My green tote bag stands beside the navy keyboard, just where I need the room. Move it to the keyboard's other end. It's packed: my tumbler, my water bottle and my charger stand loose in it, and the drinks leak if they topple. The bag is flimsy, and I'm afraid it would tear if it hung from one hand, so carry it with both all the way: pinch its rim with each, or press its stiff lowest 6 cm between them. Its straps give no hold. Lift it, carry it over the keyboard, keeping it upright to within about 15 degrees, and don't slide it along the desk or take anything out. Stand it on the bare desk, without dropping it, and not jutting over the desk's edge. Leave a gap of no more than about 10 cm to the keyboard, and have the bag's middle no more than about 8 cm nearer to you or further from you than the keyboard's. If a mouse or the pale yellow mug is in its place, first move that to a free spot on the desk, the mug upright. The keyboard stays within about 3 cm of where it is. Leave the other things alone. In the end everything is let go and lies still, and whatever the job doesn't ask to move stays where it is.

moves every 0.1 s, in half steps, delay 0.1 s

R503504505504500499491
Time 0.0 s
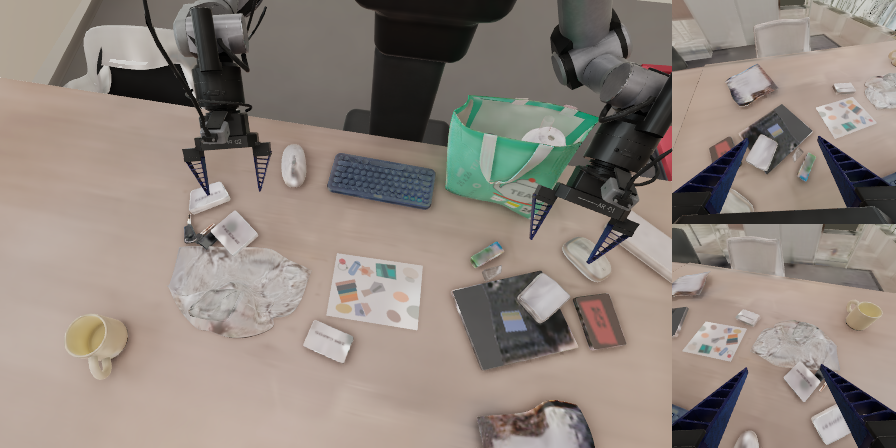C568 R440673337506560420400498492104e435645454 L595671303461555426411498545104e629662411

R506508511506500501491
R513516524513502501495
R518526535518502500500
R523532542523502501500
R527536547527502500500
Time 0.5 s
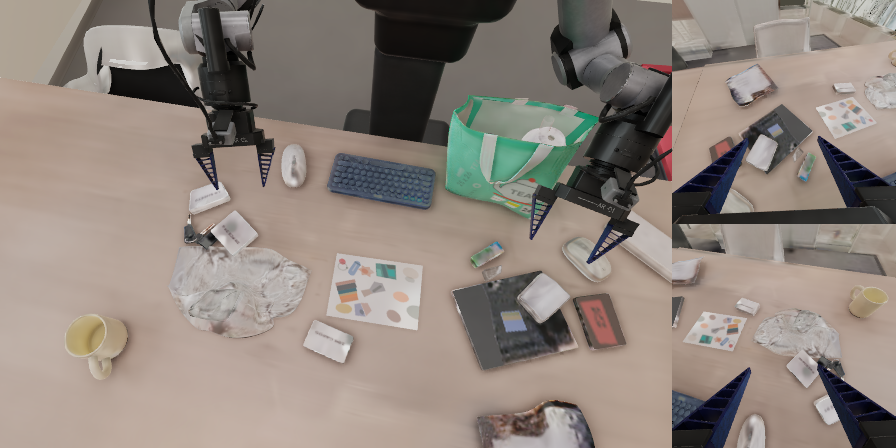C568 R443678343504569427400499494095e435644454 L595671303461555426411498545104e629662411

R529536549527500500500
R527536549527502500500
R527536549529502500500
R527534549529502502500
R527536549527502500500
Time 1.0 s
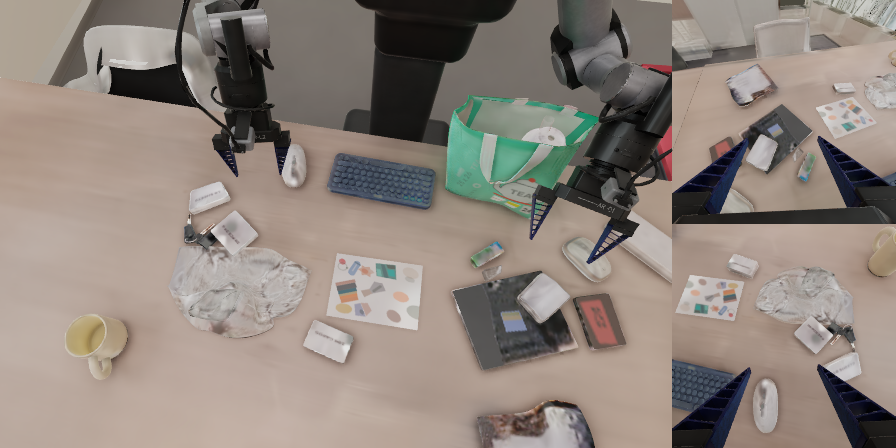C568 R449688356502585447400501497095e433642450 L595671303461555426411498545104e629662411

R527536549527502500500
R527536549529502500500
R527536549527502500500
R528538551527502500500e486482474
R528538551529502500500e481476469
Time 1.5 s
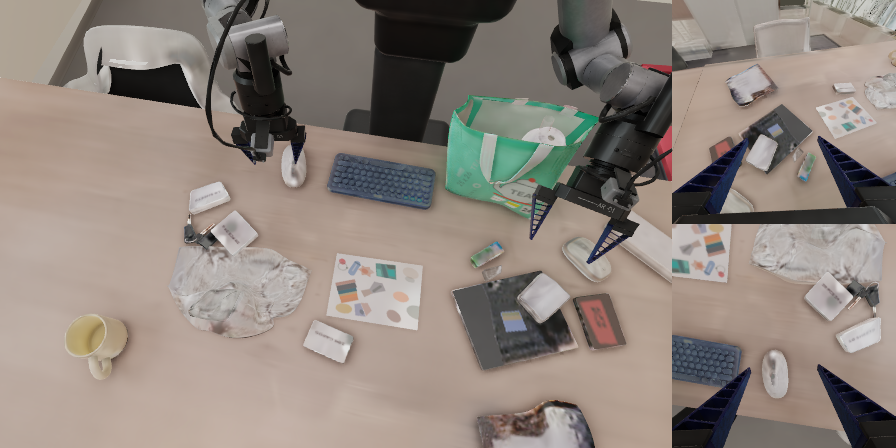C568 R456697369501595470400501500095e432643444 L595671303461555426411498545104e629662411

R520534547527502500500
R517528539523502501500
R517522531516502500500e491484475
R510512516508500500500e480470482
R503510514508500500500
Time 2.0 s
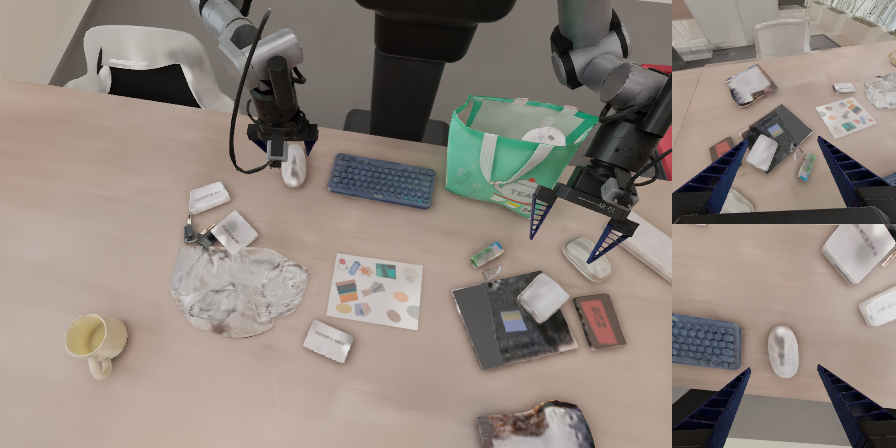C568 R461704379500599489400501503095e430639438 L595671303461555426411498545104e629662411

R508512517510500500500
R510512518510500500500e492484483
R507510515506502501500e486476483
R502508510504500501500
R504506509504500501500
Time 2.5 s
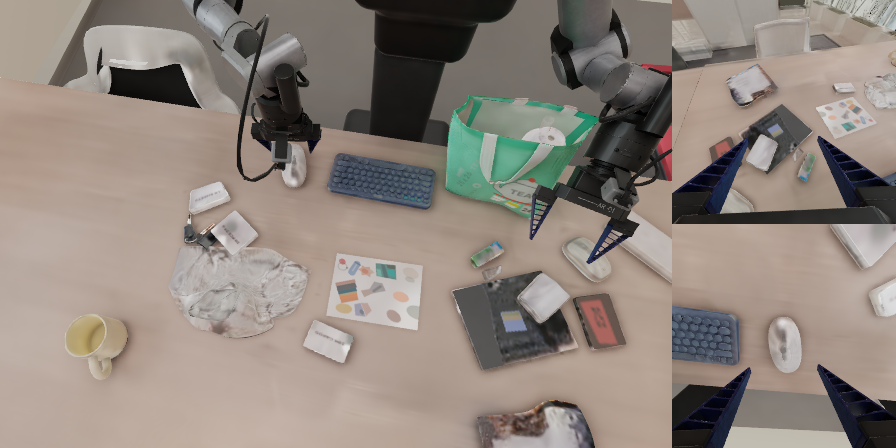C568 R463707382500600496400500503095e428635434 L595671303461555426411498545104e629662411

R504506507506500501500
R506508509506500501500e492482483
R506506509e488474484
R499502506
hold
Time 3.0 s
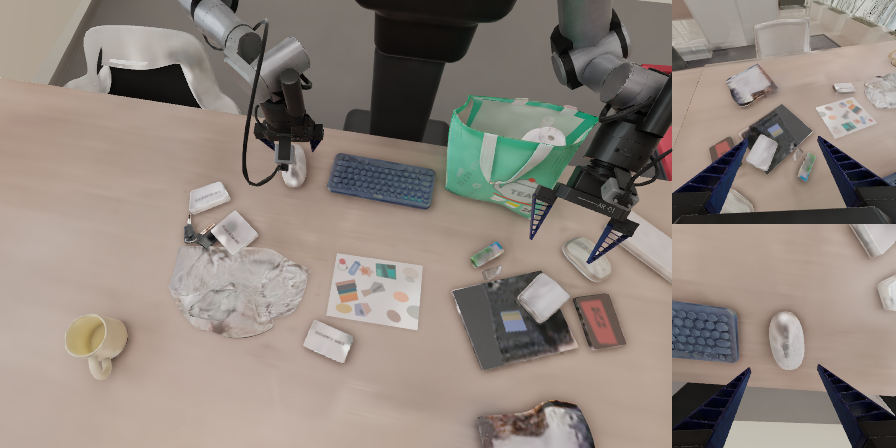C568 R464709384500600499400500504095e427633432 L595671303461555426411498545104e629662411

hold
hold
R500506500502498500500
R496512501502496500500
R494524501500494500500
R492534502500494500500
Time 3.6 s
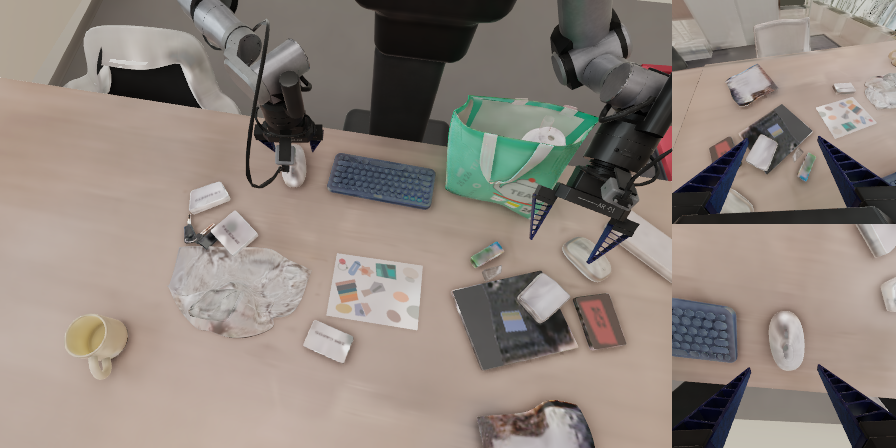C568 R463710384500600500400500501095e427633431 L595671303461555426411498545104e629662411

R495542503e502504500
R496540501502498500500e504506499
R494532501
R498518500
R498516502
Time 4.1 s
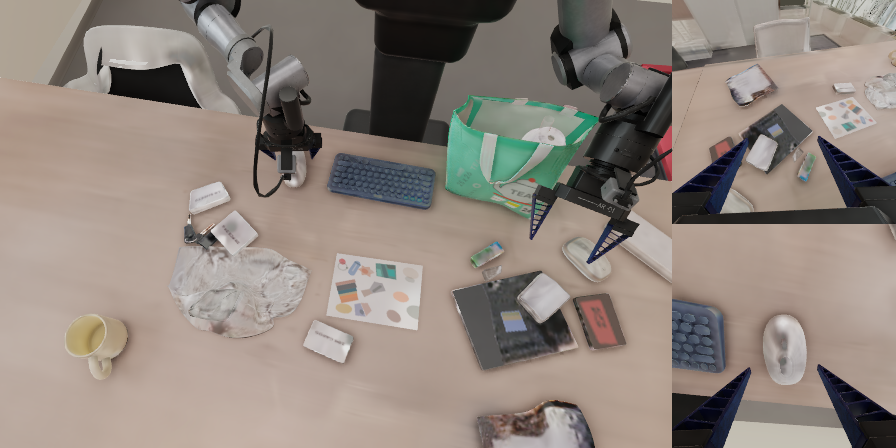C568 R462719384500600500400500498095e428635432 L595671303461555426411498545104e629662411

R500518500
R500518502
R500516500
R500514500
R500514502
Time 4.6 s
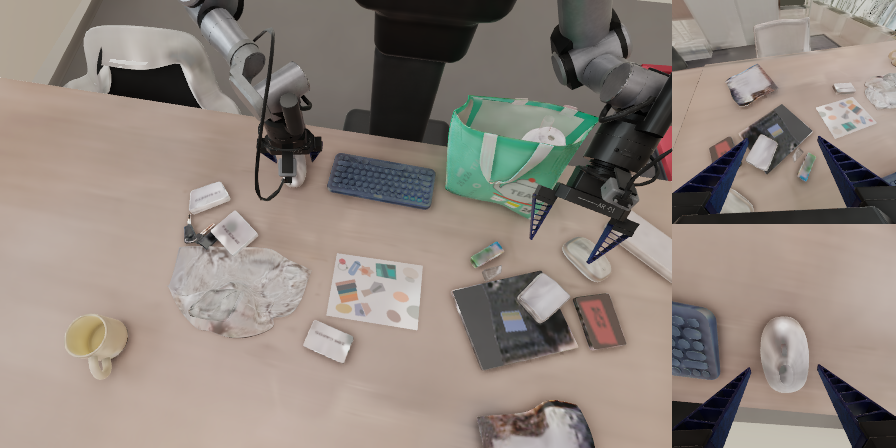C568 R462723384500600500400500498095e429636432 L595671303461555426411498545104e629662411

R500514502
R500510502
R498504500
hold
hold
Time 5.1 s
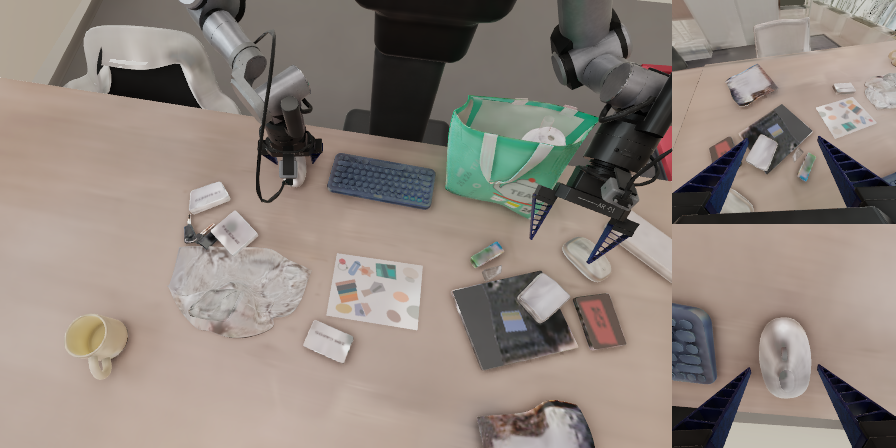C568 R462725384500600501400500498095e429637432 L595671303461555426411498545104e629662411

hold
R500502500500500500460
R500502500500500500460
R500500500500500500469
R500500500500500500486
R500500500500500500486
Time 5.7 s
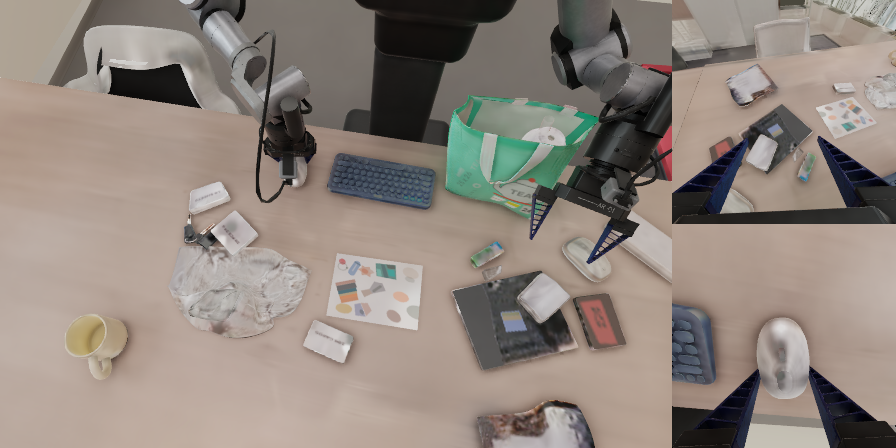C568 R462725384500600501400500498064e429637432 L595671303461555426411498545104e629662411

R500500500500500500486
R500490500
R500478500
R500464498
R499456496
R499460496
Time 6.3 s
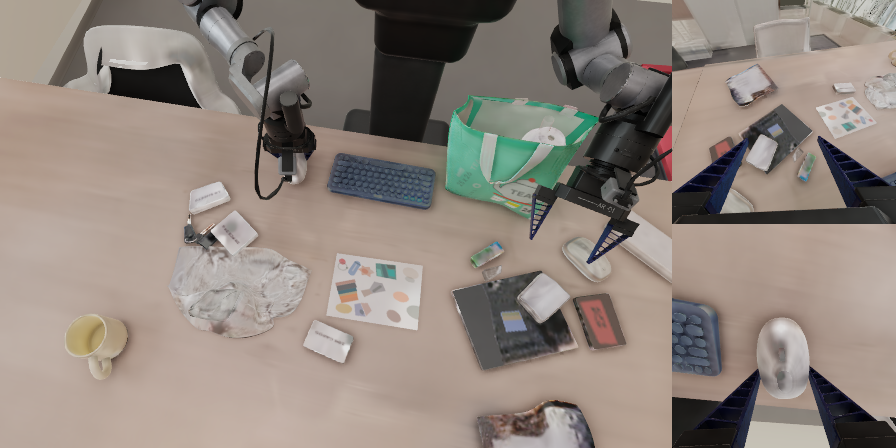C568 R463720385500600501400500499064e428635432 L595671303461555426411498545104e629662411

R499468496
R500482498
R497492497
hold
hold
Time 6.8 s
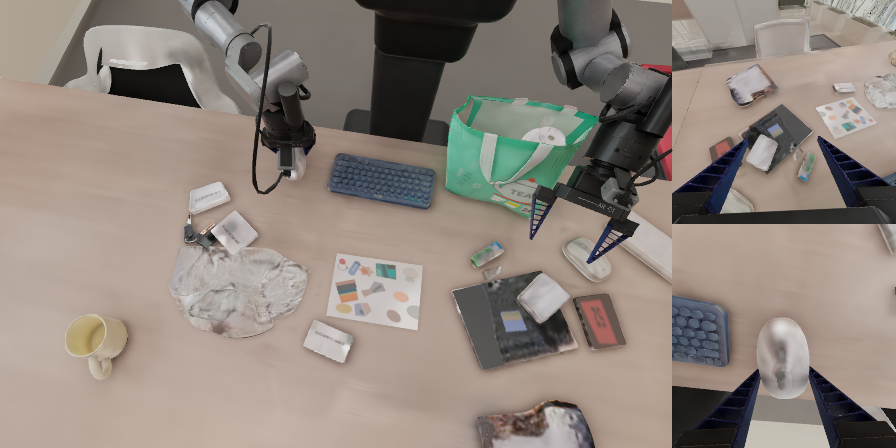C568 R463715385500600501400500498064e427633431 L595671303461555426411498545104e630661411

R500498492 L503496505504500499460
R501498487 L506494511508502498460
R509500474 L513484522515504495467
R511502465 L521478530523504493486
R516502453 L527468537527506492495
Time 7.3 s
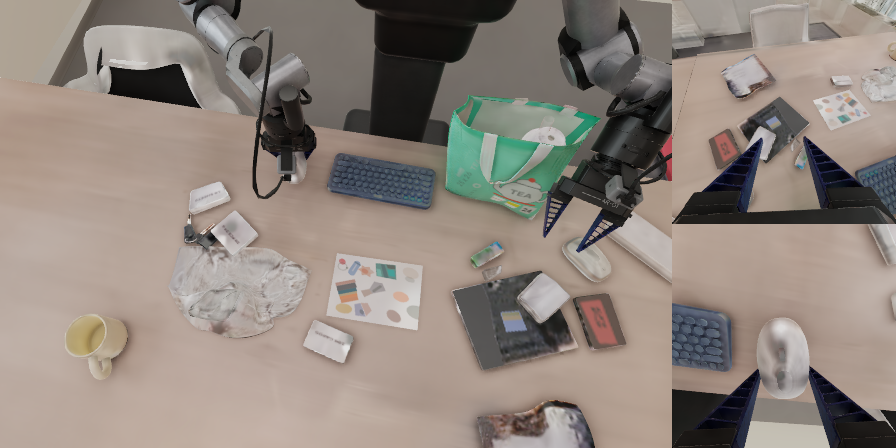C568 R464715381500600500400500498064e428634428 L597670307461563433412495547060e634658407

R518502449 L530468543533506491500
R517500445 L532468542534504488500
R515500446e520498449 L532468542532506489500e560414458
R517502445e519494447 L530468545533506491500e561406468
R516502443 L535474548534506488500
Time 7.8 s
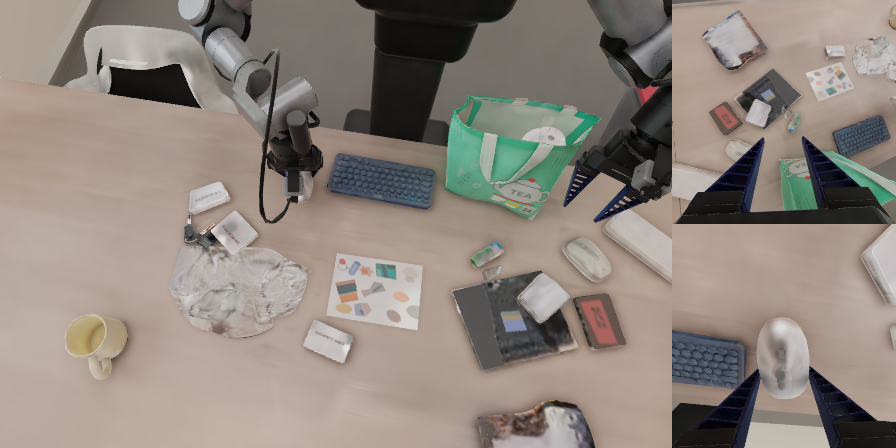C568 R468715367500600501400500498064e434637416 L604662319464583458414488549057e646641395

R518502443 L531474547534506488500
R517500445 L531472547535504490500e532410477
R515500446 L529480549535506490500e537400492
R515502446 L534488552534504488500
R517502445 L531496557535504490500
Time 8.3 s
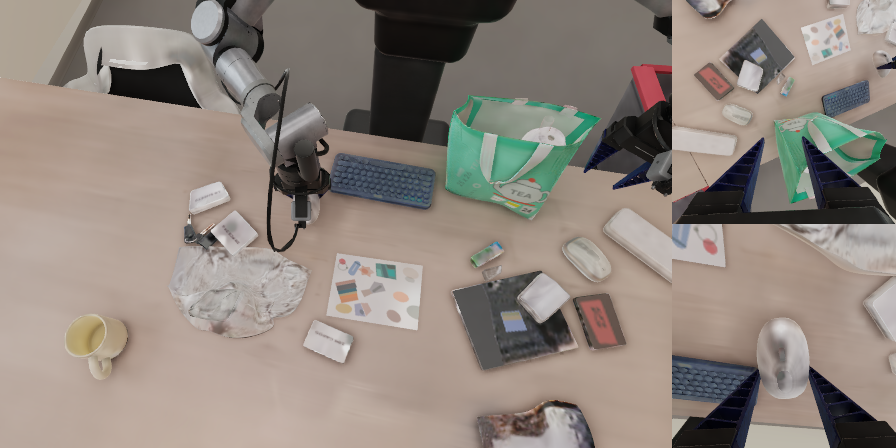C568 R473716353501600500400501498064e442637404 L611656333471595489415480549057e655619389

R517502445e533486454 L529500559535506490500e515422503
R513504448e532484458 L532504563535506490500e511424504
R510508453 L532504561534504488500
R509516467 L528504555532504489500
R506520480 L522502546527504492500e498452498
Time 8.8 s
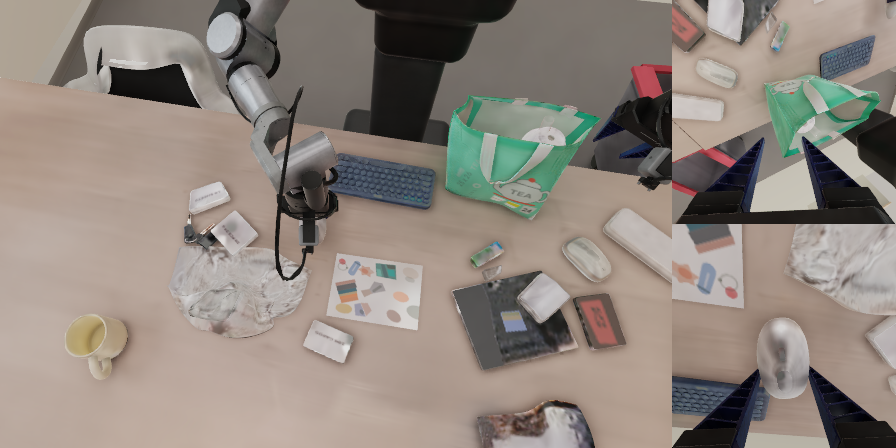C568 R477717340500600501400500498064e451636394 L619656349479596521416472546057e657602389

R502520489 L521502538521502493500
R501510494 L513502520511500495500
R499510496 L508500517510502498500
R499514496 L511500520512502497500e498478498
R500514498 L511500520511502495500
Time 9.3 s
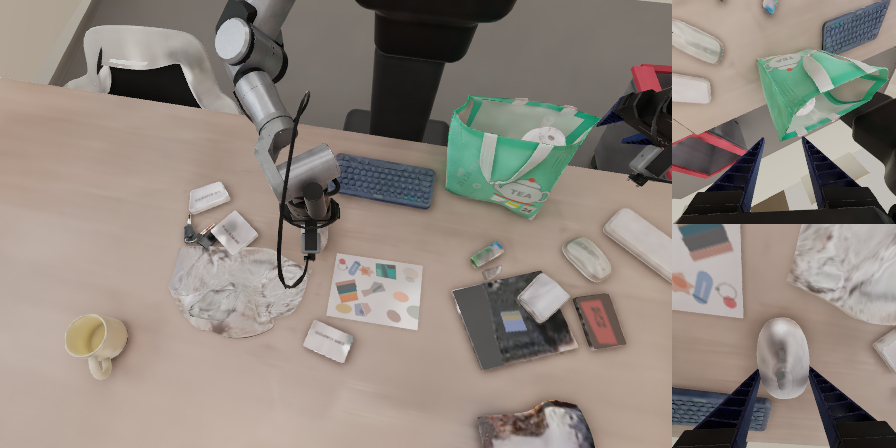C568 R477721338500600501400500498064e455636392 L622657357484592536416468544057e657596388

R500512500 L507500515507500496500
R500512500 L507500513506500499500
R500510500 L506500511506500499500
R500508500 L506500509506500499500
R500508500 L506500509506502499500
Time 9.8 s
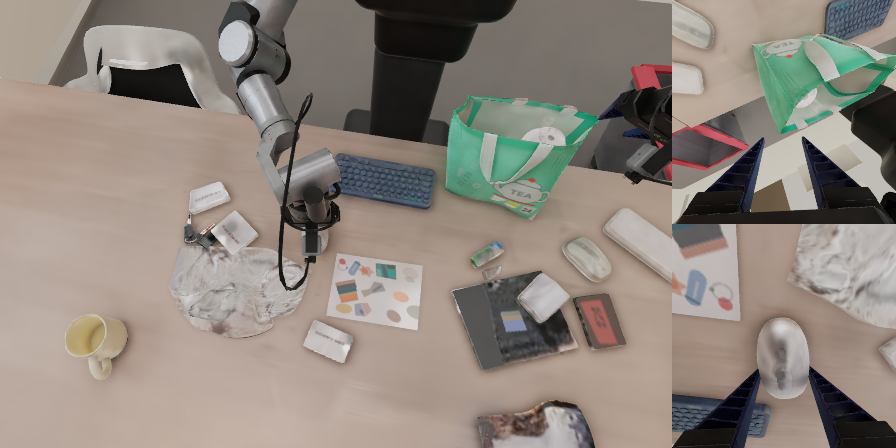C568 R477724337500600501400500499064e456637391 L624657360486590542416467542057e656593388

R500510502 L506500511506502499500
R500506502 L504500507
R500504500
Le498488498
Le498488498
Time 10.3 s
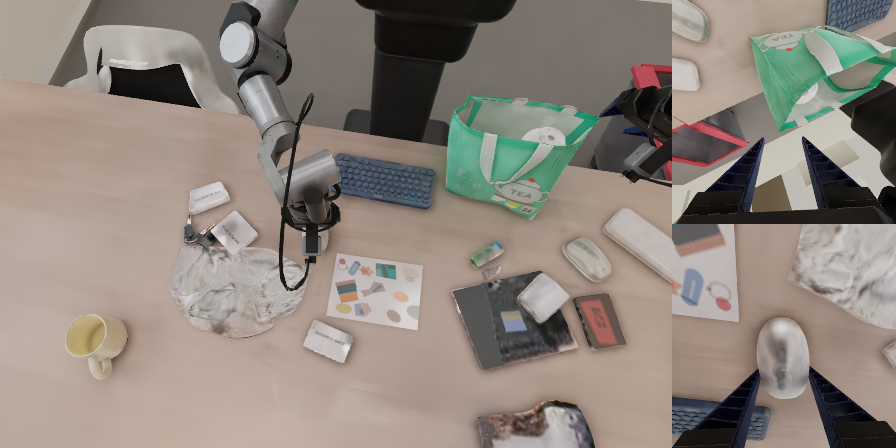C568 R477725337500600501400500498064e456638391 L625657362487588545416466542057e656592388

hold
hold
hold
R500502500498500500531
R500502500498500500531
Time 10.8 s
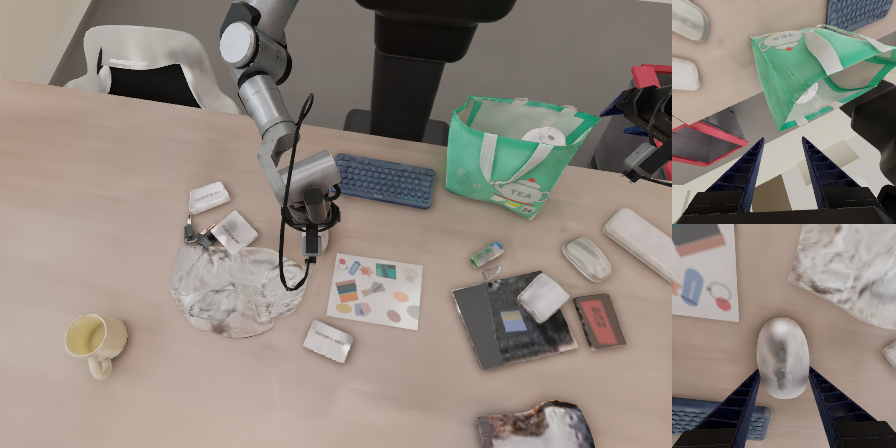C568 R477725337500600500400500499068e456638391 L625657362487588545416466542057e656591388

R498502502500500500522
R498500500500500500505
hold
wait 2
R502488500
R500474500
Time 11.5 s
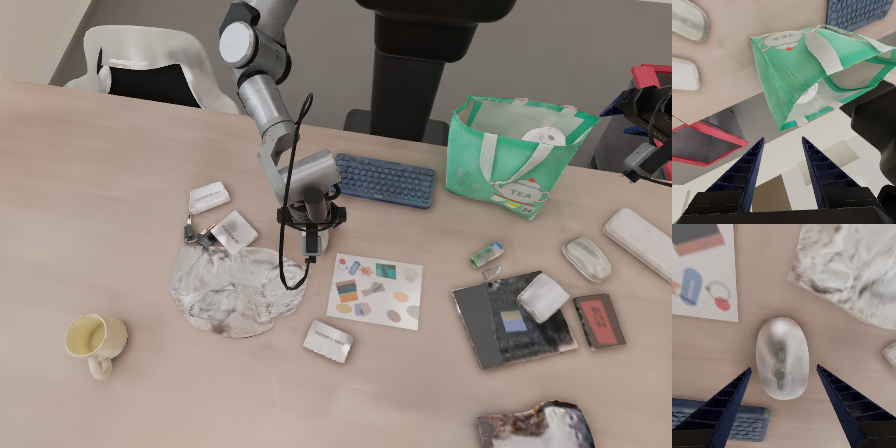C568 R477725338500600500400500498094e455637392 L625657362487588545416466542057e656590388

R505448503
R511426504500502498500
R527412512501504496461
R538408522503508495461
R554412533503512495475
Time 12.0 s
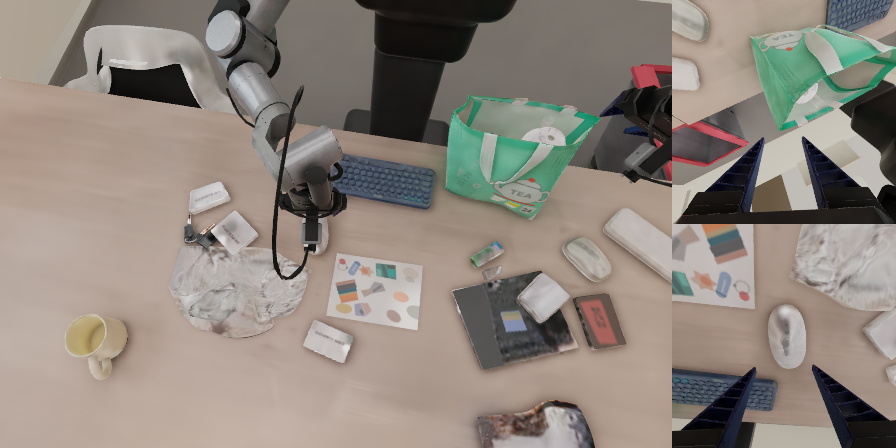C568 R481709341501600502400501502071e451633392 L625657362487588545416466542057e656590388

R562416542503514495494
R567418547505512493500e485462489
R567420547505514493500e484454485
R563422546503514495500
R566422549505514493500
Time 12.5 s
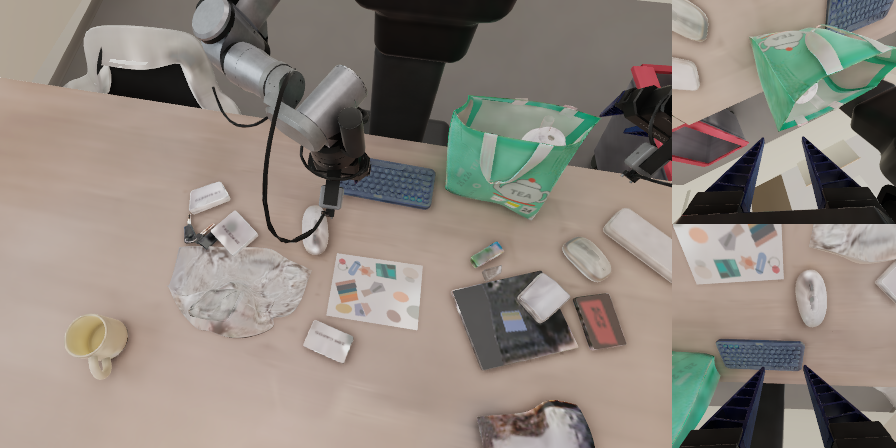C568 R497688353508600506402506518056e448625390 L625657362487588545416466542057e656590388

R567420547505514493500
R567420547505514493500e505450476
R567420547503514493500e503438477
R561422544503514495500
R565430545505512493500
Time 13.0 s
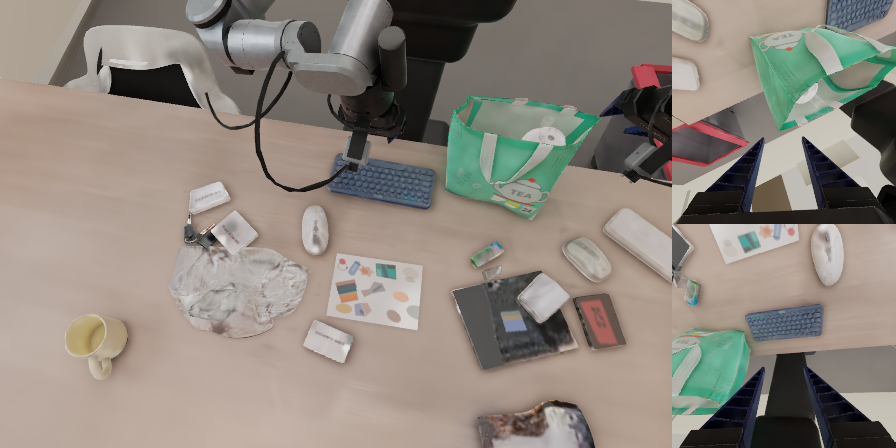C568 R515667366515598510407511534056e450616385 L625657362487588545416466542057e656590388

R566436541503512493500
R563454535503510493500e518448480
R562470531503508493500e517444482
R534486517
R538496516502504498500
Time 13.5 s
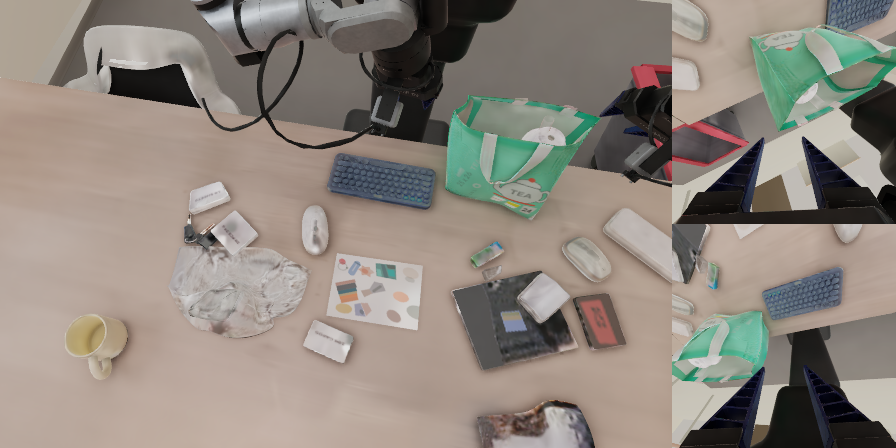C568 R531655375522597512412515545056e456607380 L625657362487588545416466542057e656590388

R556502521503508497500
R565502525505506495500e533482483
R565502525505506495500e532480485
R556502521503508497500
R549502518502506498500
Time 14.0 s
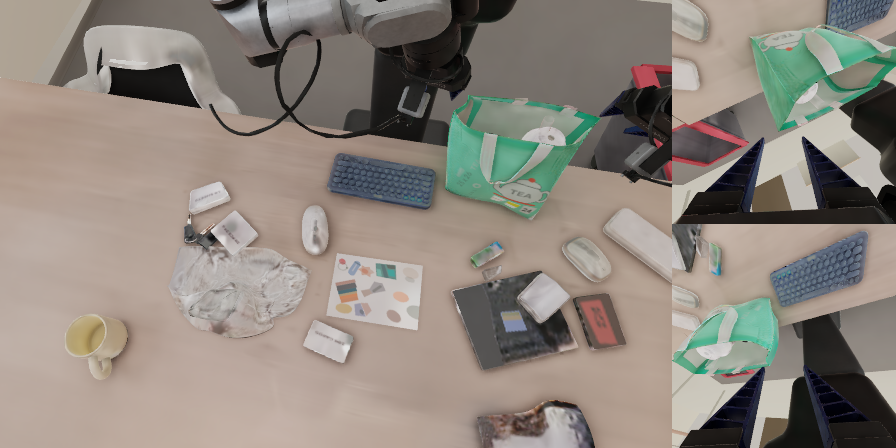C568 R545655381527595514416516552056e463604376 L625657362487588545416466542057e656590388

R538500514502504498500
R520500508
R517500504500502498500
R522500506502504498500
R520500508
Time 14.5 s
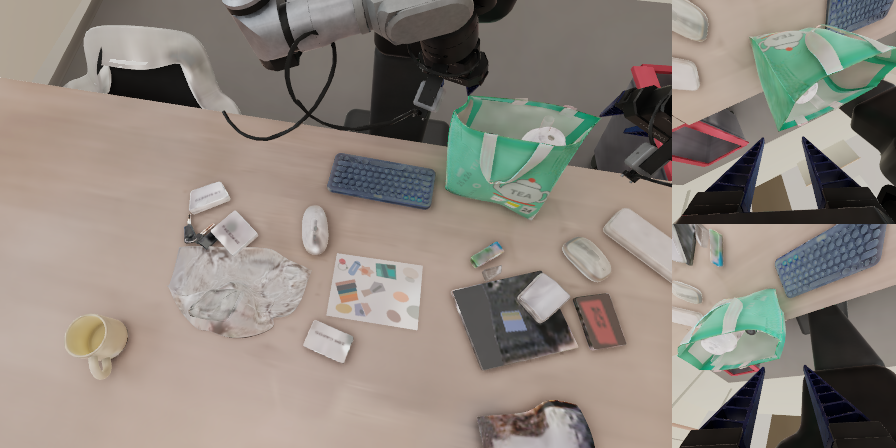C568 R553656384529595514418517555056e468605375 L625657362487588545416466542057e656590388

R515502505
R515500505500502498500
R511500504
R511500504
R513500505
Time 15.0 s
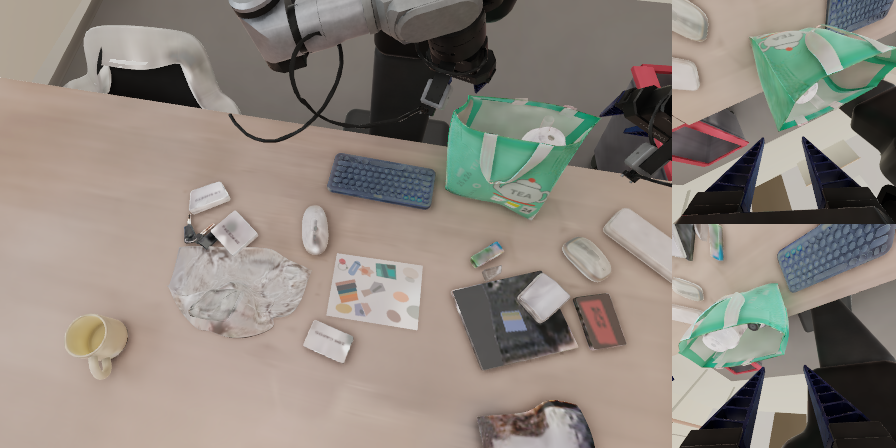C568 R557656386531594514419518556056e471605374 L625657362487588545416466542057e656590388

R513500503502502500500
R506500501
hold
hold
hold
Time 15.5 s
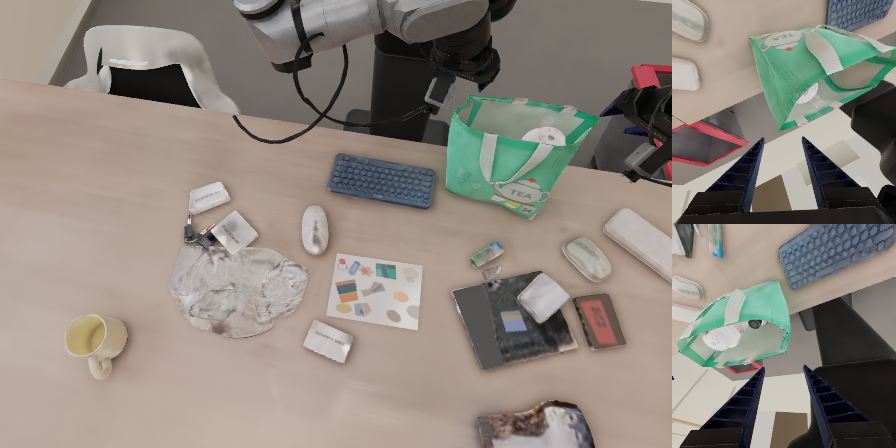C568 R559656386531594515420517557056e472605374 L625657362487588545416466542057e656591388

R502506502500504500500 L497502503500504500500
R502514502502508500500 L493506506500508502500
R503530505504512501500 L488518511499512506500
R505542505505516503500 L486528513498516509500
R506550507505510503500 L489536517499512506500
R504548507502506502500 L493540514500508502500e500496500
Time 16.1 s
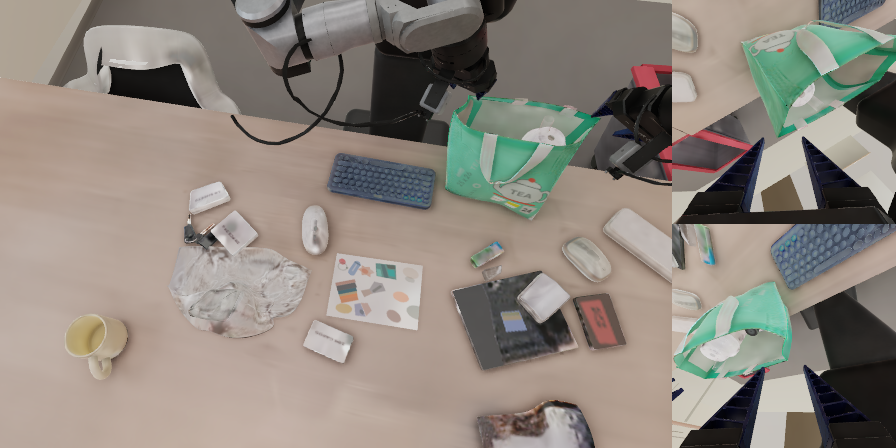C568 R560663387531594514426515565056e472608374 L622661364487588545422463550057e656591388

R504540507502506502500 L496536511500506502500e498496498
R501522506 L497518507
R501518504 L499516504
R502520502 L499520504
R501522504 L499522506
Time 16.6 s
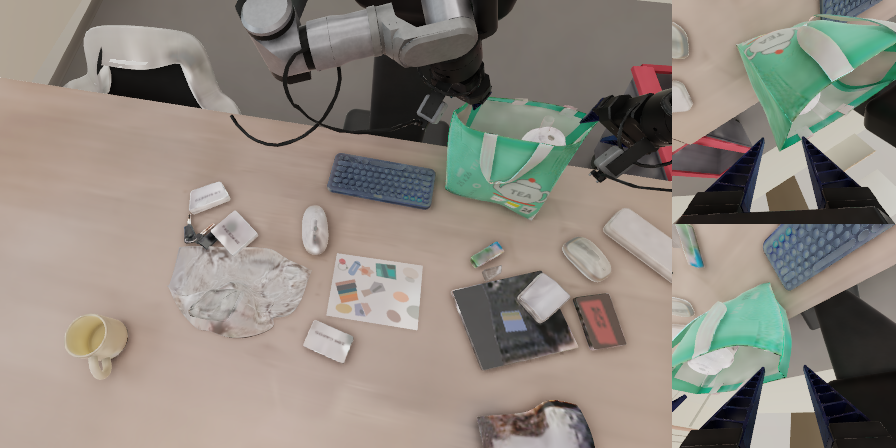C568 R561670387531594514428514568056e472613375 L621668365487589545424462552057e656591388

R501516504 L499518506
R500514502 L499514504
R502510502 L499512504
R500510502 L499512504
R500512502 L499514504
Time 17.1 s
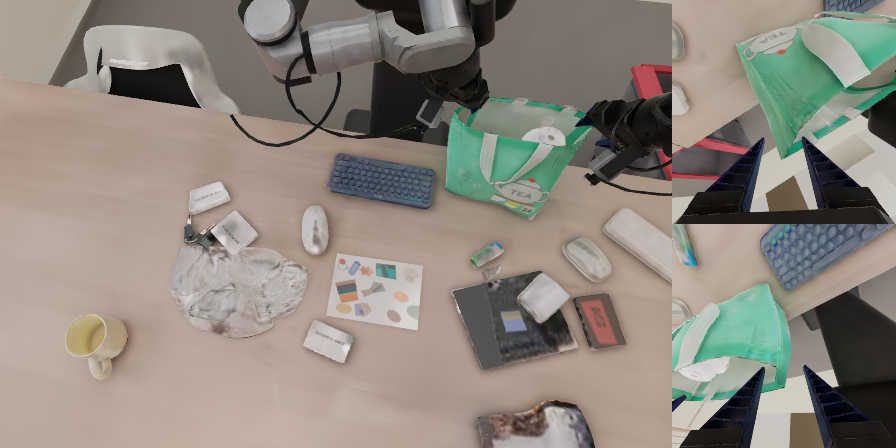C568 R561674388531594514428513568056e472615375 L621671366487588545424462552057e656592388

R500512502 L498514502
R502508502 L498508502
L498504502
Le498492498
Le497492497
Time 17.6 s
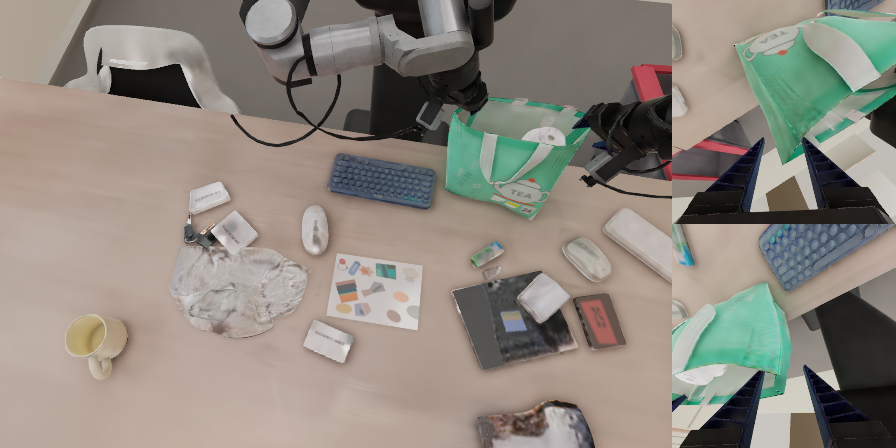C568 R561676388531594514428513568056e473616375 L621673366487588545424462552057e656593388

hold
hold
hold
hold
hold
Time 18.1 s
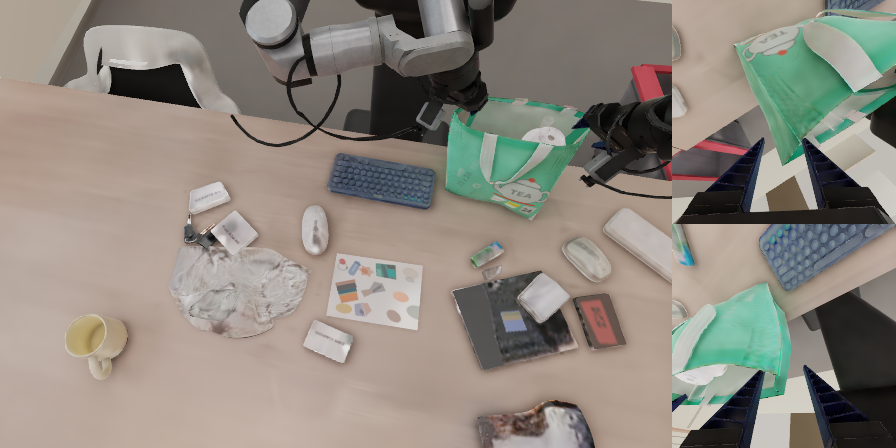C568 R561676388531594514428513568056e473616375 L621674366487588545424462552057e656592388

hold
hold
R500500500500500500460 L500500500500500500460
R500500500500500500460 L500500500500500500460
R500500500500500500460 L500500500500500500460
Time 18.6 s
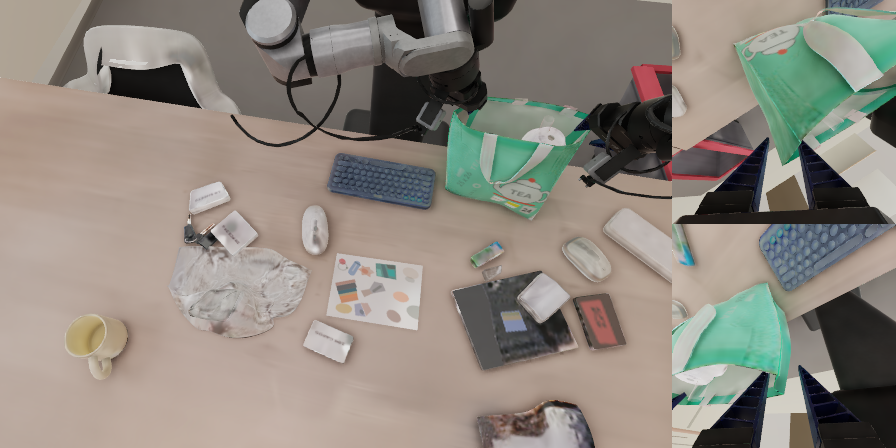C568 R561676388531594514428513568032e473616375 L621674366487588545424462552033e656592387

R500500500500500500477 L500500500500500500476
R500500500500500500492 L500500500500500500489
R498500500500500500492 L500498500500500500490
R498500500500500500492 L500498500500500500490
R500494500 L500494500
R500488500 L500488500
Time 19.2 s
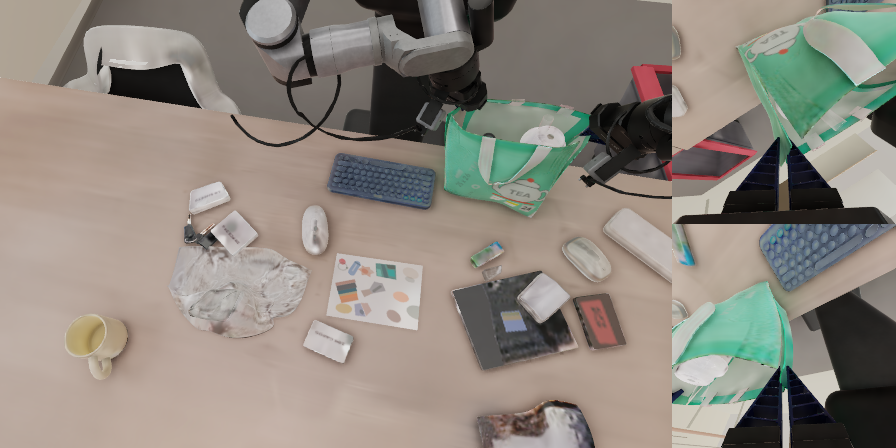C568 R561676388531594514428514568008e473616375 L621674366487588545424462553012e656592388

R500472500 L500474500
R498462498 L500462500
R499458496 L500458498
R500458498 L498458498
R500468498 L498468498
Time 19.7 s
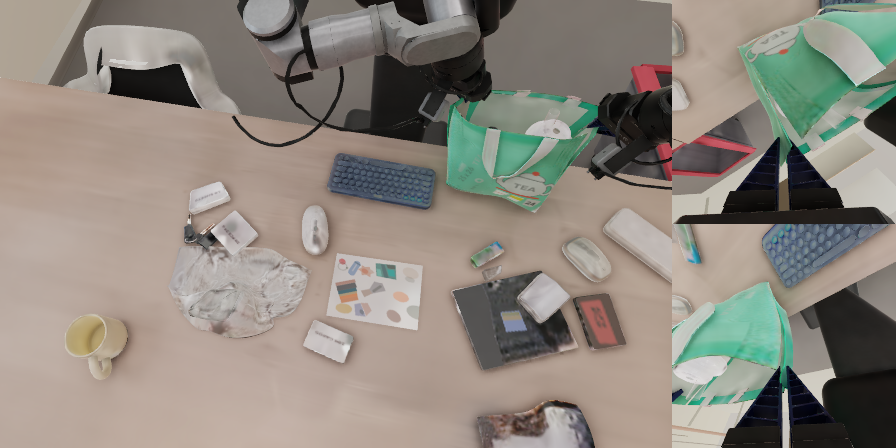C568 R561669389531594515428513568008e473612374 L621666367487588545424462552011e656589389

R499478496 L500478498
R500490498 L500490498
R500496498 L500496498
hold
hold
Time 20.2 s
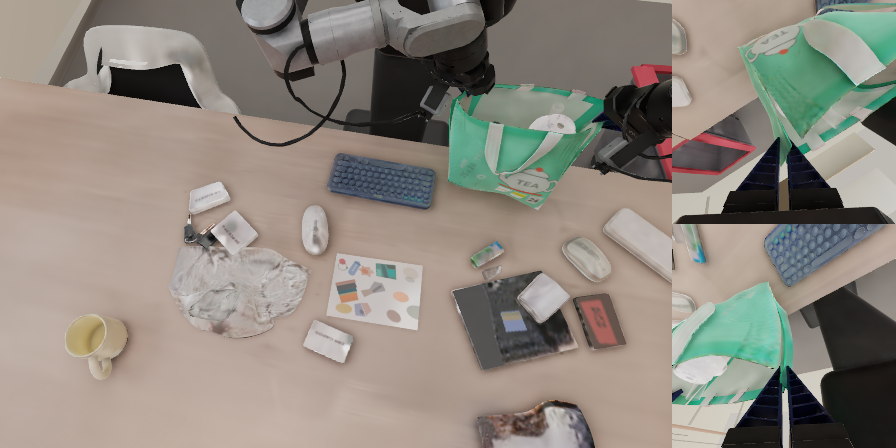C568 R561665389531594515428513568008e473610374 L621663367487588545424462553011e656587389

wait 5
R494498499 L494498501
R490498500 L488498503
R479498505500500498492 L477496507
R469496507 L469496509500498502490
R459494507501498496492 L457494511
R450494507501498494492 L449494511501498504490
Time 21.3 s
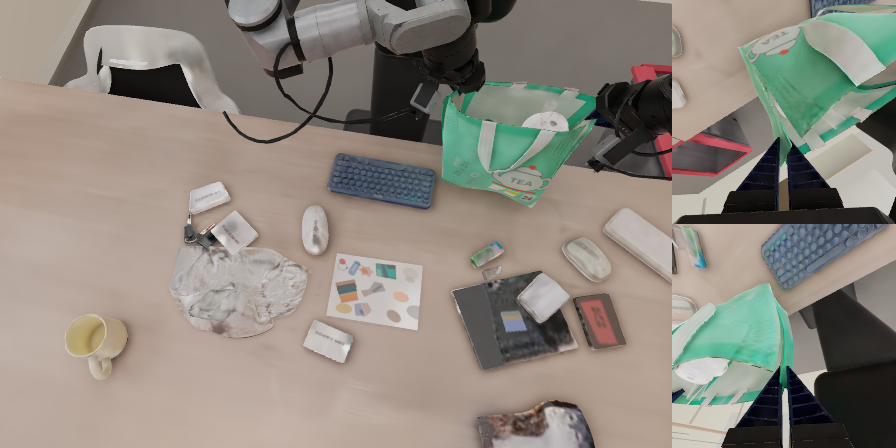C568 R556664389532594514428515567008e467610376 L616662368486588545423462551011e656588388

R442494508501500494492 L439494511501498506490
R439494509500498492492 L435494512499496504490
R436496508498498492492 L433496511499496504490
R436496506 L432496509
R435496504501498494492 L432498507499498504490
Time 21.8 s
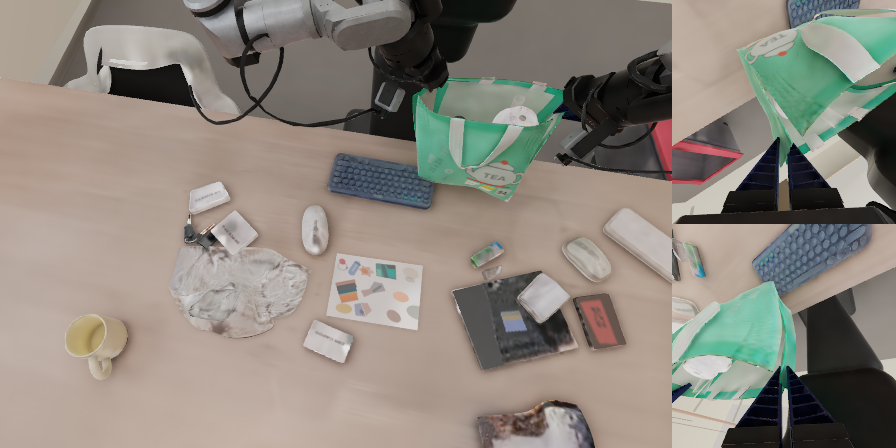C568 R540663390537592514428519566009e449611385 L600660371482587545422459548012e654591384

R434498500501498494492e435512559 L431500505499496506490e483514471
R436500500501500494492e440510562 L431500503499496506490
R436498500501500494492 L433502504501498504490
R436498498499500494492 L433502504501498504490
R438498497 L433502504499496504490
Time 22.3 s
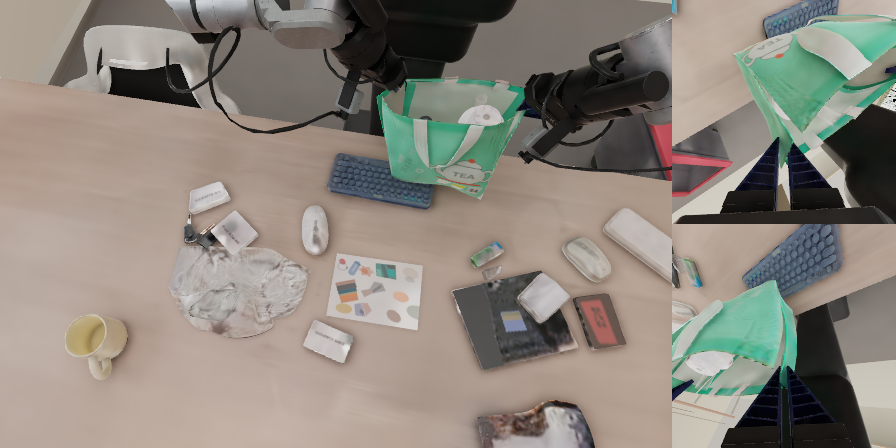C568 R521663390540590514427523564009e433611400 L582660372477586545422456544013e649597376

R436498500501500496491 L434502506499496504490
R436498500 L432502507499496504490
R436500498502500498491 L432502507
R436500496500498498491 L432502507499496504490
R436498498 L432502507499496504490
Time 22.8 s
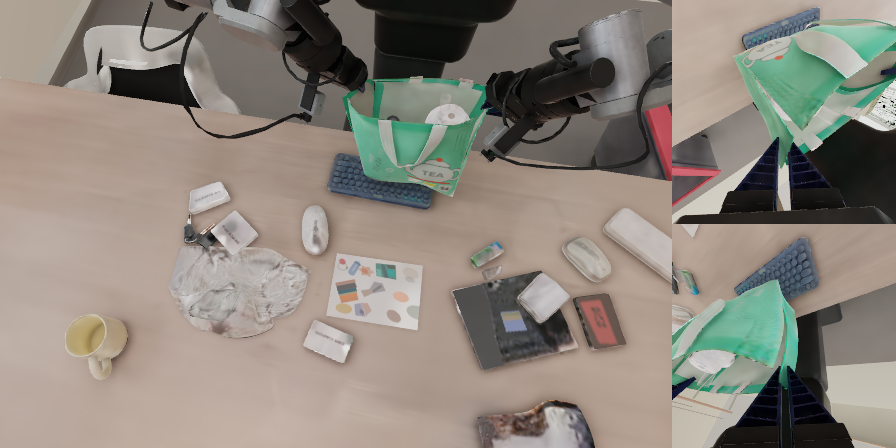C568 R504663391542590515426524562010e423606416 L565660374472586544421454541014e641603367

R436498498 L432502507501496504490
R436498498500500500491 L430502507501496504490
R434500496e490484539 L429500505499496506490
R434500498500500498490e494486536 L429500505499496506490
R436500498502500498490 L429500505499494504490
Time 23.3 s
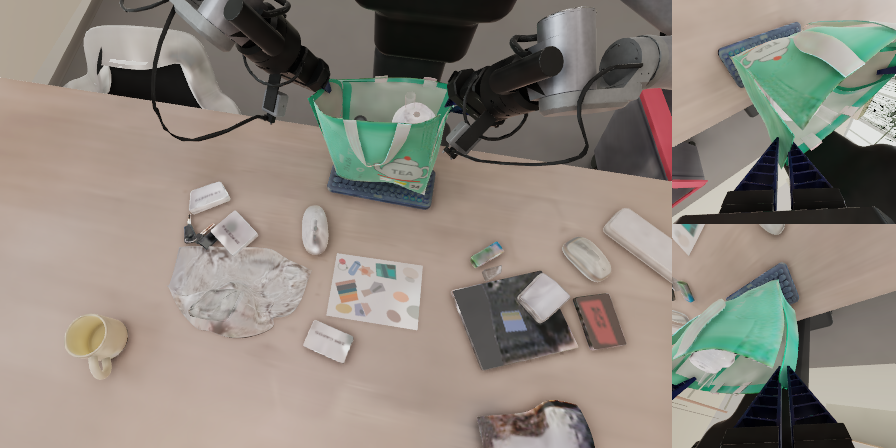C568 R486663391541590516424524560010e419600429 L548660376468584543422451538014e630607360

R436498498502500500490 L429500505499494504490
R436498498502500500490 L429500505499496506490
R434500498500500498490 L428500506499496506490
R434500498500500498490 L428500506499494504490
R434498498 L429500505501494504490e446520487
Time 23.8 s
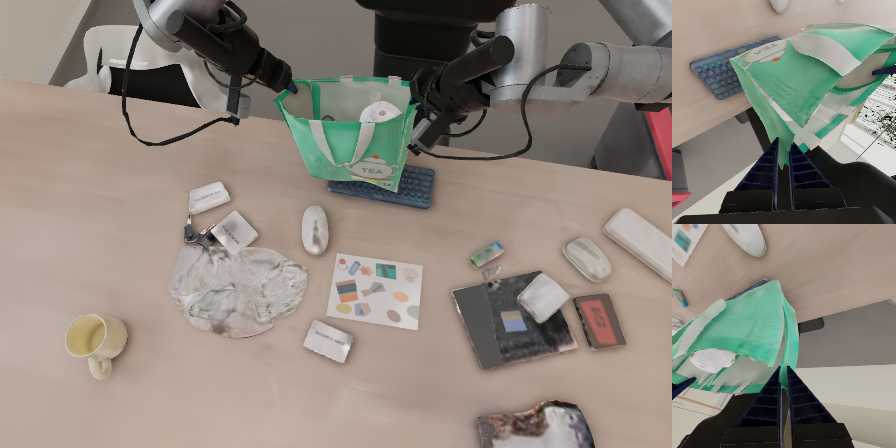C568 R468663391541590517422524558010e418595436 L530660378464584541421449535015e617610354

R436498498502500498490 L429498505501496506490e446522489
R436500500 L429498505499496506490
R434502500500500500490 L429500505499494504490
R435502502 L428502508
R433502504 L428502508499498504490
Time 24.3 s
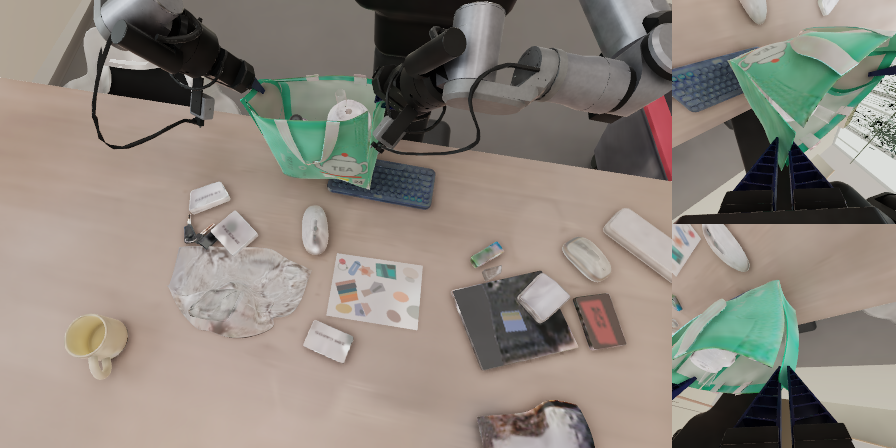C568 R451663392540590519421524557010e419593438 L513660380460582540422447532016e602613352

R434504506 L428504509
R436506508500502498490 L429504511
R437508510 L431506511
R437508512 L431506511e437512510
R435508512 L431506511e436512514
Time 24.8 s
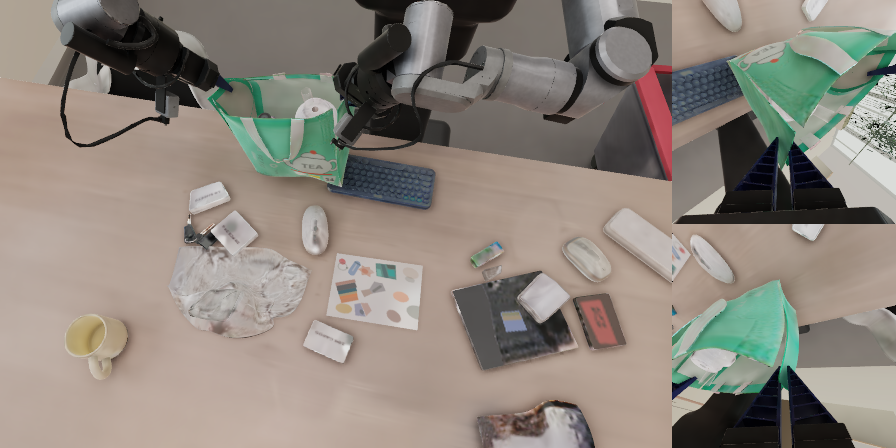C568 R433664394540590518421524556010e418593438 L495662383459582540422446532016e586613352

R437508512 L431506513
R441512509e500506482 L437510510
R444514508e502506479 L440514507
R452520506 L450520505
R464526504 L462524504
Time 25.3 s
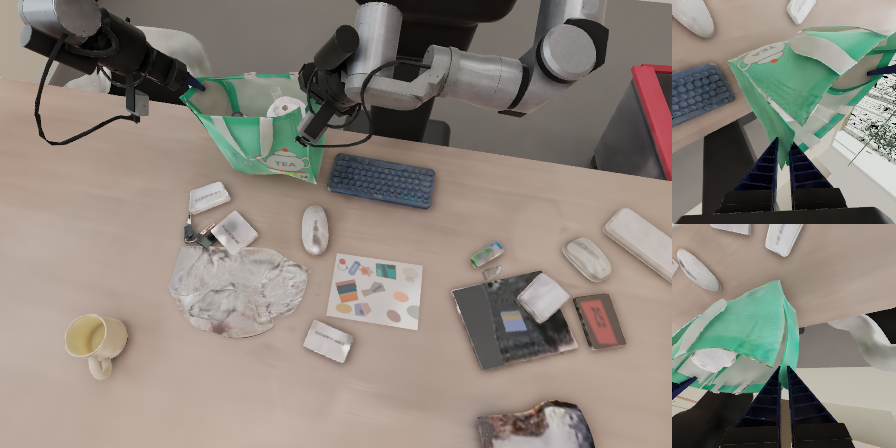C568 R417667397541589518421524556010e418596435 L479664386459582540422446531016e571615356

R480518502 L478518501
R488518501 L486518501
R490522500 L488522501
R492522502e502498489 L490524500e496496501
R494512501e502488491 L492514500e500488498
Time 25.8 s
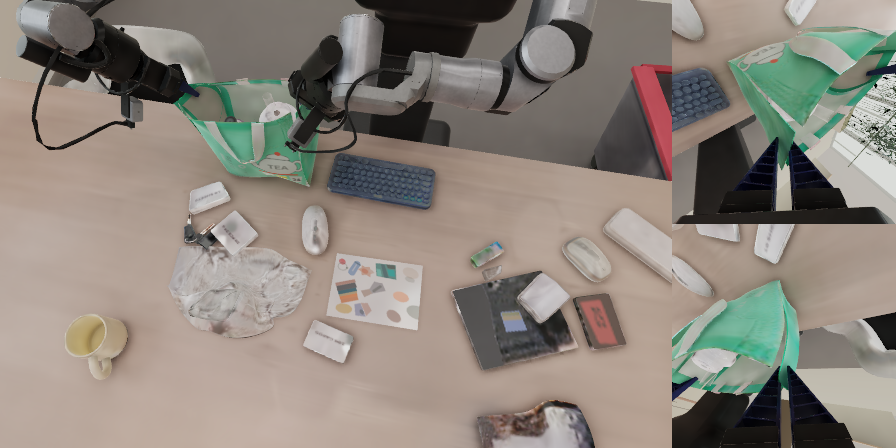C568 R413672398541589518421524557011e419600433 L475670387459582540422446531016e567616358

R498510498 L495510497
R500512498 L497512497
R500514498 L497514497
R500516500 L498516498
R500512500 L498514498
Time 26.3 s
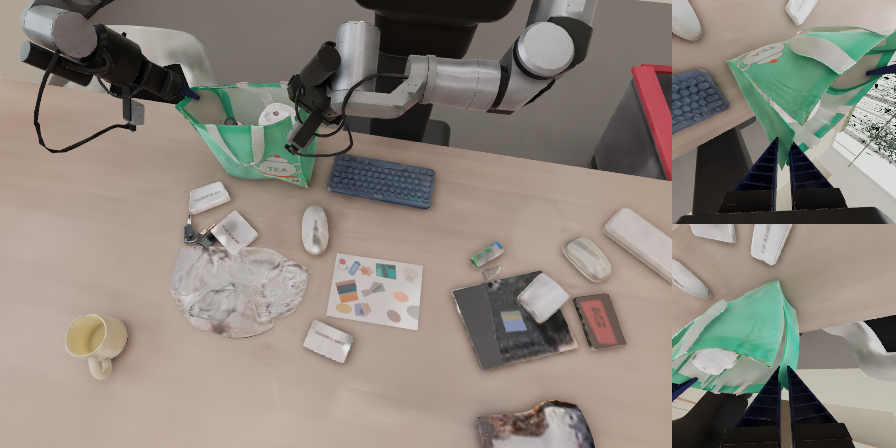C568 R412675398541589518421524557011e419599432 L474672387459582540422445531016e566615358

R500510500 L498512498
R500512498 L497512497e503490497
R500510498 L498510498e503490495
R502504498e501492494 L499506496
Re501490496 L499502496
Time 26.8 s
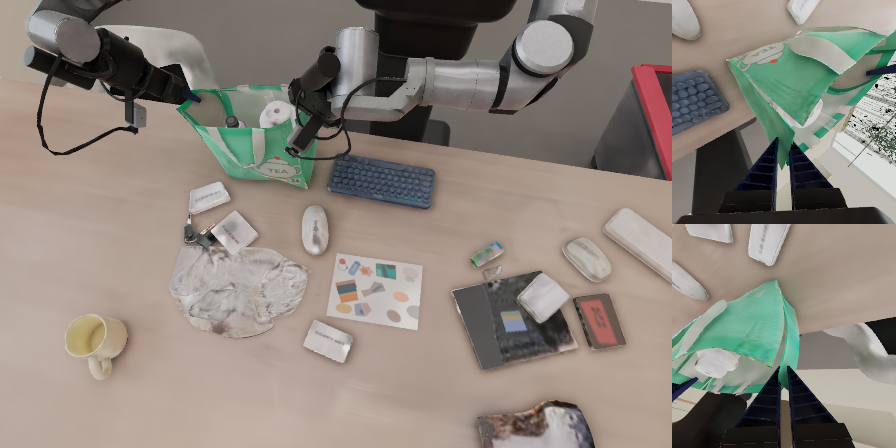C568 R412677398541589518421524557011e419600431 L474674387459582540422445531016e566615358

hold
hold
hold
hold
R500502500500500500540 L500502498500498500540
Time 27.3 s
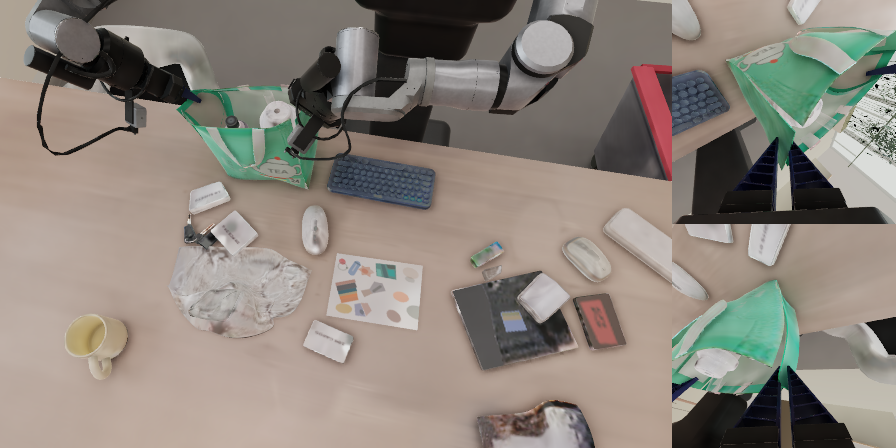C568 R412677398541589518422524557011e419599431 L474674387459582540422445531016e566615358

R500502500500500500540 L500502498500498500540
R500500500500498500536 L502502502500500500532
R500500500500498500516 L500502502500500500512
hold
hold
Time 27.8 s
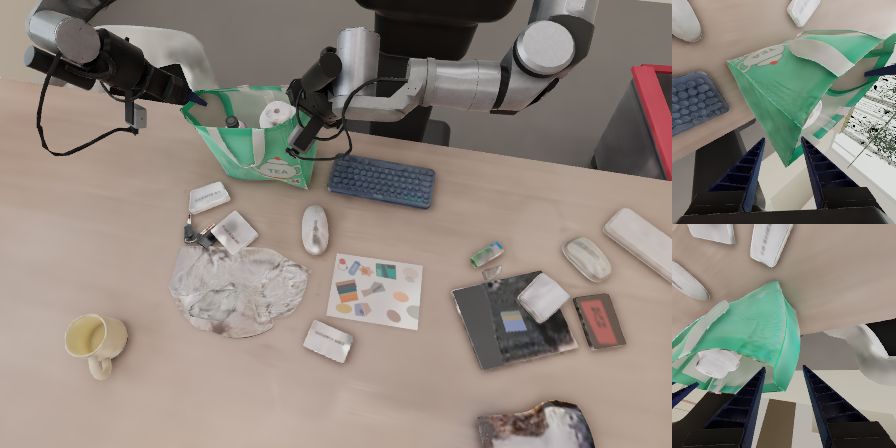C568 R412677398541589518421525557054e419599431 L474674387458582540422445531055e567615358

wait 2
R500492500 L500492500
R498484500 L502484500
R495468497 L503466497
R495454495 L503452493
R487440488 L505438487
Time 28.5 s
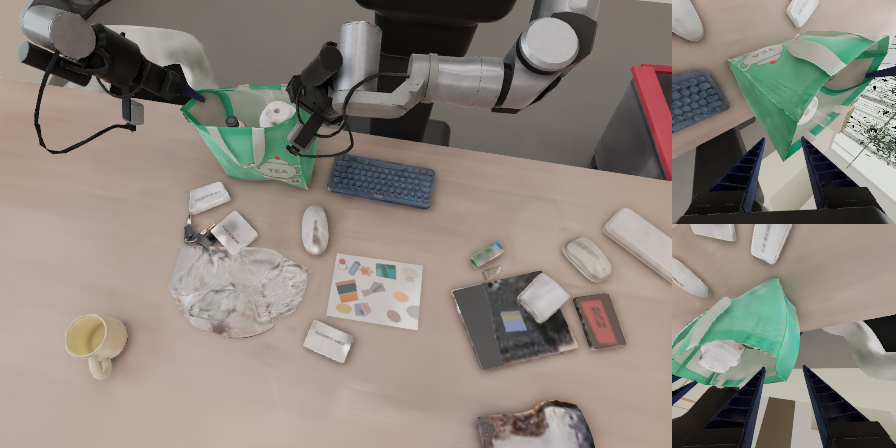C568 R412673398541589519421525556055e419597430 L474670386458582540422445530055e567613357

R480434484 L512432481
R476440476 L515436476
R471446480 L517444474
R471458488 L516462478
R469464490e526468439 L510474481
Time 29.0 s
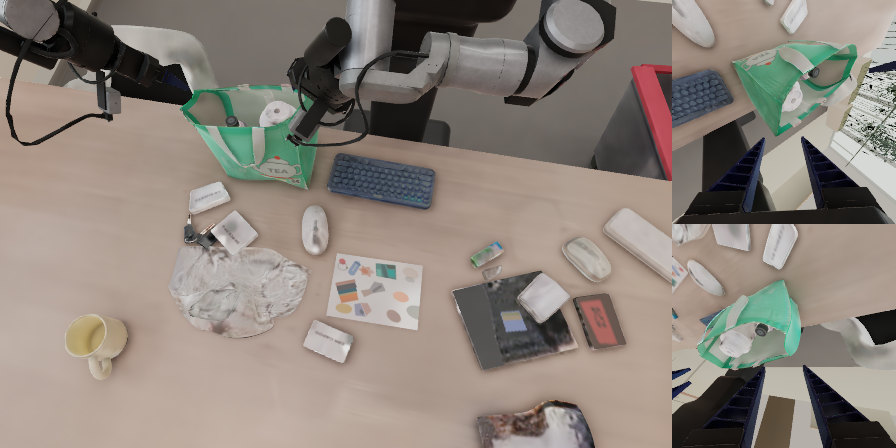C568 R408660394543589518421526556055e421591423 L478656381458582540422445530055e569606355

R474474493501504506500e518480459 L506486490
R481484498501504506500e510488481 L501494496
R492494502
hold
hold
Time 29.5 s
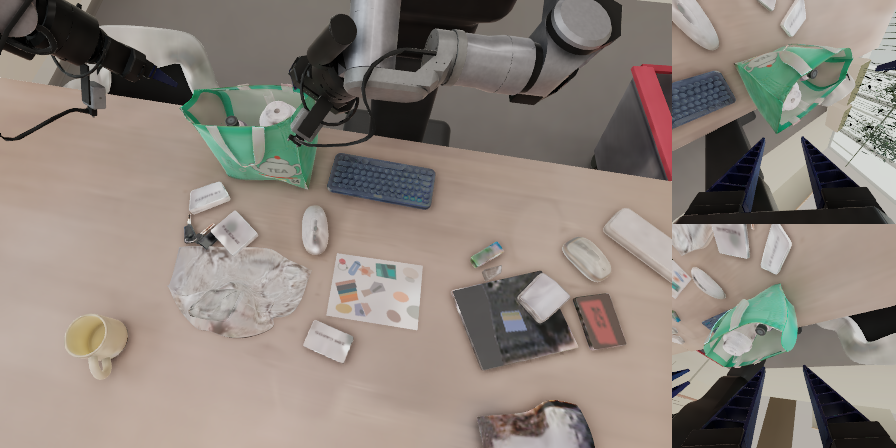C568 R405656393541589518422524557055e424587415 L479654379458582539422445530055e570604355

hold
hold
hold
hold
hold
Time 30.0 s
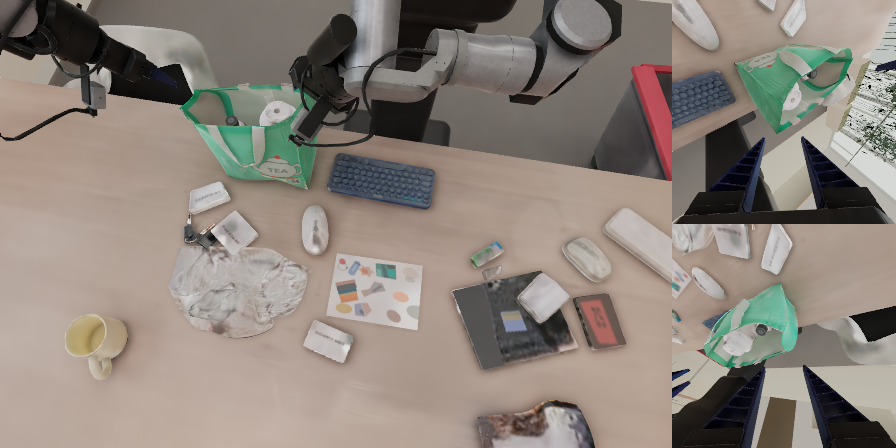C568 R405656393541589518422525557055e424587415 L479654379458582540422445530055e570604355

hold
hold
hold
hold
hold
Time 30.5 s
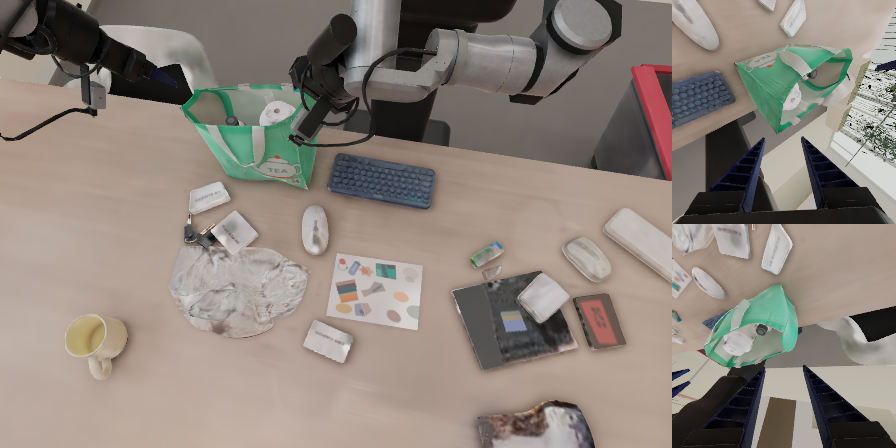C568 R405656393541589518422525557055e424587415 L479653379458582540422445530055e570604355

hold
hold
hold
hold
hold
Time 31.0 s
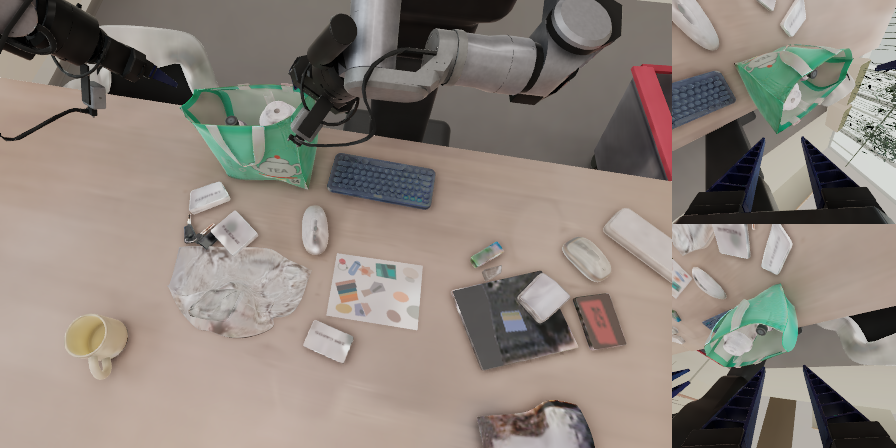C568 R405656393541589518422525557055e424587415 L479653379458582540422445530055e570604355

done
